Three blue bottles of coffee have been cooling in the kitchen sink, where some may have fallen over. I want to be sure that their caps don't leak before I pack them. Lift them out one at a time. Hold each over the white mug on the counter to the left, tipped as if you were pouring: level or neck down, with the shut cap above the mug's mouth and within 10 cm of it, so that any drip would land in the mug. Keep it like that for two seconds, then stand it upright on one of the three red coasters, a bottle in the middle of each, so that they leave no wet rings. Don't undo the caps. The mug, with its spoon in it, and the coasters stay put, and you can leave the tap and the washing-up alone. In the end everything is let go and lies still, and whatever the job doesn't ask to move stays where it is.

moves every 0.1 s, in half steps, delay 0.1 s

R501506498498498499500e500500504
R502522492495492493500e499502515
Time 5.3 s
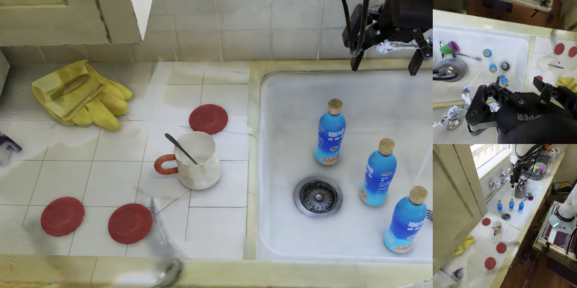C554 R552647386483598491402483502089e552534283

R505546485489484486500e500504531
R508574475482474478500e496506552
R509598469475462469500e494510573
R514618464472454463500e489516593
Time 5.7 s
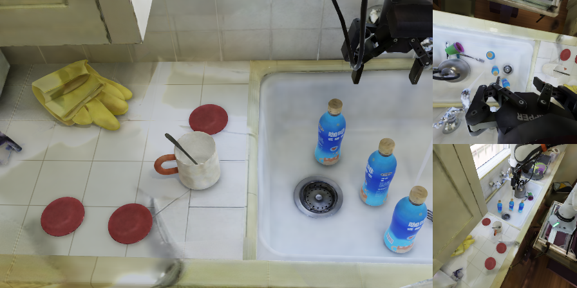C554 R554654382492598483401491493089e551535288

R517632462468444457500e483524608
R521640463467436454500e476532618
R522642466465428453500e466542624
R523642469465422453500e456552628
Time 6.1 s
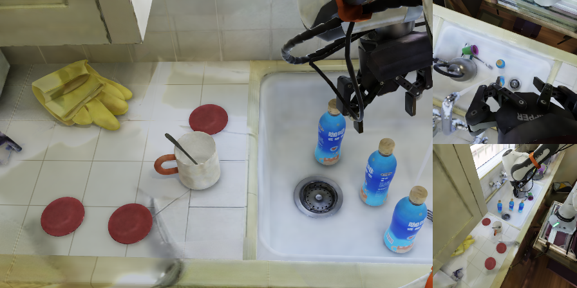C554 R557673375522592468408509462089e548539302

R524640474465416453500e446560625
R524636479467414454500e437568620
R522630484467412459500e431576611
R515624488469410464500e425580599
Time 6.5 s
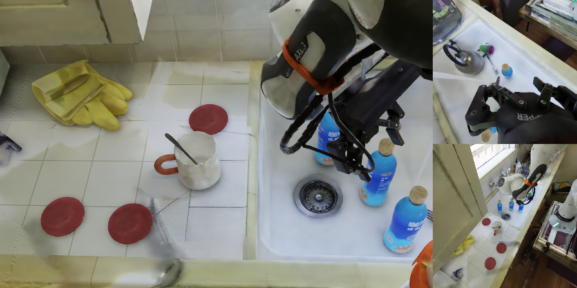C554 R561693369557577470437517424089e541547319

R509616491472412468500e423582586
R504608493472416472500e424582574
R497598492474424476500e427578560
R495588493478432482500e434572547
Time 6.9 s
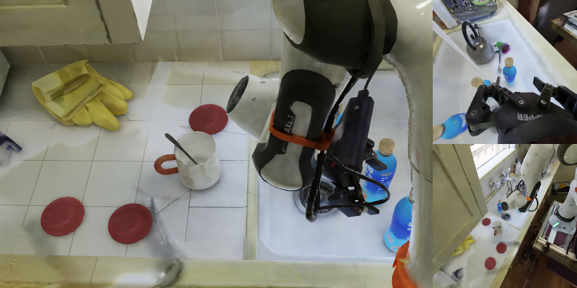C554 R562710366577562488479509403089e531558331

R493574496482442486500e443562536
R494558499485454490500e454550524
R496538503492470494500e468534515
R498520508496482498500e481518506
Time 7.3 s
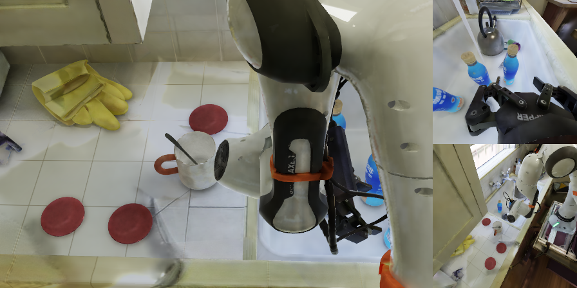C554 R561719364582557503504499400089e524566336

R497508514500492500500
R498502517
R498500517
R497502514
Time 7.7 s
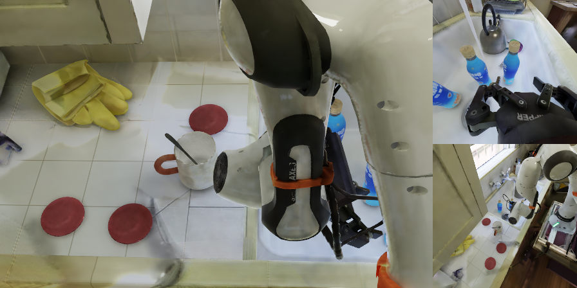C554 R561720364582556505507498400089e522568337

R498502513
R499502511
R499502506
hold
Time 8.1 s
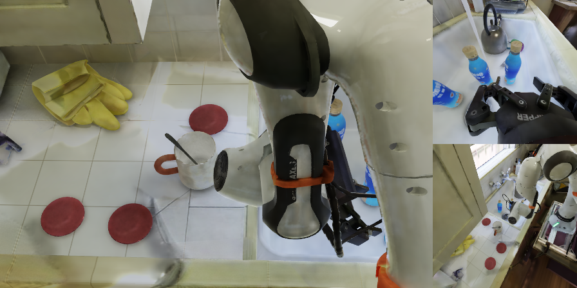C554 R561720366582557506508499400089e522568336

hold
hold
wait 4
R526516506501498498500e509514513
R585552514502496496500e531548545
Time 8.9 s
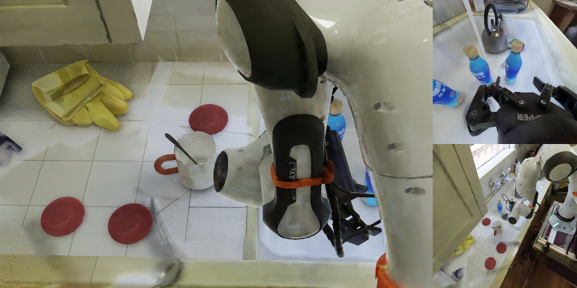C554 R561721366582557507509499400089e523570338

R642588511504496497500e555580573
R650602500e566590578
R610584491e557572560
R554554491
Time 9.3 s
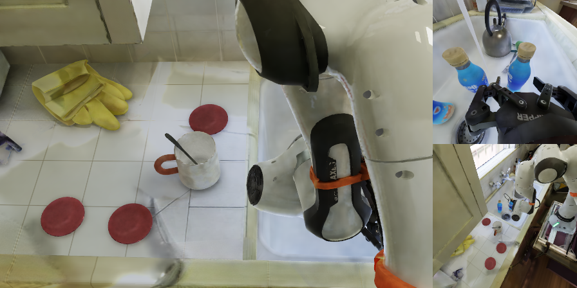C554 R581731367583555509512499401089e527577344

R506524501
R486506506
R484500505
R487500500
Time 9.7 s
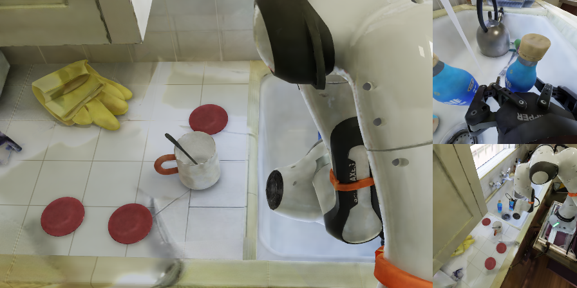C554 R583734367583555509511499401089e530581347

R492498498
R497498496
R501496498
R502496496
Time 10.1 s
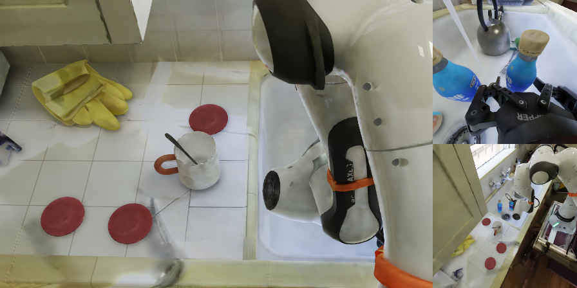C554 R582735367583556509511500401089e530581347

R504496497
R504496497
R504496497
R504496497
R504496497
R501496498
R501496498
R501496498
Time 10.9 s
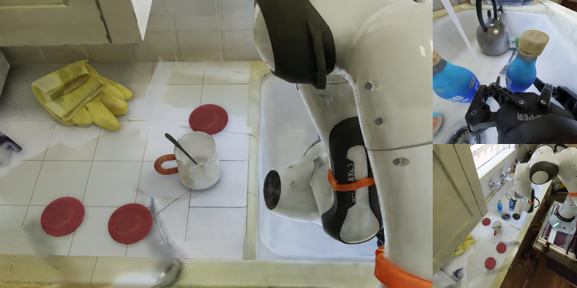C554 R582735367583556509510501401089e530581347

R501496498
hold
hold
hold
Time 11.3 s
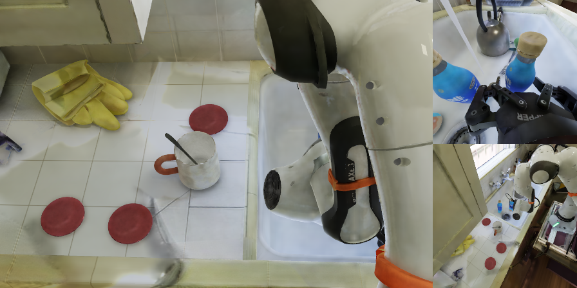C554 R582734367583556509510500401089e530581347

hold
hold
R500500500498498499460
R500500500498498499460
R500500500498498499460
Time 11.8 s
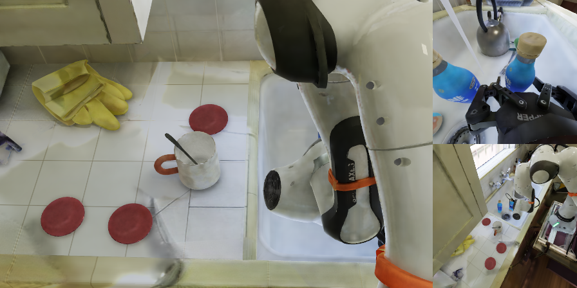C554 R582734367583555509511500401077e530581347

R499500502498498499460
R499500502498500499460
R499502502500500500460
R499502502500500500460
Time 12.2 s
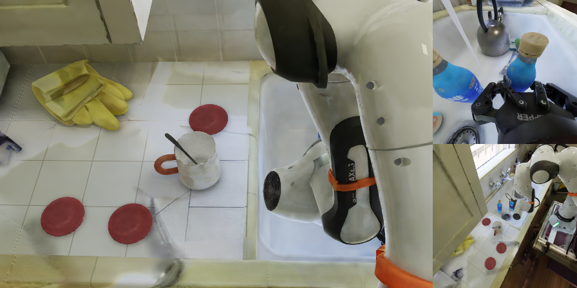C554 R582734367583555509511500401059e530580347

R500502500500500500460
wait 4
R502484501498498499490
R504468500497496501490
R496438503502494501490
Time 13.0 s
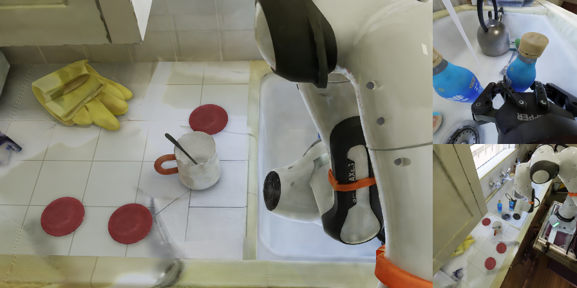C554 R582734367583555509512499401059e531579346

R489408504505492503490
R457384510518492509490
R427368515529492514490
R398366520540494518490
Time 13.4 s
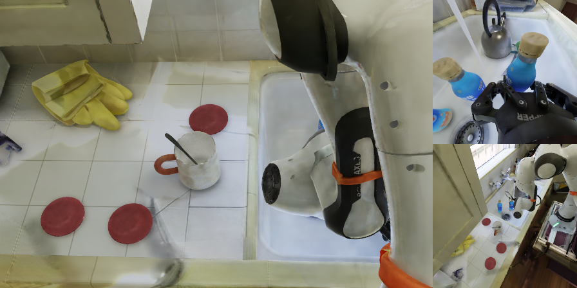C554 R578723369581557514515504401059e531570340

R381368523547494522490
R376376527551496524490
R382382530554498523490
R390388536555500524490
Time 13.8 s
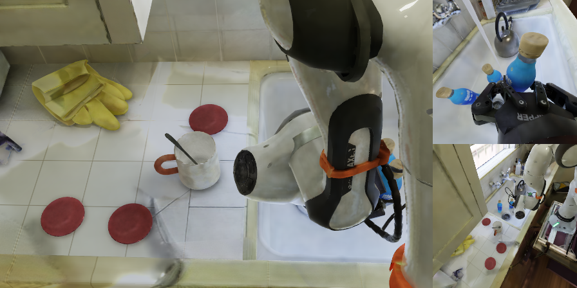C554 R560707375573561530516527405059e531555327

R395392539555500524490
R396396542555500524490
R395398543554500525490
R394402545554500525490
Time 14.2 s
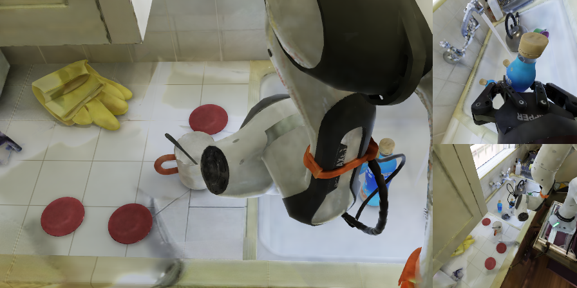C554 R544694382566560545511552415059e531547315

R392404546554500527490
R392408546554502527490
R391410548553502529490
R395420548549500527490
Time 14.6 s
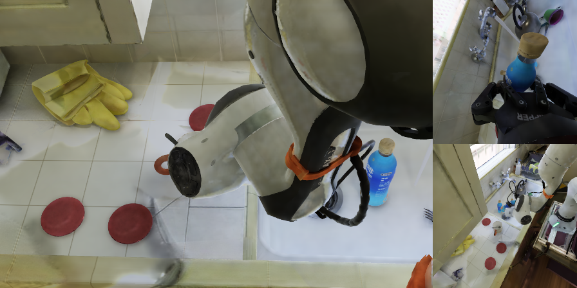C554 R529682388559555559503572430059e531543307

R400430546544500524490
R409440542537500523490
R410450540537500523490
R406454540537500525490
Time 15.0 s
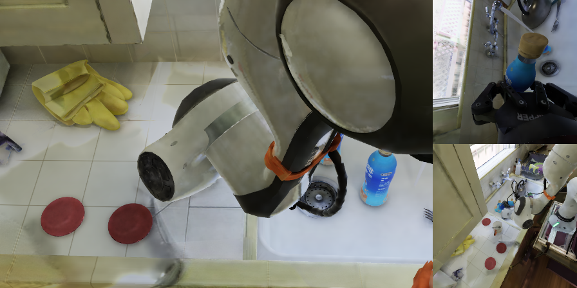C554 R516673393553549569495583445059e530541304

R404458539535500524490
R400468539535500524490
R394476541535500524490
R396488542532502525490
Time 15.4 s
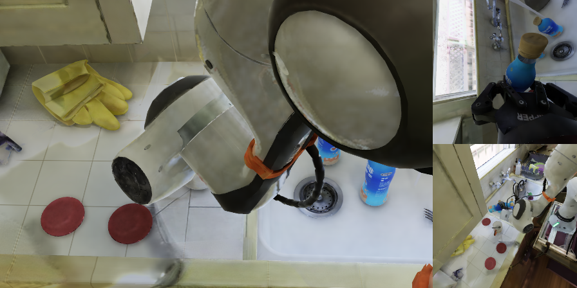C554 R504666398548543577485590459059e527542303

R393500542530502524490
R392508546531504527490
R396512546529504526490
R396518550531506527490
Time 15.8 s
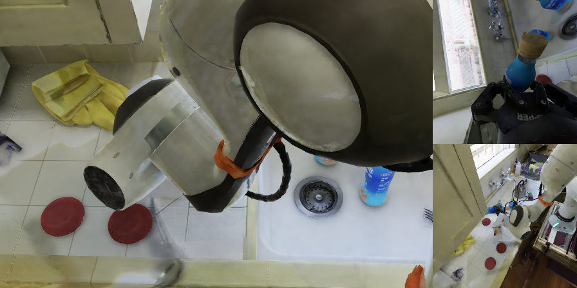C554 R491665403544537582473592472059e522545307

R401522549529506526490
R409522546528508525490
R430522536520506519490
R439520532519506516490
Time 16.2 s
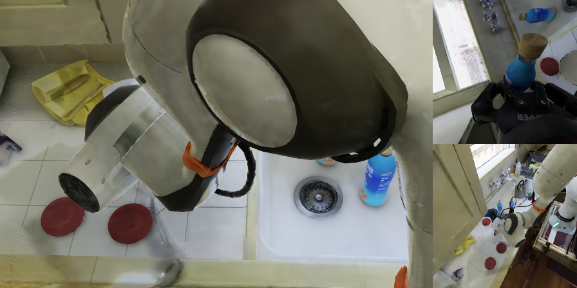C554 R480666408542532585462591484059e515551312

R447518529517504515490
R449516526518504514490
R452516523514502512490
R457514519513502509490
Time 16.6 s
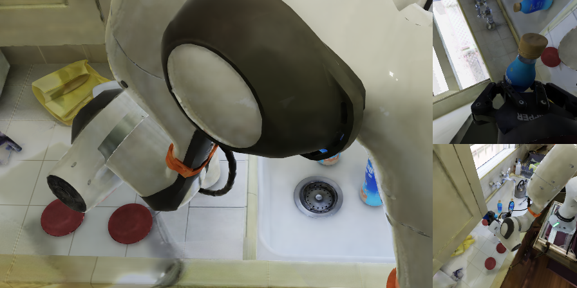C554 R475667411542529586456590491059e511554315

R462514517512502508490
R465512516512502508490
R465512516512502508490
R465512516512502508490
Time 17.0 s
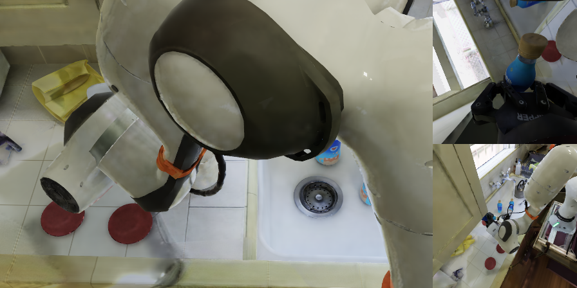C554 R472668412542527586453588495059e509557316

R470512511508500506490
R475510510507500504490
R481508506505500503490
R482506504
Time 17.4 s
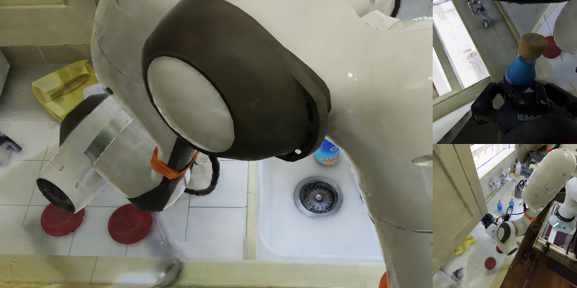C554 R470669413543527587452588497059e508558317

R482506504
R483506503
R485508504
R491506504
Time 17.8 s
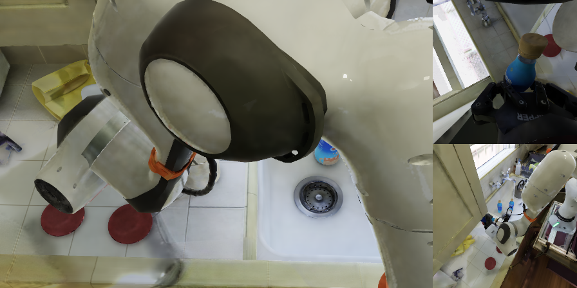C554 R468669414542526587451587498059e507559317

R496504504
R500500504
R503498504
R504496502
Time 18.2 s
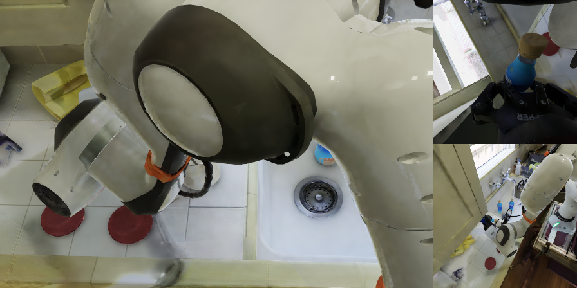C554 R467670414542525587451587499059e506560318

R503498499
hold
hold
hold
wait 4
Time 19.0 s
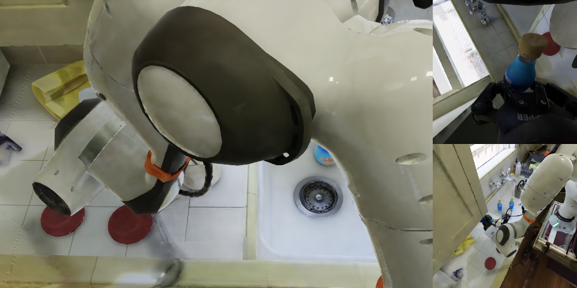C554 R468670414542525587451587499059e506561318

hold
hold
hold
hold
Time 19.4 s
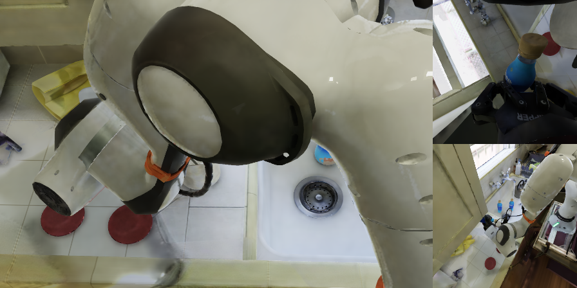C554 R468670414542525587451587499059e506561318

hold
hold
hold
hold
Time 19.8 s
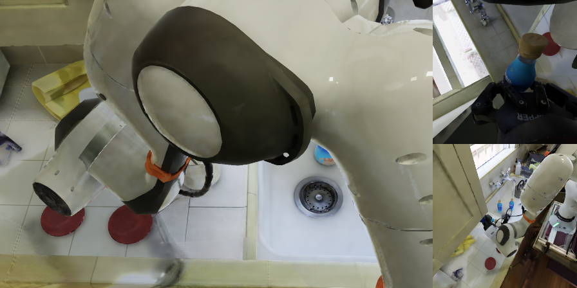C554 R468670414542525587451587499059e506560318

hold
hold
hold
hold
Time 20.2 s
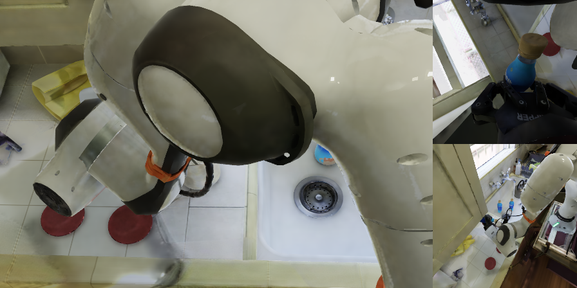C554 R468670414542525587451587499059e506560317

hold
hold
hold
hold
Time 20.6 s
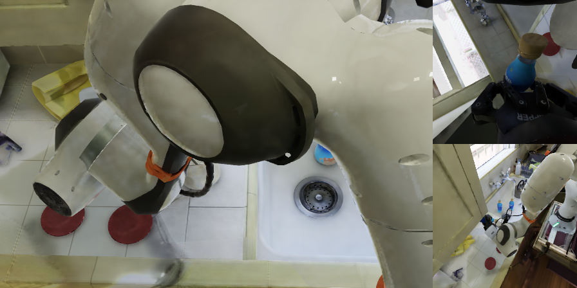C554 R468670414542525587451587498059e506560317

hold
hold
hold
Re500500500
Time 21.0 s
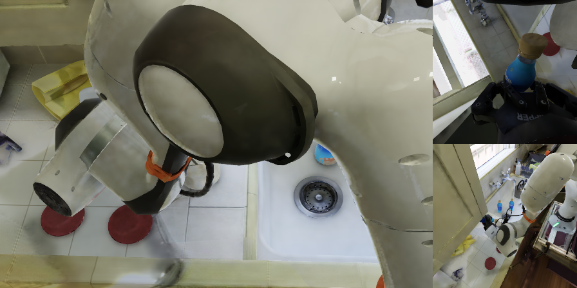C554 R468670414542525587451587498059e506560317

R496500500497500496490e497502501
R488502496495498493490e496504500
R479502494491496487490e491508500
R469502491489496481490e487512500
R456504489486494475490e481516502
R446506486481494470490e478522504
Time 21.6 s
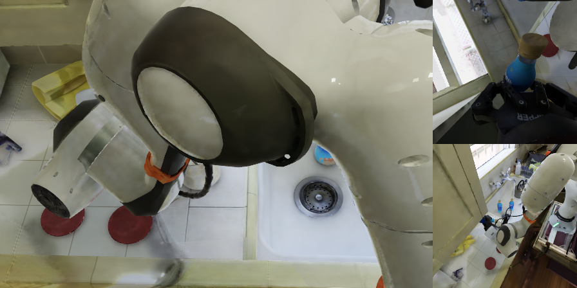C554 R466670413541526588457590493059e505560317

R438510484480494465490e472528506
R433516482477494461490e469534509
R429520480474494458490e463540511
R427524476473494455490e459544511
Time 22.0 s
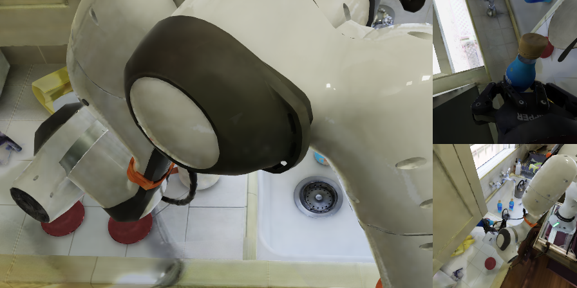C554 R457670409540529587473594481059e503561316

R426524474471492452490e457548510
R423526470470492449490e455550509
R422528467468490448490e455552509
R421530462467490445490e453556508
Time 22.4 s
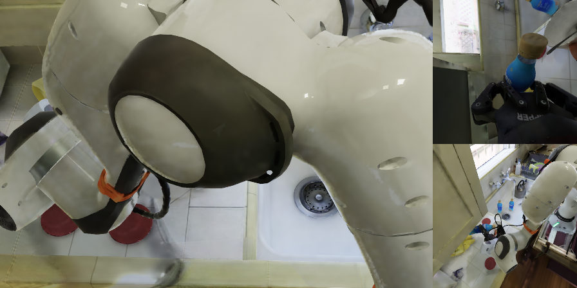C554 R447671404540533586497594465059e499565315

R422532458465488444490e453556508
R422532454464488443490e454558506
R425534453461486444490e455558504
R427536450458486445490e456558502
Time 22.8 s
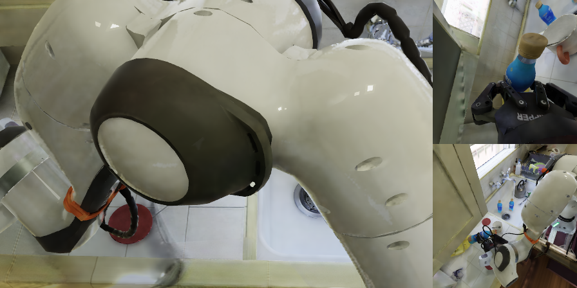C554 R436674397540537584526583451059e494569315

R430536449458486445490e457560501
R433536446458486445490e457560501
R436538445457484447490e458562499
R441538443458484450490e458560499
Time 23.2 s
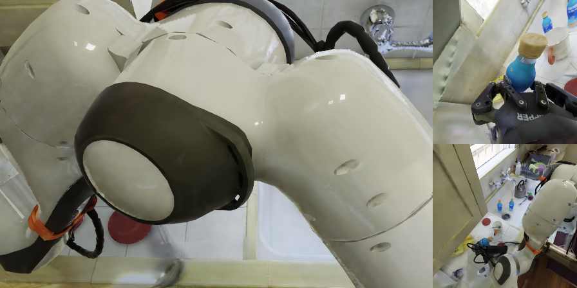C554 R426677389541543580551562441059e490573313

R445538445458484450490e461560498
R449536445459484452490e463558497
R453536447460486455490e463558497
R459536448463486459490e466556496
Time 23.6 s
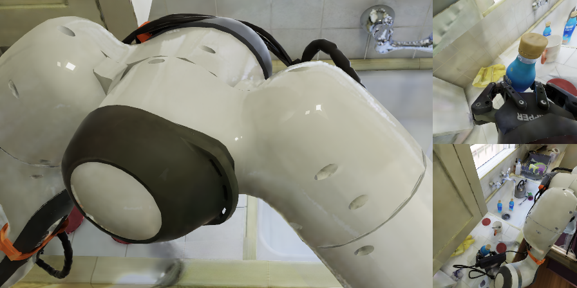C554 R418680381541549577570537439059e486578312

R463536450465488462490e468554497
R467534454468488466490e472552497
R473532460469490469490e474548498
R478528464473492473490e477546497
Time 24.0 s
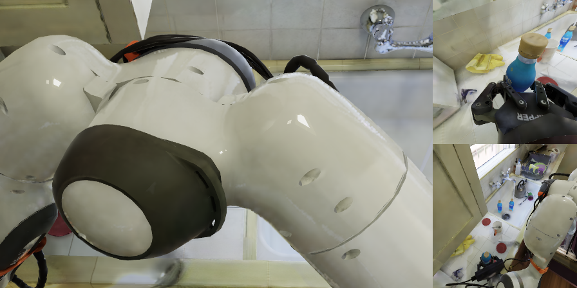C554 R413683374542554573581515443059e484581311

R484526470476496477490e479542498
R488522476480498481490e482538500
R494520481486502484490e484536501
R499518488490504488490e487532503
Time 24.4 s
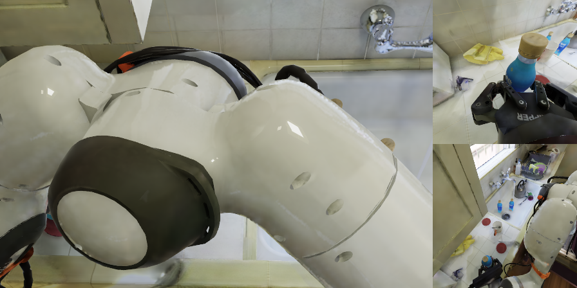C554 R410684371542557571585504447059e482583310

R502516492493506492490
R504516493495508493490
R505514494496508496490
R504514493496508496490
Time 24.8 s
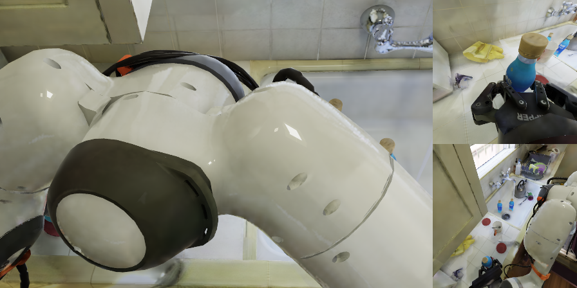C554 R410685370543557570585501447059e482584310

R500512496497506496490
R498508499
R497504501
hold
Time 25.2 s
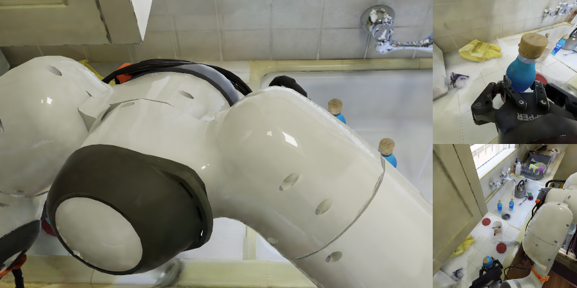C554 R410687369546557568583499444059e481587310

R499496502
R500494500
R501496498
R503496499
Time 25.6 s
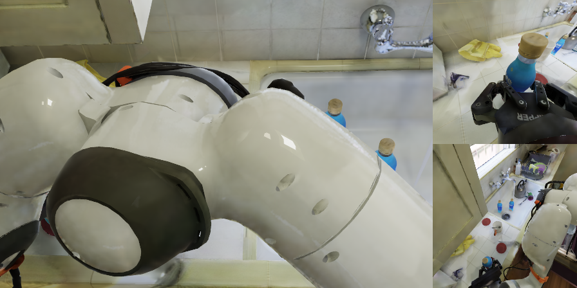C554 R410687369546557568583499444059e480588310

R503496499
R503498499
R503498499
R503498499
R503502499
R504508500
R504510500
R504512500
R504510502
R502510501
R502508501500500500530
R500506500500500500530
R497502496502500501530
R496500494502500501523
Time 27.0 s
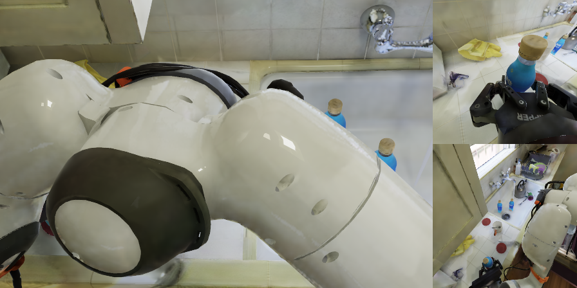C554 R410687369546557568583499444074e480588310

R488492483502492501514
R483484476500486500506
R475466456502476501500
R470452440502466501500
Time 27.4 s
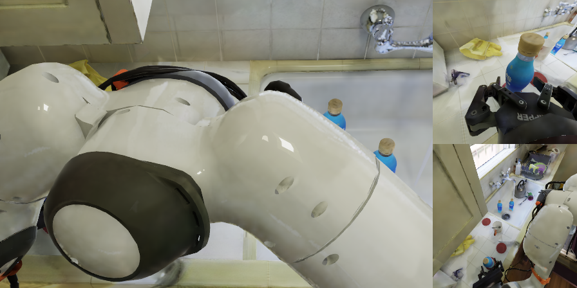C554 R408686366544557569585498447088e481586309

R496456428502462501500
R526464426504462500500
R554476429504464500500
R579492446505470503500
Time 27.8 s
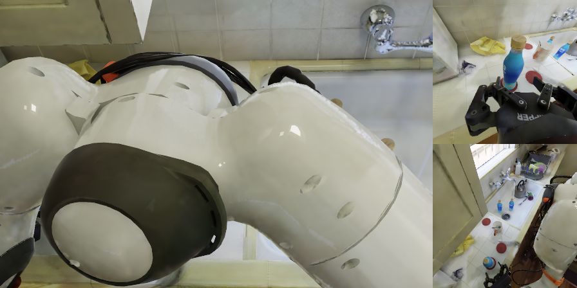C554 R407681355534556576592497460088e483577305

R594502460504476504500
R604508472504482504500
R582506483502486505500
R581508491501488507500
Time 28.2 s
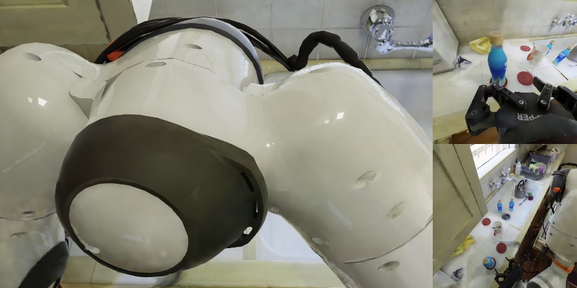C554 R420682349529553580595497468088e489568304

R581510494498490508500
R591514497498492508500
R573512497498492508500
R574512499498494508500
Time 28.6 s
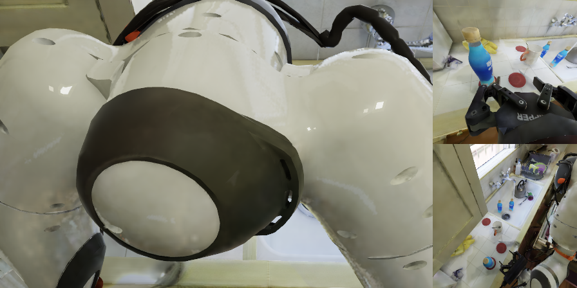C554 R432684349528552580595497469088e494562304

R576512500498494508500
R586516503498496508500
R571512502498496508500
R574512504497496510500
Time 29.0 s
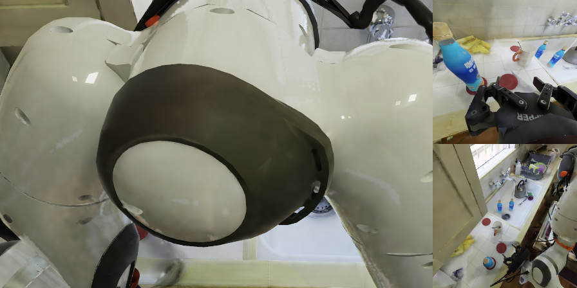C554 R444687349529552581595497468088e498558304

R575514507497496510500
R585516509497496510500
R568512508498496508500
R572512508497498510500
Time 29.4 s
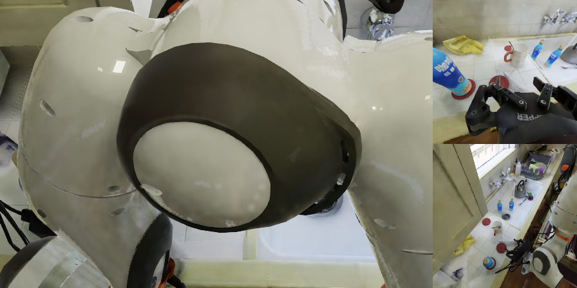C554 R455689351529552580595498468088e502555305

R574514508497498510500
R582516510497500510500
R565512508495498509500
R570514508495498509500
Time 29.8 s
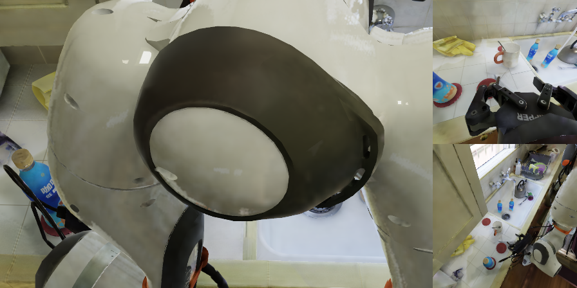C554 R467692352530552580594498466088e505553305

R573514510495500509500
R584516511495500509500
R566514507495500509500
R570514508495500509500
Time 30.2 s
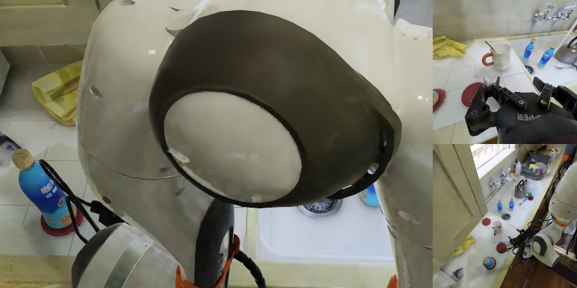C554 R478694355531552579593499464088e508552306

R572514509495502509500
R581518512495502509500
R565514508495502509500
R568516512494502508500
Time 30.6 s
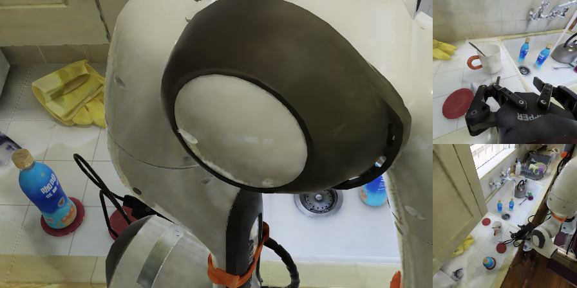C554 R490696357533552578592499462088e511551307

R570516513494504508500
R580518518494504508500
R563516512494504508500
R566516516493504510500
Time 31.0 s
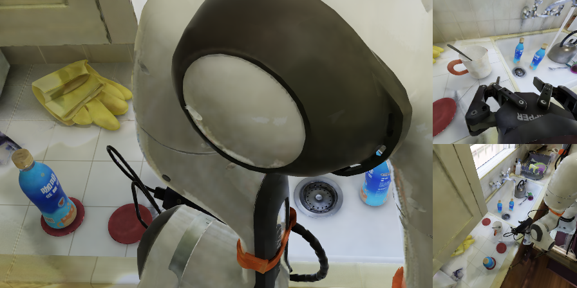C554 R501699360536553577591499459088e514550310

R567518518495506511500
R576520523495508511500
R559516516494506508500
R561520517494506508500
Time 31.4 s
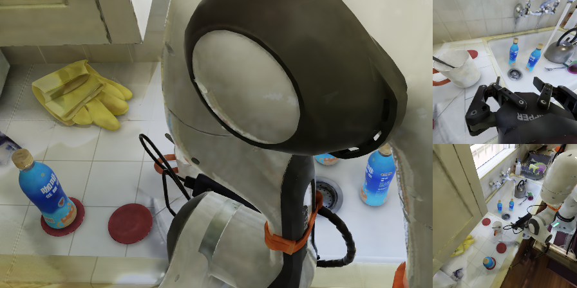C554 R512701364539553575589500455088e517550313

R564524519493506510500
R573530524493508510500
R559528516493506510500
R561532517492508507500
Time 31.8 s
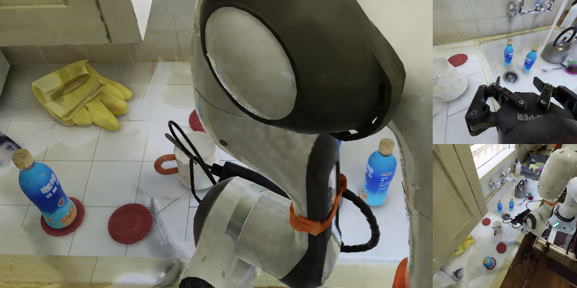C554 R522702369541554573587500451088e520551316

R563538518492508507500
R571544523492508507500
R556542517494506508500
R559548521494508508500
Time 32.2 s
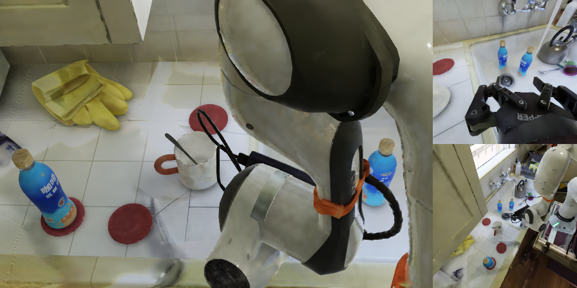C554 R533705373544555571585500447088e523552320

R557552524494508508500
R565556531492508507500
R548550524492506507500
R553554524492506507500
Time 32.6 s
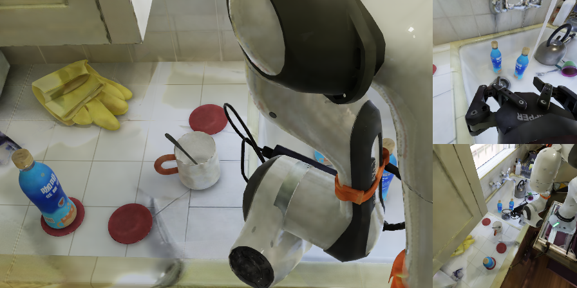C554 R543709377547555569583500444088e525555325

R554558525495506506500
R560562528495506506500
R550558521495506506500
R545556518496506504500
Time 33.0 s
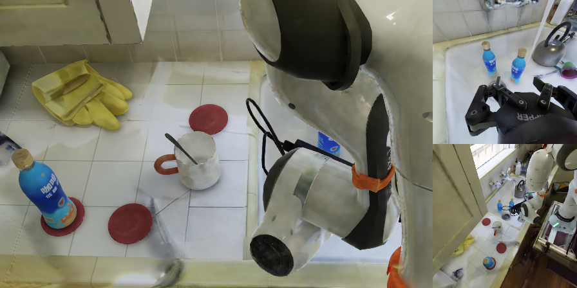C554 R552713381550554568581499441088e527560331

R535554515496504504500
R529550514496502504500
R525546513497502505500
R521542511497502505500
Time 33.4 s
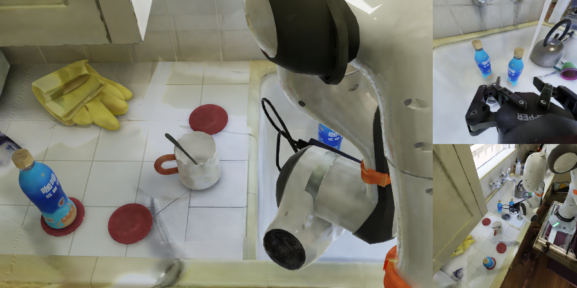C554 R558717384552554567580498440088e528564335

R516536508497500505500
R512534506497500505500
R513530505497500505500
R513530505
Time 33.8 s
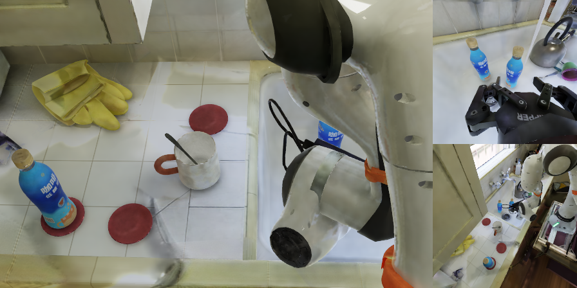C554 R561720385553553566579497439088e528566338

R513530505
R510528503
R504524500497500505500
R501522498497500505500
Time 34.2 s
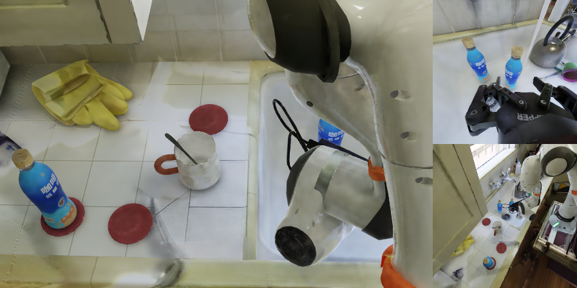C554 R563721386553553566579497439088e529568339

R496520498497500505500
R497518496499500506500
R497518496497500505500
R497516496497500505500
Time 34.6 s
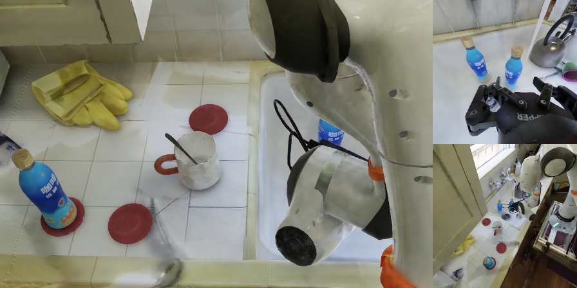C554 R563722386553553566579498439088e529569339

R497514496
R496510498
R494506499
R494502499
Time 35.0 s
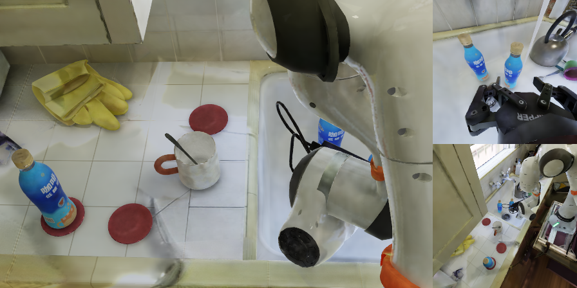C554 R563723386552555566579498439088e529569340

R496500500
hold
hold
hold
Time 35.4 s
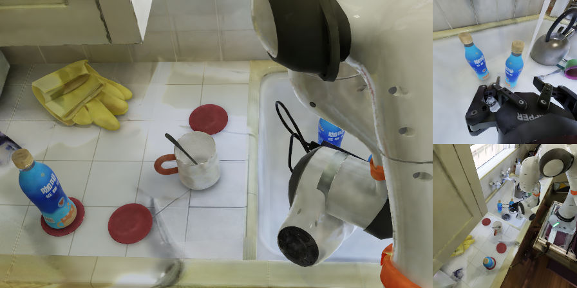C554 R562724386552555565579499439088e531570341

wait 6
R512510517500496500500e519510512
R536540554498488499500e559540539
R564570586499482497500e603570561
R578580589499484497500e613580564
R565568562500492496500e586570552
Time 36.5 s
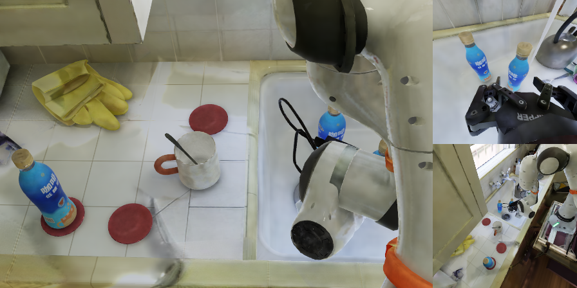C554 R568728395546556569584500445088e538573344

R533548532
R497528514
R478514509502494496500
R479506505502494496500
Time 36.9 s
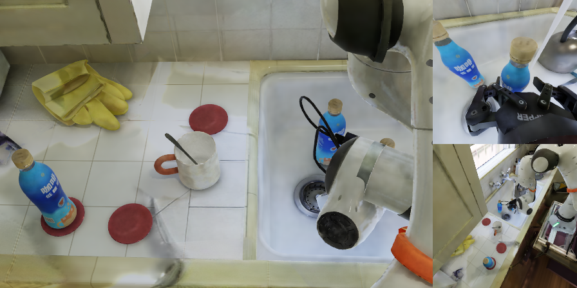C554 R574734398546557568583499445088e547579349

R489504504503496495500
R495504502
R497504501
R500504500
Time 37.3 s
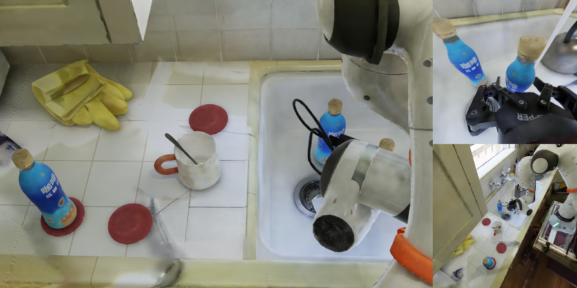C554 R572734399545555570585498447088e546580349

hold
R505500498
R505498498
R505498498
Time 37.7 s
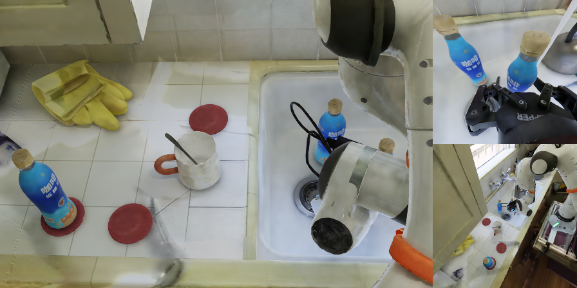C554 R571734399545555570585498447088e546580349

R505498498
R503498499
hold
hold
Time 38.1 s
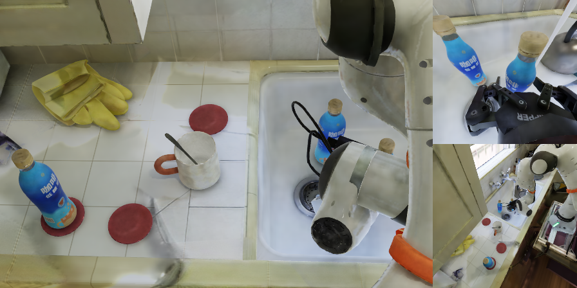C554 R572734399546555570584498446088e545580349

hold
hold
hold
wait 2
R500498500499500502460
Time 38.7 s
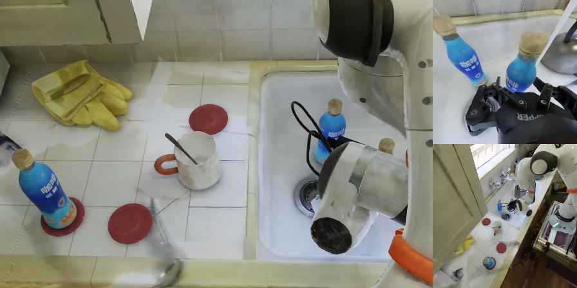C554 R572734399546555570584498446088e545580349

R500498500499500502460
R500498500499500502460
R500498500499500502460
R500498500499500502460
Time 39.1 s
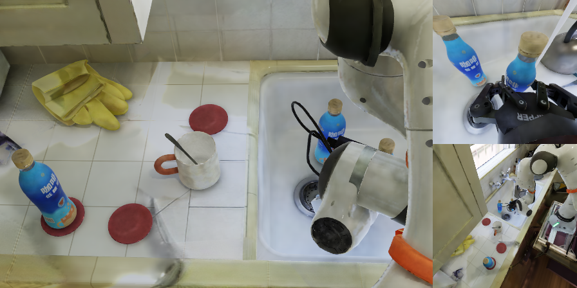C554 R572734399546555570584498446059e545580349

R500498500499500502460
R500498500499500502460
R500498500499500502460
hold
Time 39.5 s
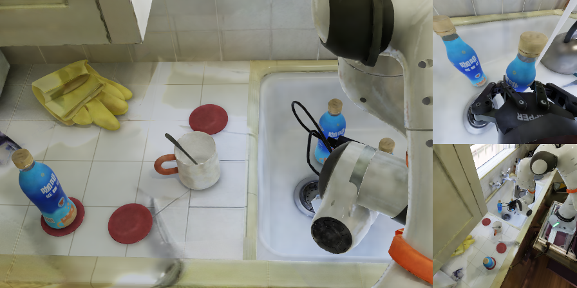C554 R572734399546555570584498446059e545580349

hold
hold
hold
R500482500500496500490
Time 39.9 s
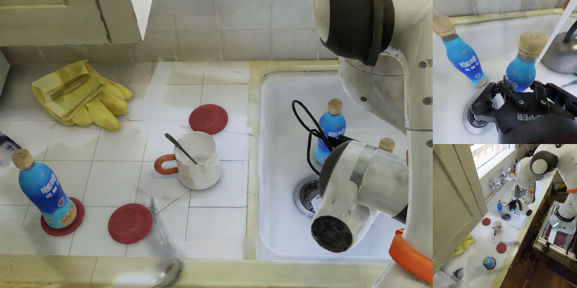C554 R572734399546556569584498446059e545579349

R502464501502494501490
R497432501501486498490
R493406496499482493490
R476392490496474482490
R459386484492468471490
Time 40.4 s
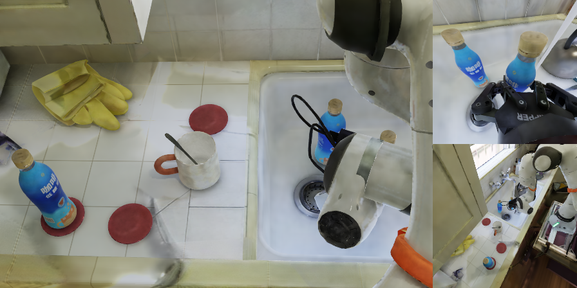C554 R572726400542555572588496452059e545573345

R443394480489462465490
R435404478489460461490
R435414478489462459490
R439420478490464457490
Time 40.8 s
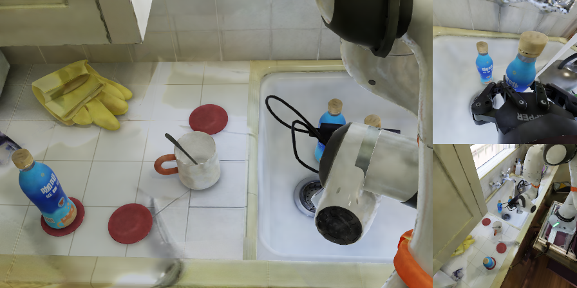C554 R563713399537553576593478471059e542562337

R442422477489466456490
R443424480491466455490
R445424481492468453490
R445426481492468453490
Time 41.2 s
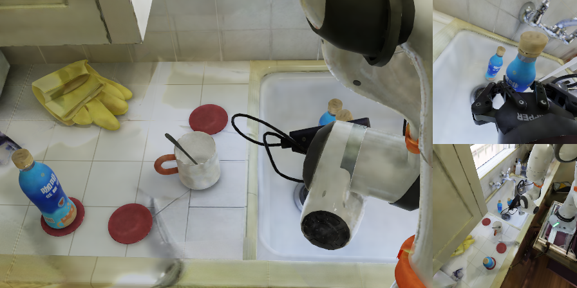C554 R553705397533551579590458490059e537555329

R444426483492468453490
R444428483493468452490
R443428485493468452490
R441430484495468453490
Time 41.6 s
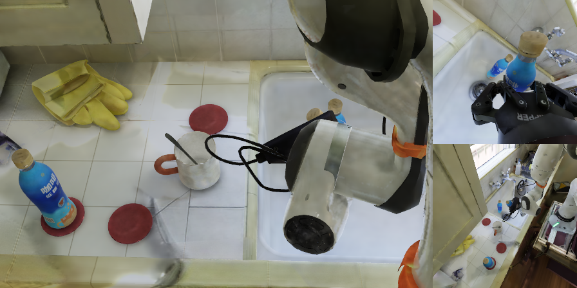C554 R544697395530549582579439508059e535550321

R439432487495468453490
R437432486495470453490
R436434490496470451490
R433434491495470448490
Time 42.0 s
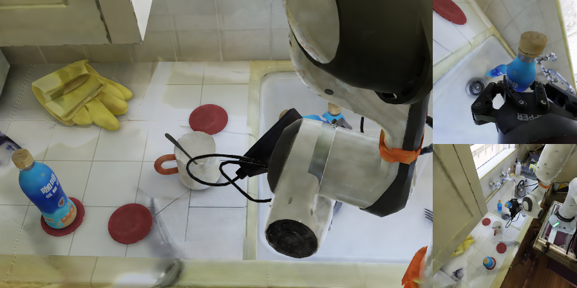C554 R534689394527546585561424522059e533545314

R431436494495472448490
R432438497497472449490
R433442500498474447490
R435444505498476447490
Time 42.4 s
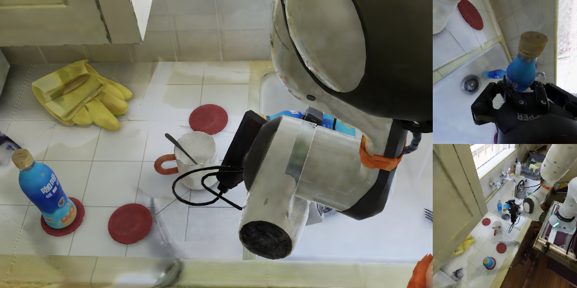C554 R524682393524544587537413533059e532542308

R436446510498478445490
R433446518499480444490
R432450524500482442490
R433454526500484442490
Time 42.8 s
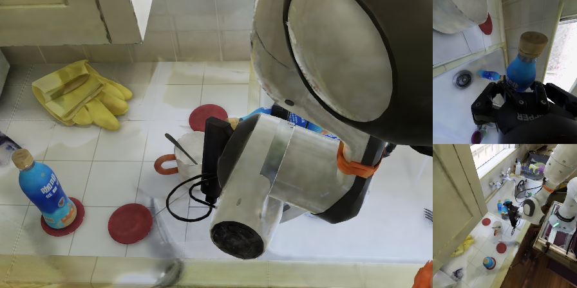C554 R514676394524541588510409539059e531541304

R451466522502490456490
R457474523503494459490
R464482522504496462490
R464486522502496461490
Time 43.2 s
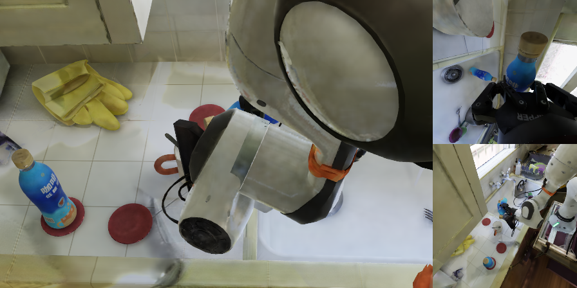C554 R507671397526536589490409540059e529541303

R470494519503498468490
R473496518503498472490
R477496515505500473490
R478496516504500475490
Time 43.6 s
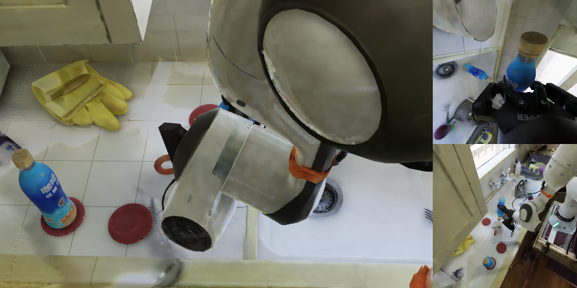C554 R503670398528534590479411540059e527542304

R478496513504500475490
R478496513504500475490
R478494513504502475490
R480496512505502478490
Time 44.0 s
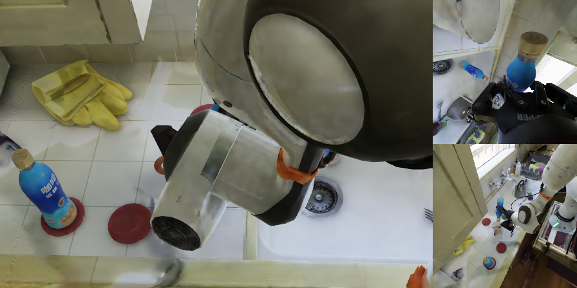C554 R500669400529531591470413539059e525543306

R487498509504502484490
R492500507504502488490
R496500504504504488490
R497498505505504491490
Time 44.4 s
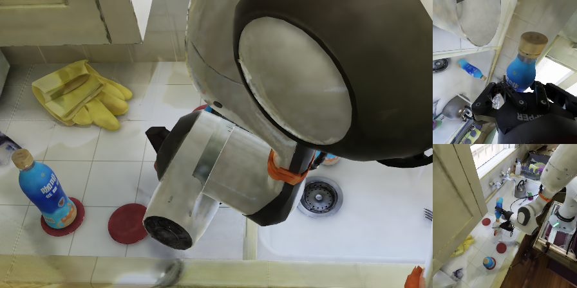C554 R499669400529530591467414539059e524544306

R497498505505504491490
R496500503504502493490
R496502500
hold
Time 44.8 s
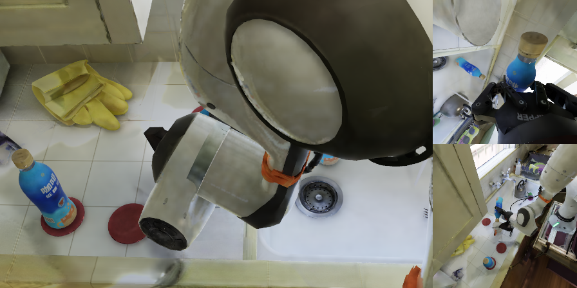C554 R498669401531528591465415538059e523545307

hold
hold
hold
hold
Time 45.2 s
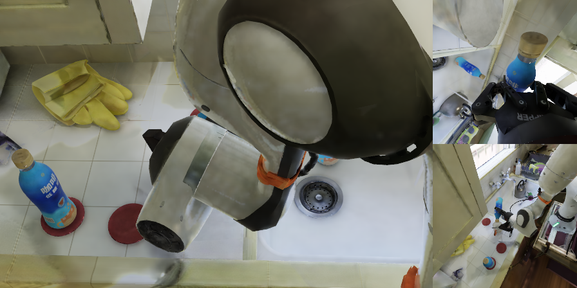C554 R498670401532527591464415538059e522546308

hold
hold
hold
hold
hold
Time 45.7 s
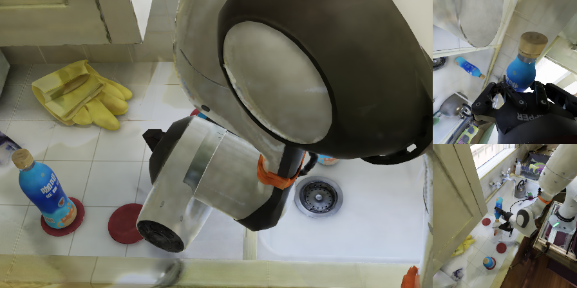C554 R498670401532527591464415538059e522546308

hold
hold
hold
hold
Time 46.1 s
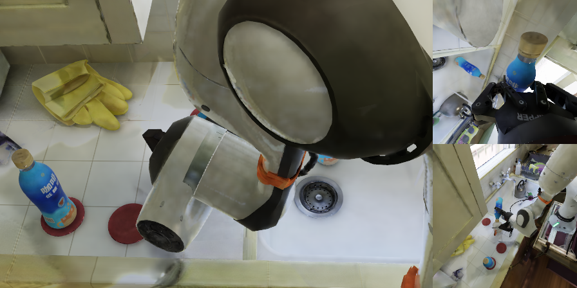C554 R498669401532527591464415538059e522546308

hold
hold
hold
hold
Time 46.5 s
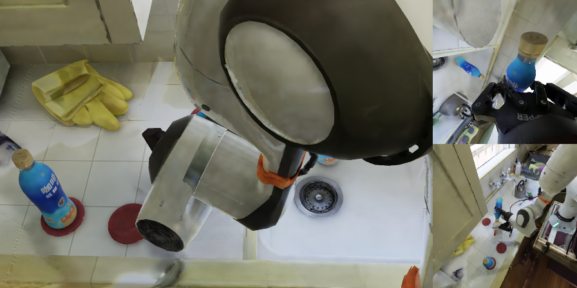C554 R498669401532527591464415538059e522545308

R503502499
hold
hold
hold
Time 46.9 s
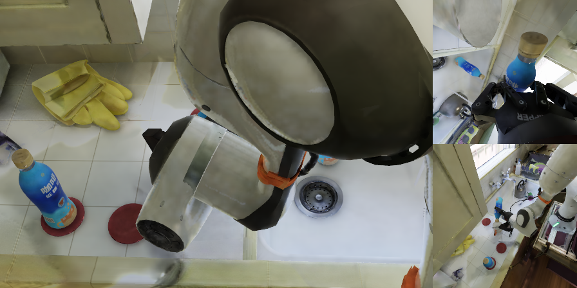C554 R498669401532527591464415538059e522545308

hold
hold
hold
hold
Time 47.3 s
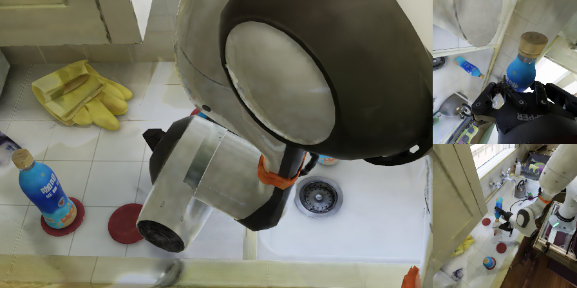C554 R498669401532527591464415538059e522545307

R501498503499502511490
R501494503499502520490
R502488505500502536490
R502482505501504547490
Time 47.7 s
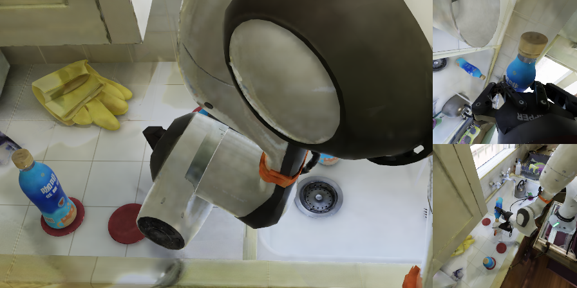C554 R498669401531530590470413539059e524544306

R502480510502504555490
R503480513502504557490
R504484515504506558490
R503490517505506556490
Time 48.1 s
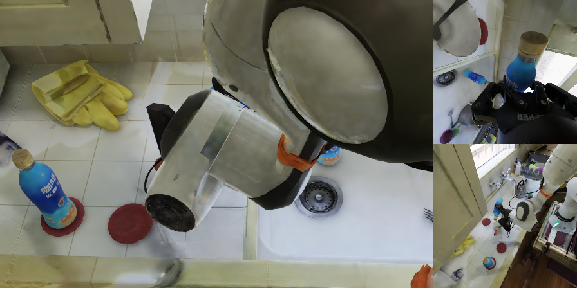C554 R499666403525537589496408540059e529541303

R500496518507508557490
R499502520507508557490
R497508523504510558490
R495512527504510558490
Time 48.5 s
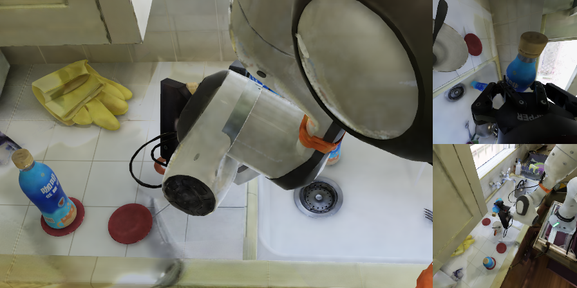C554 R500665405519541589523410537059e533540302

R491512531503512560490
R485514537503512560490
R480516544501514559490
R477520546500514558490
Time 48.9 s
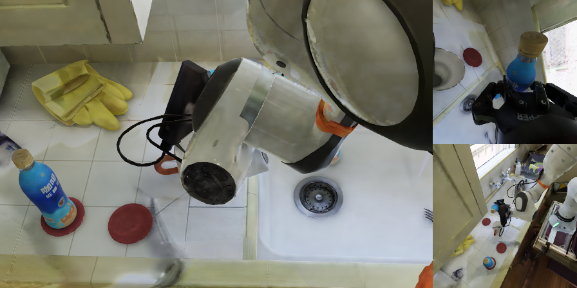C554 R501666408513544589549419533059e534540303

R473526549500516558490
R469532552498516557490
R465540552498518557490
R462544553496518556490
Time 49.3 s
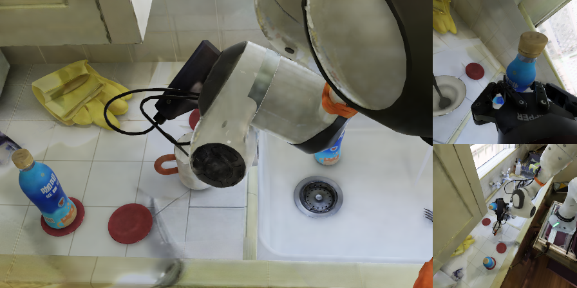C554 R499667413509547588571435527059e534541306

R453550553495518558490
R447554552493518557490
R438560552493520557490
R432564551492520556490
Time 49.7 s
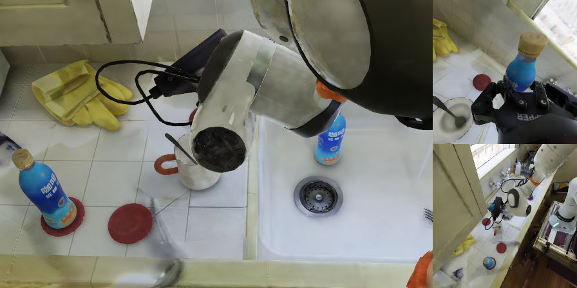C554 R495671418505550586588457520059e532544311

R429568547491520554490
R431568543491518549490
R438564538492514543490
R453552530494510530490
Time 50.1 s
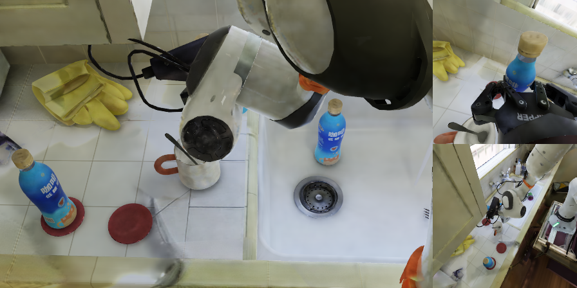C554 R488676422501553585597478512059e530548318

R458546526495508527490
R461542523495508524490
R462538521495506522490
R463538519495506522490
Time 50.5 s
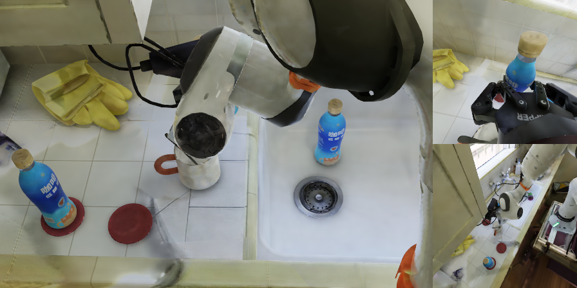C554 R485680424500555584599487508059e528551321

R466538519496506521490
R466538519496506521490
R466538519495504520490
R470536516496504516490
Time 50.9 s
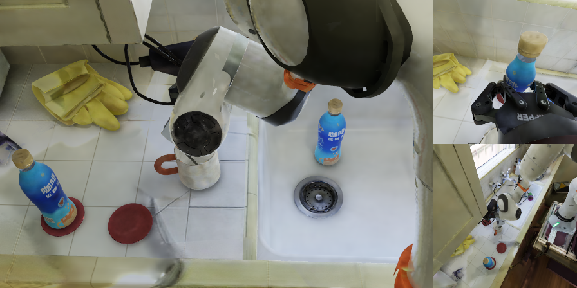C554 R483682425499555583600494505059e528553323

R473532513497502514490
R477528511497500510490
R479524510497500510490
R481522511498500508490
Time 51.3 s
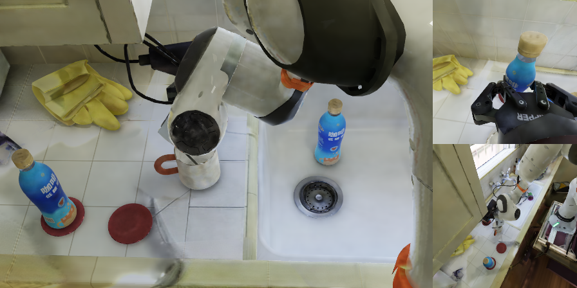C554 R482683426499556583600496504059e527554325

R481522511498500508490
R485522508499500506490
R488518505
R494510504
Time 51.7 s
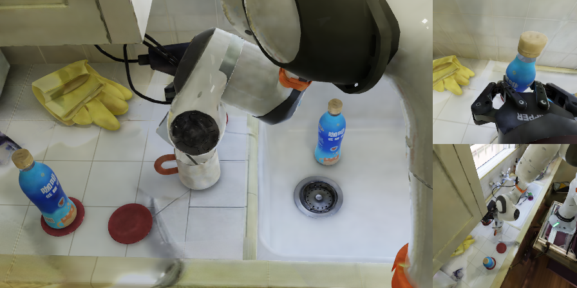C554 R480685427497556583600499504059e527556327

R496502503
R500496500
R501494498
R502494496
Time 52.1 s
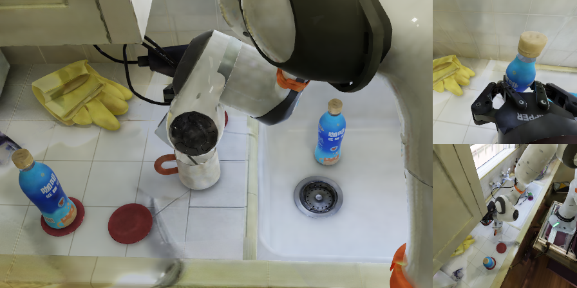C554 R479686427497556583600500504059e527557328

R504494497
R504494497
R504494497
R504494497
R504494497
R504496497
R504496497
R504498496
R504498496
R503500495
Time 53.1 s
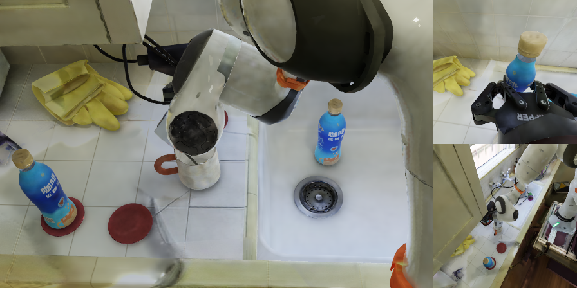C554 R479686427496556583600500504059e527556327

R502500496
hold
hold
hold
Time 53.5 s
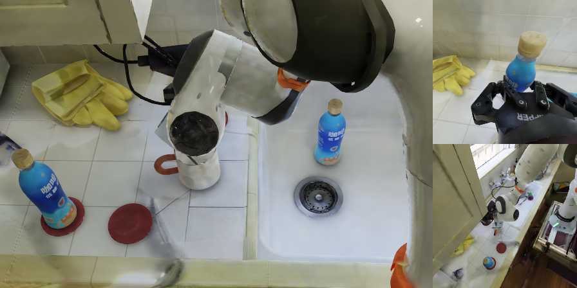C554 R479686427497556582600500504059e527556327

hold
R500508500
R500514500498500499490
R500518500
R499520502
R498518504
R498518504
R498516504500500500530
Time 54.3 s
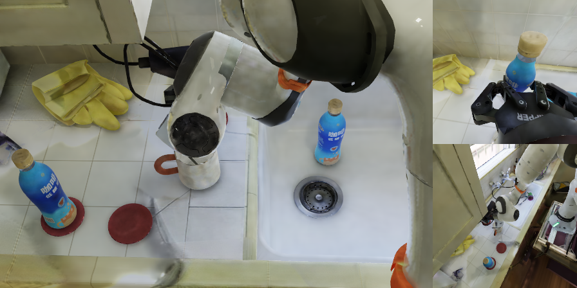C554 R479686426497557582600499505059e527556327

R499514502500500500530
R498510499500500500530
R497508496499500502523
R497500483499498502514
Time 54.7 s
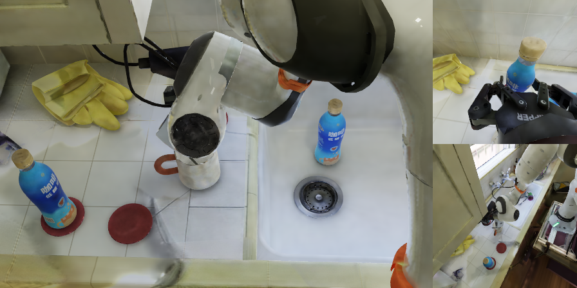C554 R479686426496557582600499505083e527556327

R498492472499496502506
R502476447499492502500
R506460427499490502500
R530454423501494503500
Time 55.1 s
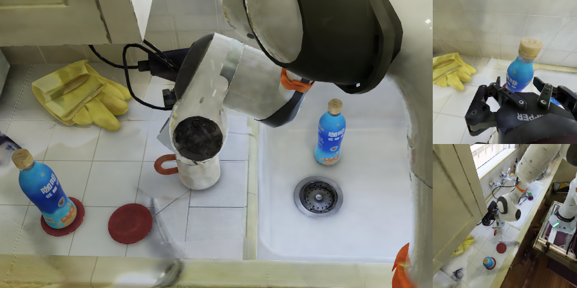C554 R479684422494557582600499508088e528553324

R555452427502498505500
R570456437504500506500
R587466457503506508500
R596476475502512510500
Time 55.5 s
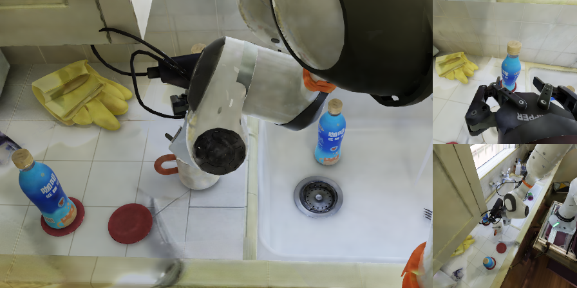C554 R487678413491555583600501510088e532546316

R600484488502516510500
R600502497500518509500
R597518502498518508500
R596530506496520507500
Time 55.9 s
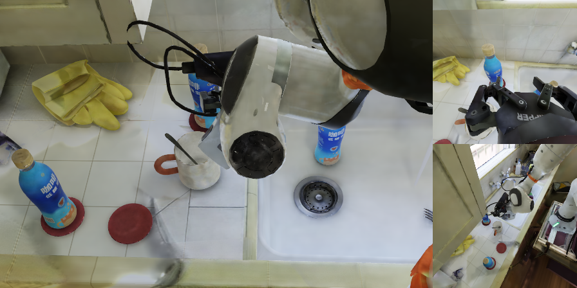C554 R502676412496555583600504502088e537543312

R590544508497520505500
R583554508496520504500
R578566510496518503500
R572580509497518501500
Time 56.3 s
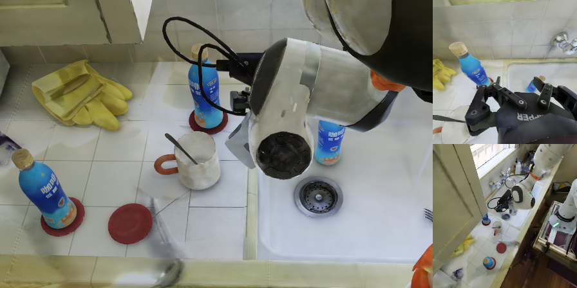C554 R516681412503557582600506493088e539544314

R567590509496516498500
R563596507496516498500
R559600507496516498500
R558600509496516498500
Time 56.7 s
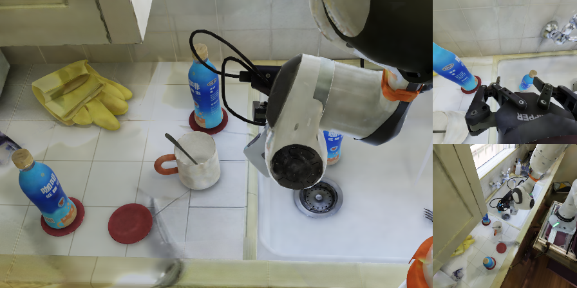C554 R526691411510558581599504485088e539548320

R558602514497514496500
R540580518498510499500
R539582520499510497500
R540586518501510498500
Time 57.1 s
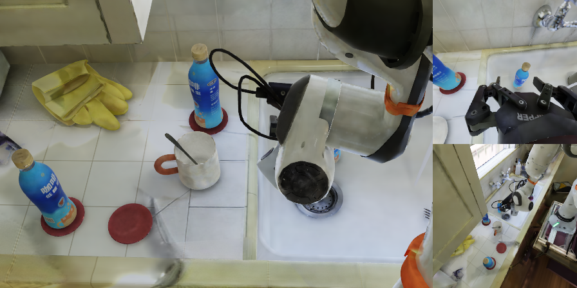C554 R533701410516558580598502479088e539554328

R545592518502512496500
R537582516499510497500
R531580518501508498500
R526572520501506498500
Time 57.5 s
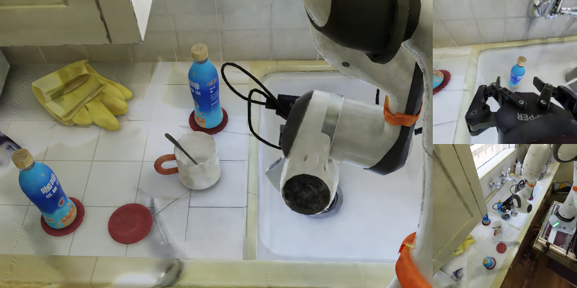C554 R539710410521558579597500475088e539559334

R524566519504506497500
R520562517
R517556515
R515550514501504498500
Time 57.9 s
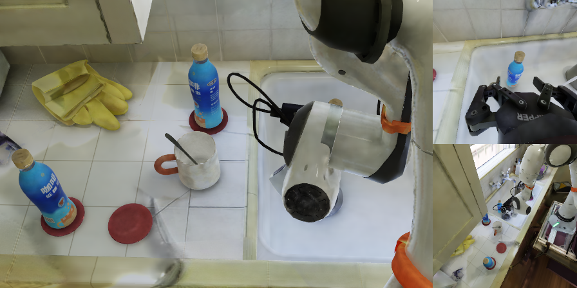C554 R542716410523557579596499473088e538564338

R515546514
R515542514
R515542514503504499500
R514542512
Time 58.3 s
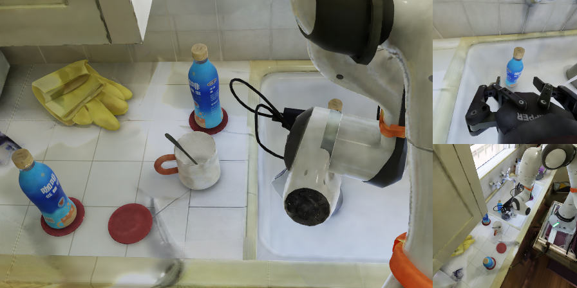C554 R543719411524556579596498472088e538567340

R512538513
R508532511
R508528511
R506524510
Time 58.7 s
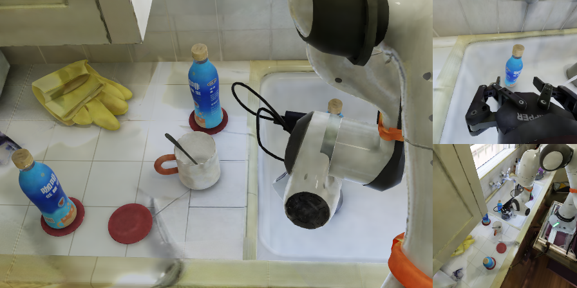C554 R544720411525556579596498471088e538569342

R506522510
R506522510
R504522509
R504518506
R500510504
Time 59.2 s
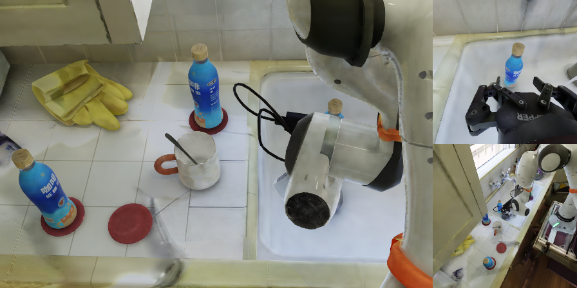C554 R544723412525555579596498470088e538571343

hold
hold
R498494499
R499494497
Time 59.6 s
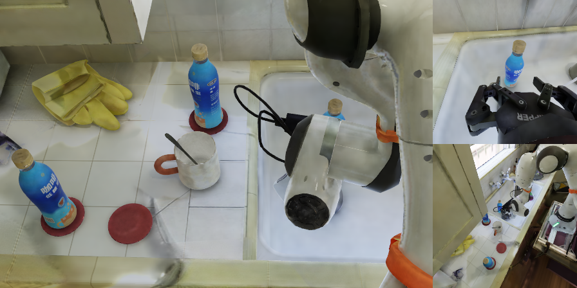C554 R544724413525555579596499470088e538573344

R499494497
R499494497
R499494497
R499494497
R499494497
R499494497
R504508518500502500500e505512507
R516536562504506500500e518550531
R532566601506510501500e532588552
R540584608506512501500e537604559
R532582579502510501500e533594550
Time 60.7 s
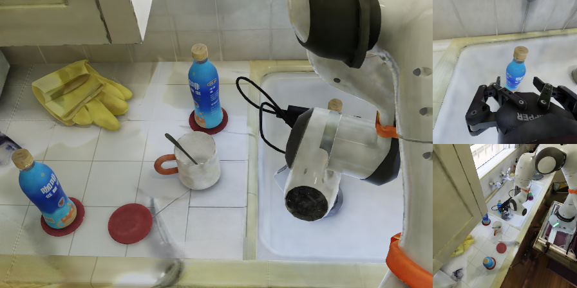C554 R547725423528552581595501467088e539576346

R517570542497506501500
R500552518
R491534509
R490524506
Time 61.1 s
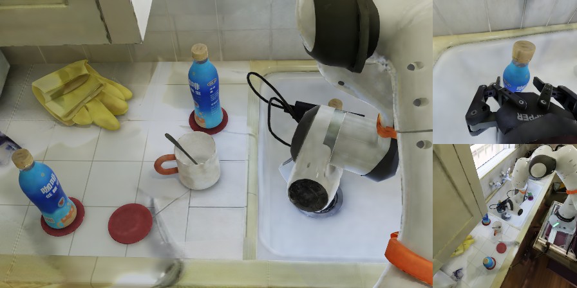C554 R550731427529551581594502465088e541583350

R495520506
R498520504
R502518501
R503512499
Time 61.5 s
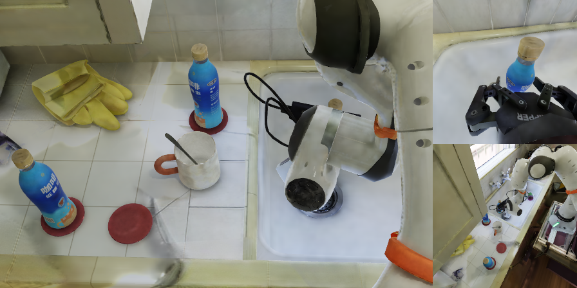C554 R549733428529552580594501465088e542585351

R503506499
hold
hold
R499496497
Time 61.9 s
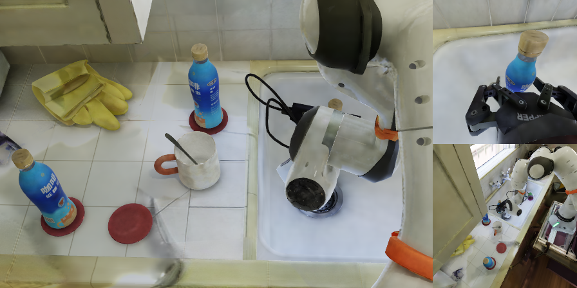C554 R549734428529553580594501465088e543586352

R501496498
R501496498
R501496498
R501496498
R499496497
R499496497
R499496497500500500460
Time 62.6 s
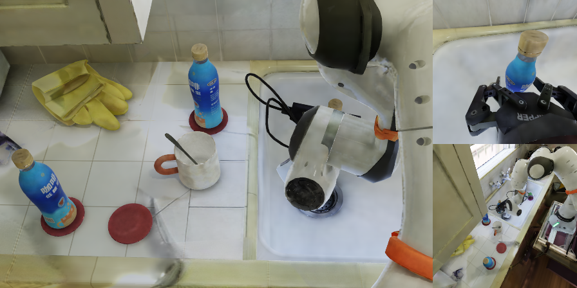C554 R550734428530553579594501465088e543586352

R499496497500498500460
R498496499500498500460
R498496499500498500460
R498496499500498500460
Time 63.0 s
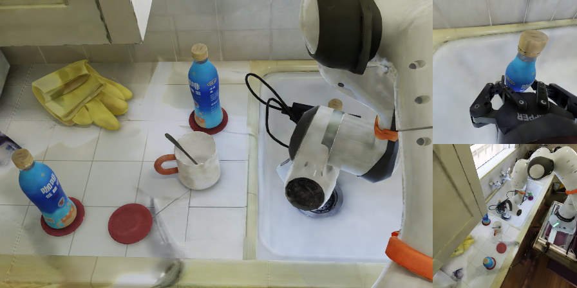C554 R550734428530553579594501465060e543586352

R498496499500500500460
R499496497500500500460
R499496497500500500460
R499496497
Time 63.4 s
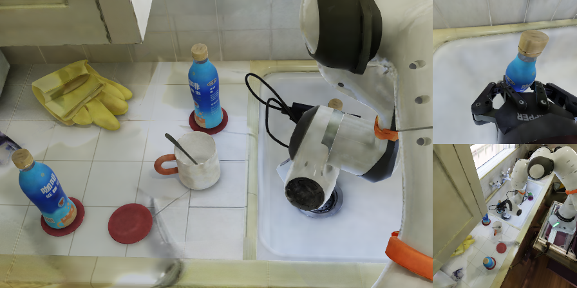C554 R549734428529553579594501465059e543586352

R500496500
R500496500
R502496501
R503480504
R503464504
R500434500501498498490
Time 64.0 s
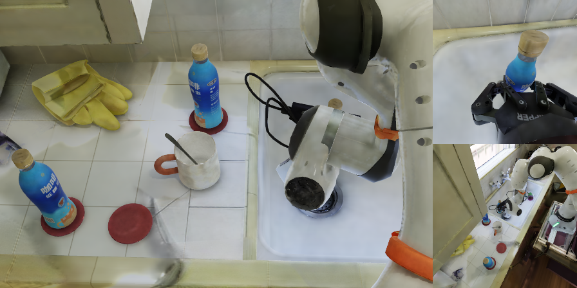C554 R549733428529553579594501465059e543583350

R497410496498496495490
R488392480492492480490
R478382464485486468490
R467386450482482460490
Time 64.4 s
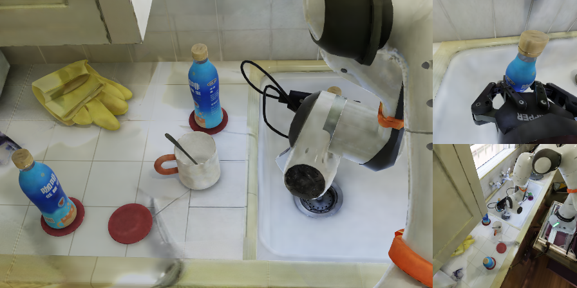C554 R548721427530554579595493468059e541574345

R461394444481480457490
R463404441480480456490
R467412441478478455490
R470418444478478455490
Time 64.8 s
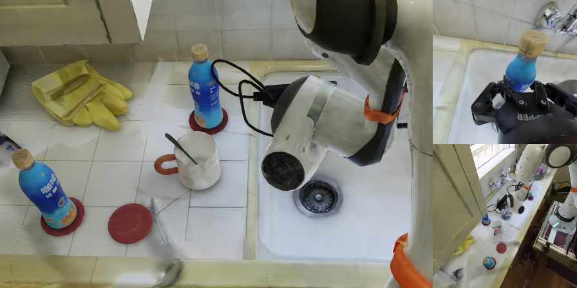C554 R540707419533556576594471481059e536562336

R473420448479478453490
R473420448479478453490
R470420449479478453490
R469422451481478454490
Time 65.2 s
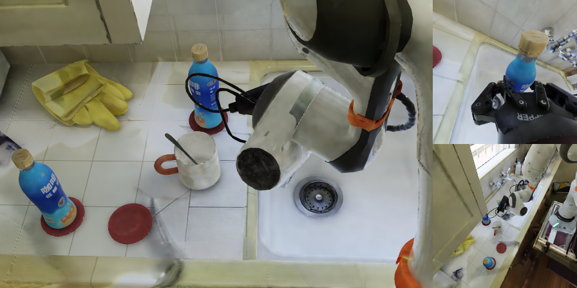C554 R534697411537557574586449496059e534553326

R468422452481476454490
R467424454481476454490
R468424457481476453490
R465426458481478453490
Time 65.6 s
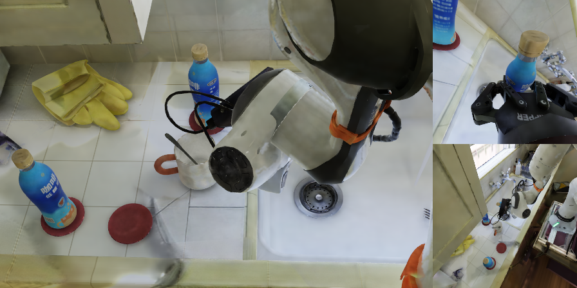C554 R527688403540558572573433513059e533546316

R464426460482478451490
R461430462482478451490
R459432466483478449490
R459440470483480449490
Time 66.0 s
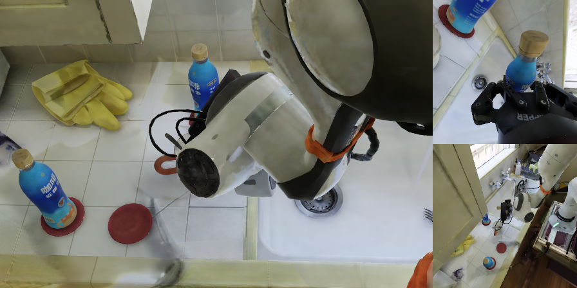C554 R520680396544556570555421529059e532542307

R459444475484482447490
R458452481484484447490
R456458485483486444490
R468470497489490459490
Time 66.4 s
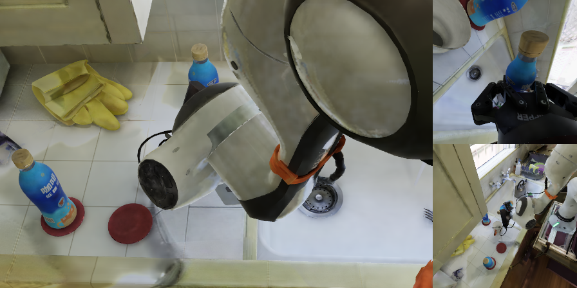C554 R513674390550551570531414541059e530541303

R466476505489492459490
R468484511489494459490
R472490515492498462490
R468496515492498462490
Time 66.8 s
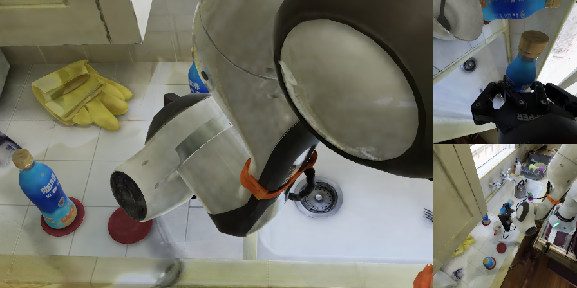C554 R509670388555546570514413546059e527541302

R470498516492500462490
R470500516492500462490
R474502516495502470490
R474502516495502470490
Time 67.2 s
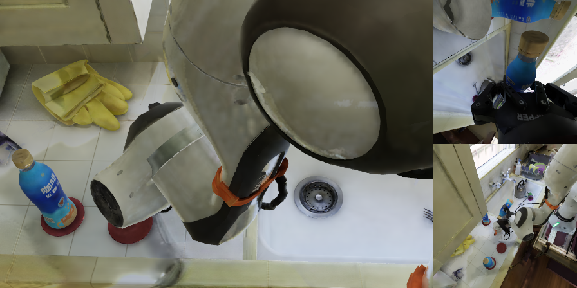C554 R506669388560540570500413550059e523544305

R474500516494502468490
R472500515493502465490
R473500513493504470490
R478504512496504478490
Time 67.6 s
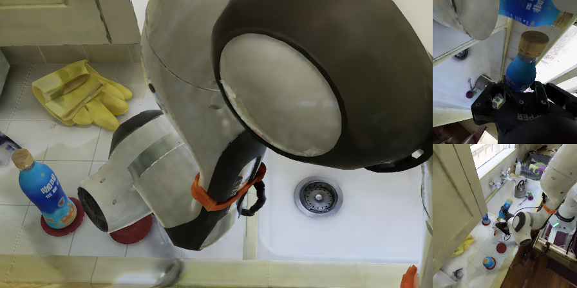C554 R504669388564534569489415552059e519546307

R485504512498504486490
R489502512499504488490
R492500512500504491490
R492498512500504491490
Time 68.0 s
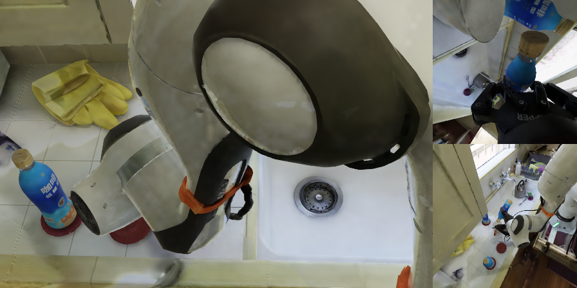C554 R503669389565532569486416553059e517548309

R493500510501504494490
R495502506
R498504504
hold
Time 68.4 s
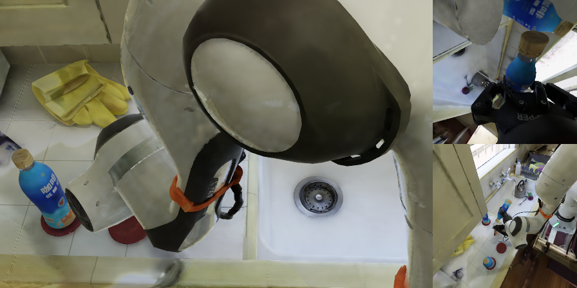C554 R502669390567530568484417553059e515550311

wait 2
R503496499
R503496499
R503496499
R503496499
R503496499
R503496499
R503496499
hold
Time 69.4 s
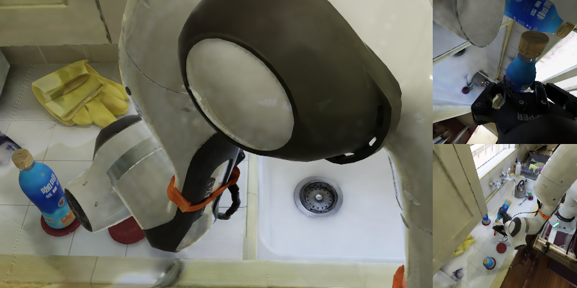C554 R502670390567530567484417553059e515550311

hold
hold
hold
R504502497
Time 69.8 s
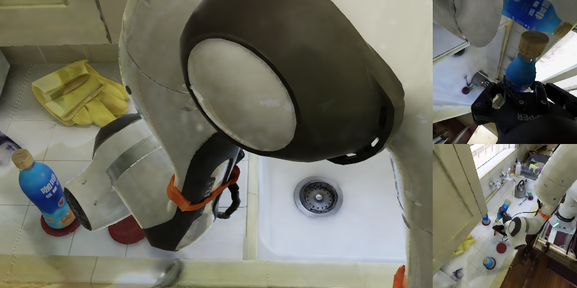C554 R502669390567530567484417553059e515550311

hold
hold
hold
hold
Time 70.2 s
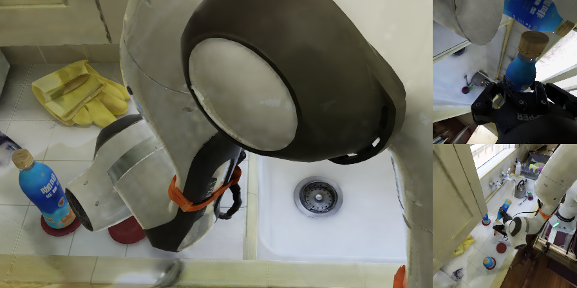C554 R502669390568530567484417553059e515550311

hold
hold
hold
hold
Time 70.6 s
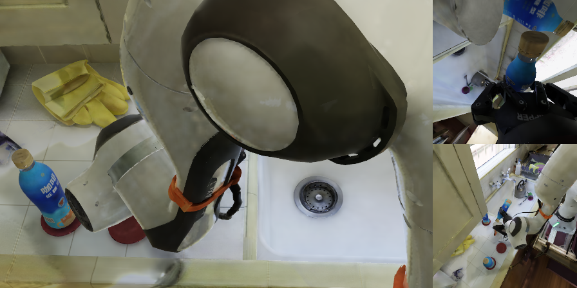C554 R502669390568530567484417553059e515550311

hold
hold
hold
hold
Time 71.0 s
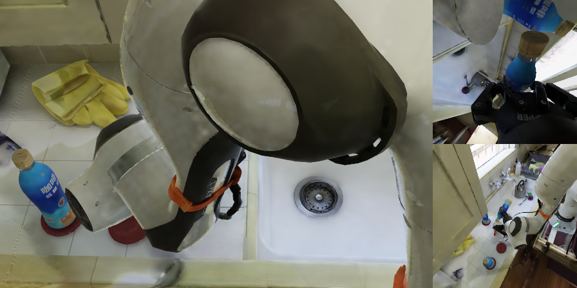C554 R502669390567530567484417553059e515550311

hold
hold
hold
R489496490504502509490
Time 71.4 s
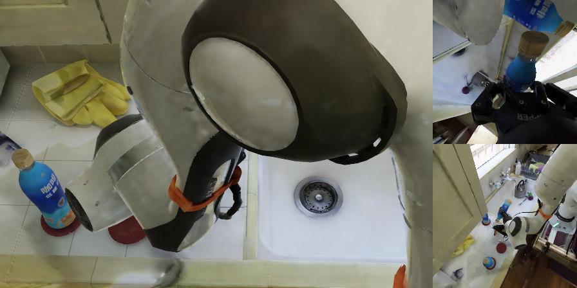C554 R502669390567530567484417553059e515550311

R479492480510506516490
R464486464517510529490
R453480451521514538490
R447480446523516543490
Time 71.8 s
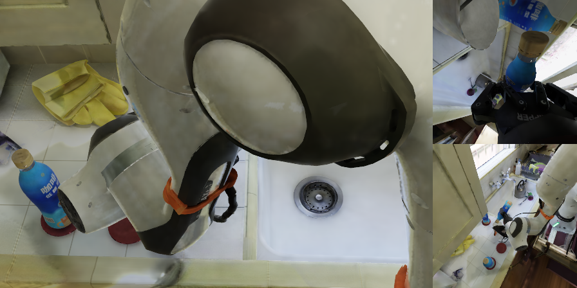C554 R498669386566534567496413548059e516549309

R446478443525516544490
R444484442525516544490
R445488441525516544490
R445496441525518544490
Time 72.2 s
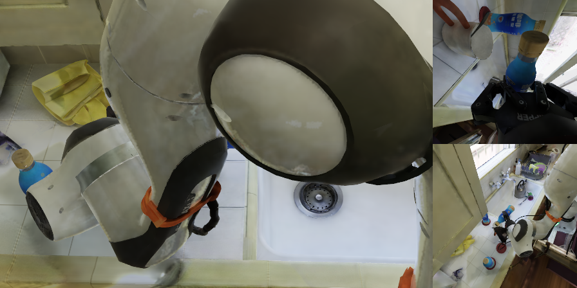C554 R490666379563541566520409537059e517546305

R445502441526518547490
R444508442526518547490
R443512444526518547490
R442514446524518546490
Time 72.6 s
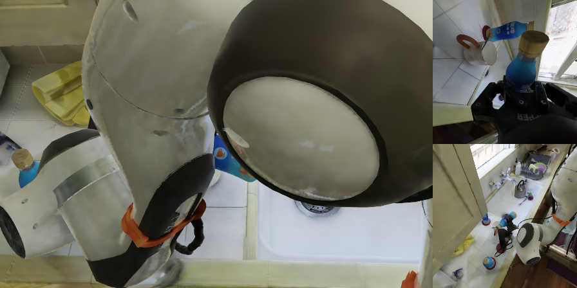C554 R481667371558547566544413524059e517545301

R443518449524520546490
R439520456524520546490
R438522462523520548490
R436526472523518548490
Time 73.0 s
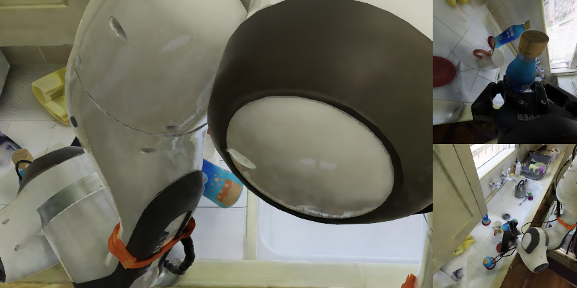C554 R473669364552553567564424510059e516545300

R435530478523518548490
R430534487524518546490
R426540496526516547490
R422544508526514547490
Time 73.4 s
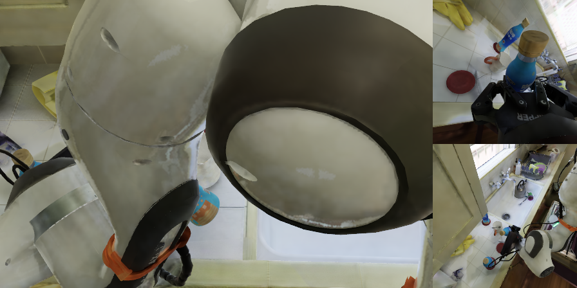C554 R466672360545557569581442496059e515545299

R419546513526514547490
R421548518526514547490
R420548520525514548490
R437540518519510534490
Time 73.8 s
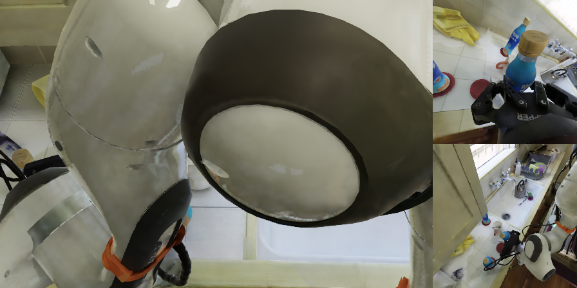C554 R457677361536559573592464484059e511548301

R442538518518510531490
R445534519517508529490
R445532519519508530490
R456528516513506522490
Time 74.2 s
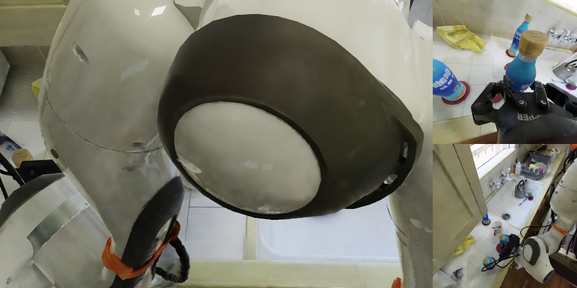C554 R452680362530559575595479478059e509550304

R459526515512504520490
R461524514511504519490
R462524517512504517490
R463524515510504516490
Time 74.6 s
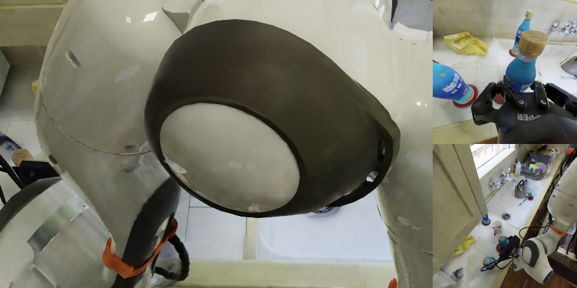C554 R449682363527558577596489475059e507552305

R463524515510504516490
R463524515510502516490
R466522514509502513490
R473520513507502508490
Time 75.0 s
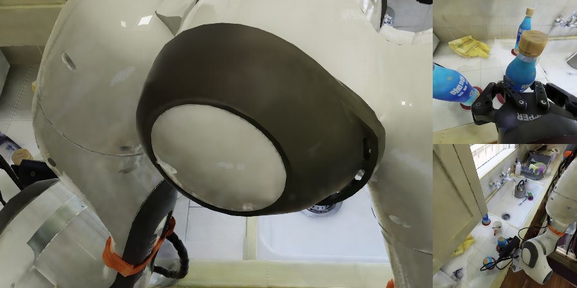C554 R446684364524558578596496473059e506553305

R477518511506500505490
R479516510505500503490
R482514509505500503490
R482514509
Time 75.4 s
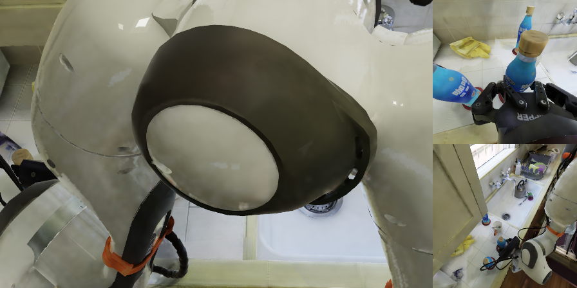C554 R445684364524558578596498472059e505554306

R482512509
R485512508
R488510505
R494506504
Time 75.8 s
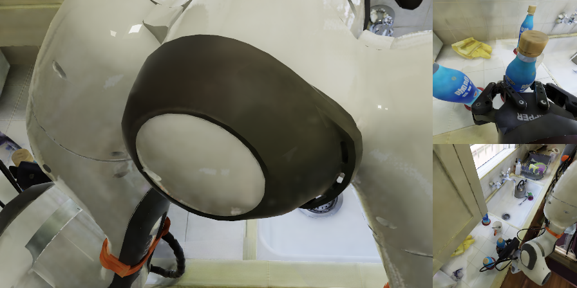C554 R443686365523557579596499472059e503555306

hold
R502496501
R504494502
R504492500
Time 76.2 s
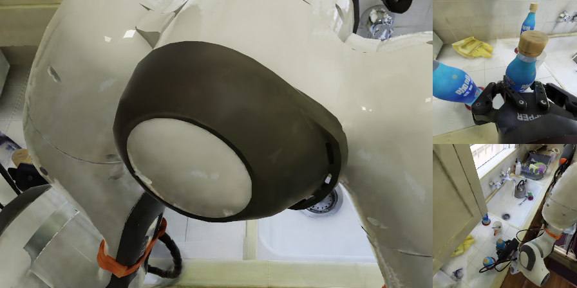C554 R443687365523557579596500472059e502556306

R504494500
R504494500
R503494499
R503496499
R503496499
R502496496
R501502498
R501510498
R501514498
R499516497
R501516498
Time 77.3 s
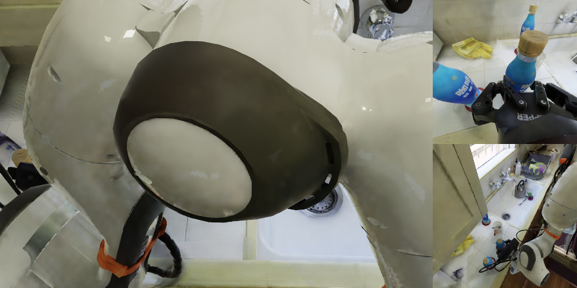C554 R443686365523556579596499472059e502556306

R501516498
R500514496500500500530
R500512496500500500530
R497510492500500500530
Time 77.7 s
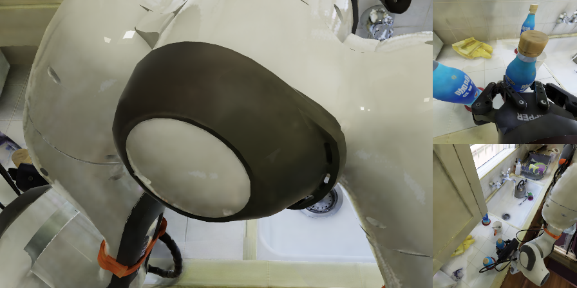C554 R443687365523556580596500472066e502556306

R497508487498500499523
R495498475497500501514
R493488465497500501505
R490464448
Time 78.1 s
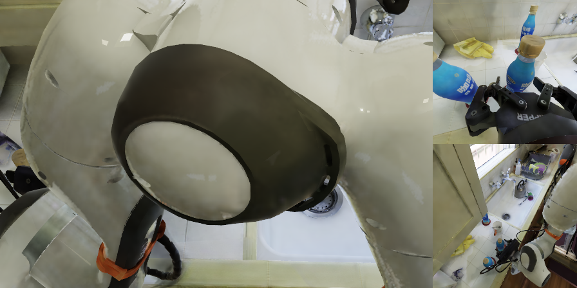C554 R441686364522556580596500474089e502556305

R490440435
R494406432
R499380436
R509406455
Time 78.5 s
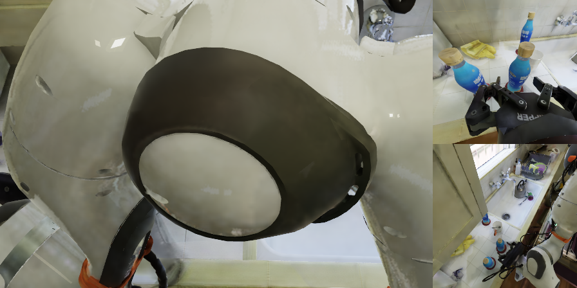C554 R437676356522555580596502473088e504552301

R518440473496502496500
R523480485496502496500
R524504492494502495500
R520514492494502495500
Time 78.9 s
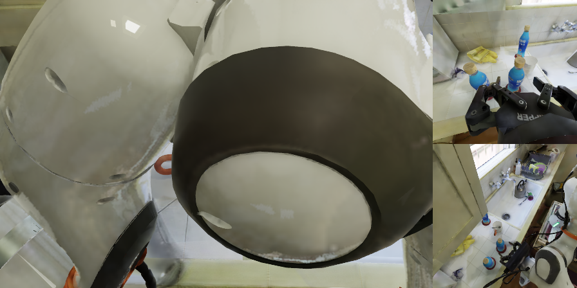C554 R437667353521555581596502473088e509548297

R517512493494502495500
R512508495493502496500
R506504496
hold
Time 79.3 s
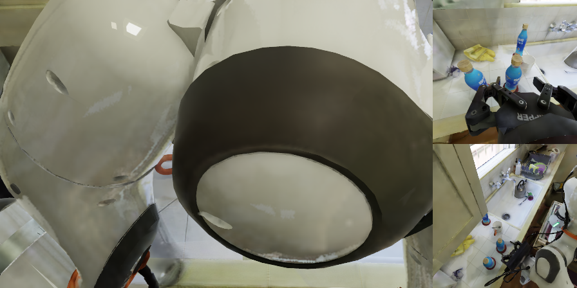C554 R439668352523556580596499472088e509548297

hold
hold
R496500500
R496500498
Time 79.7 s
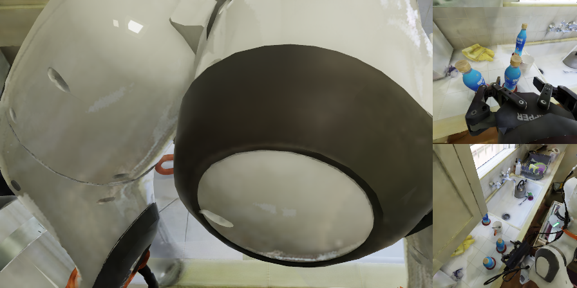C554 R440668353524556579596499472088e509547297

R496502498
hold
hold
hold
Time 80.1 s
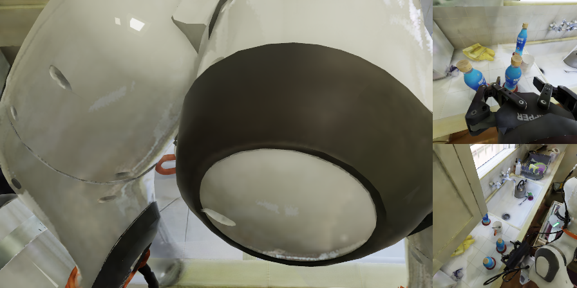C554 R439668352523557579596499472088e510547297

hold
hold
hold
hold
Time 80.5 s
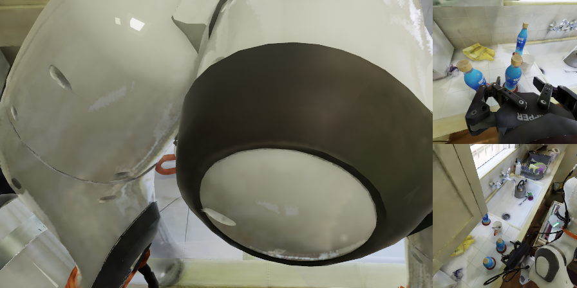C554 R439668352523557579596499472088e510547297

hold
hold
hold
hold
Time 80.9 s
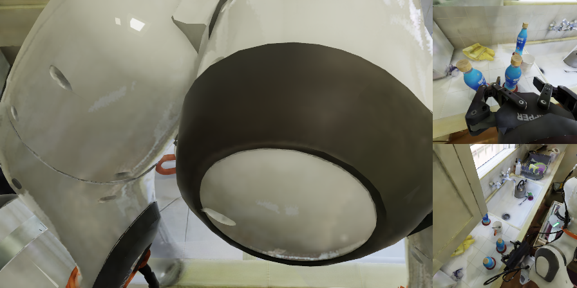C554 R439668352523557579596499472088e510547297

hold
hold
hold
hold
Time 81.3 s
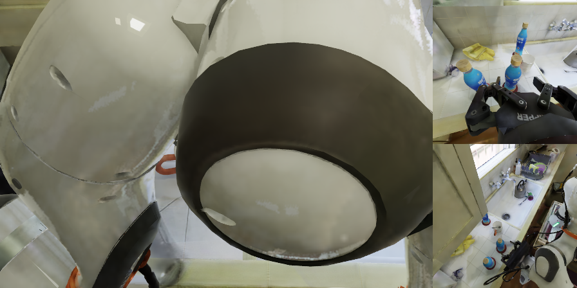C554 R439668352523557579596499472088e510547297

done
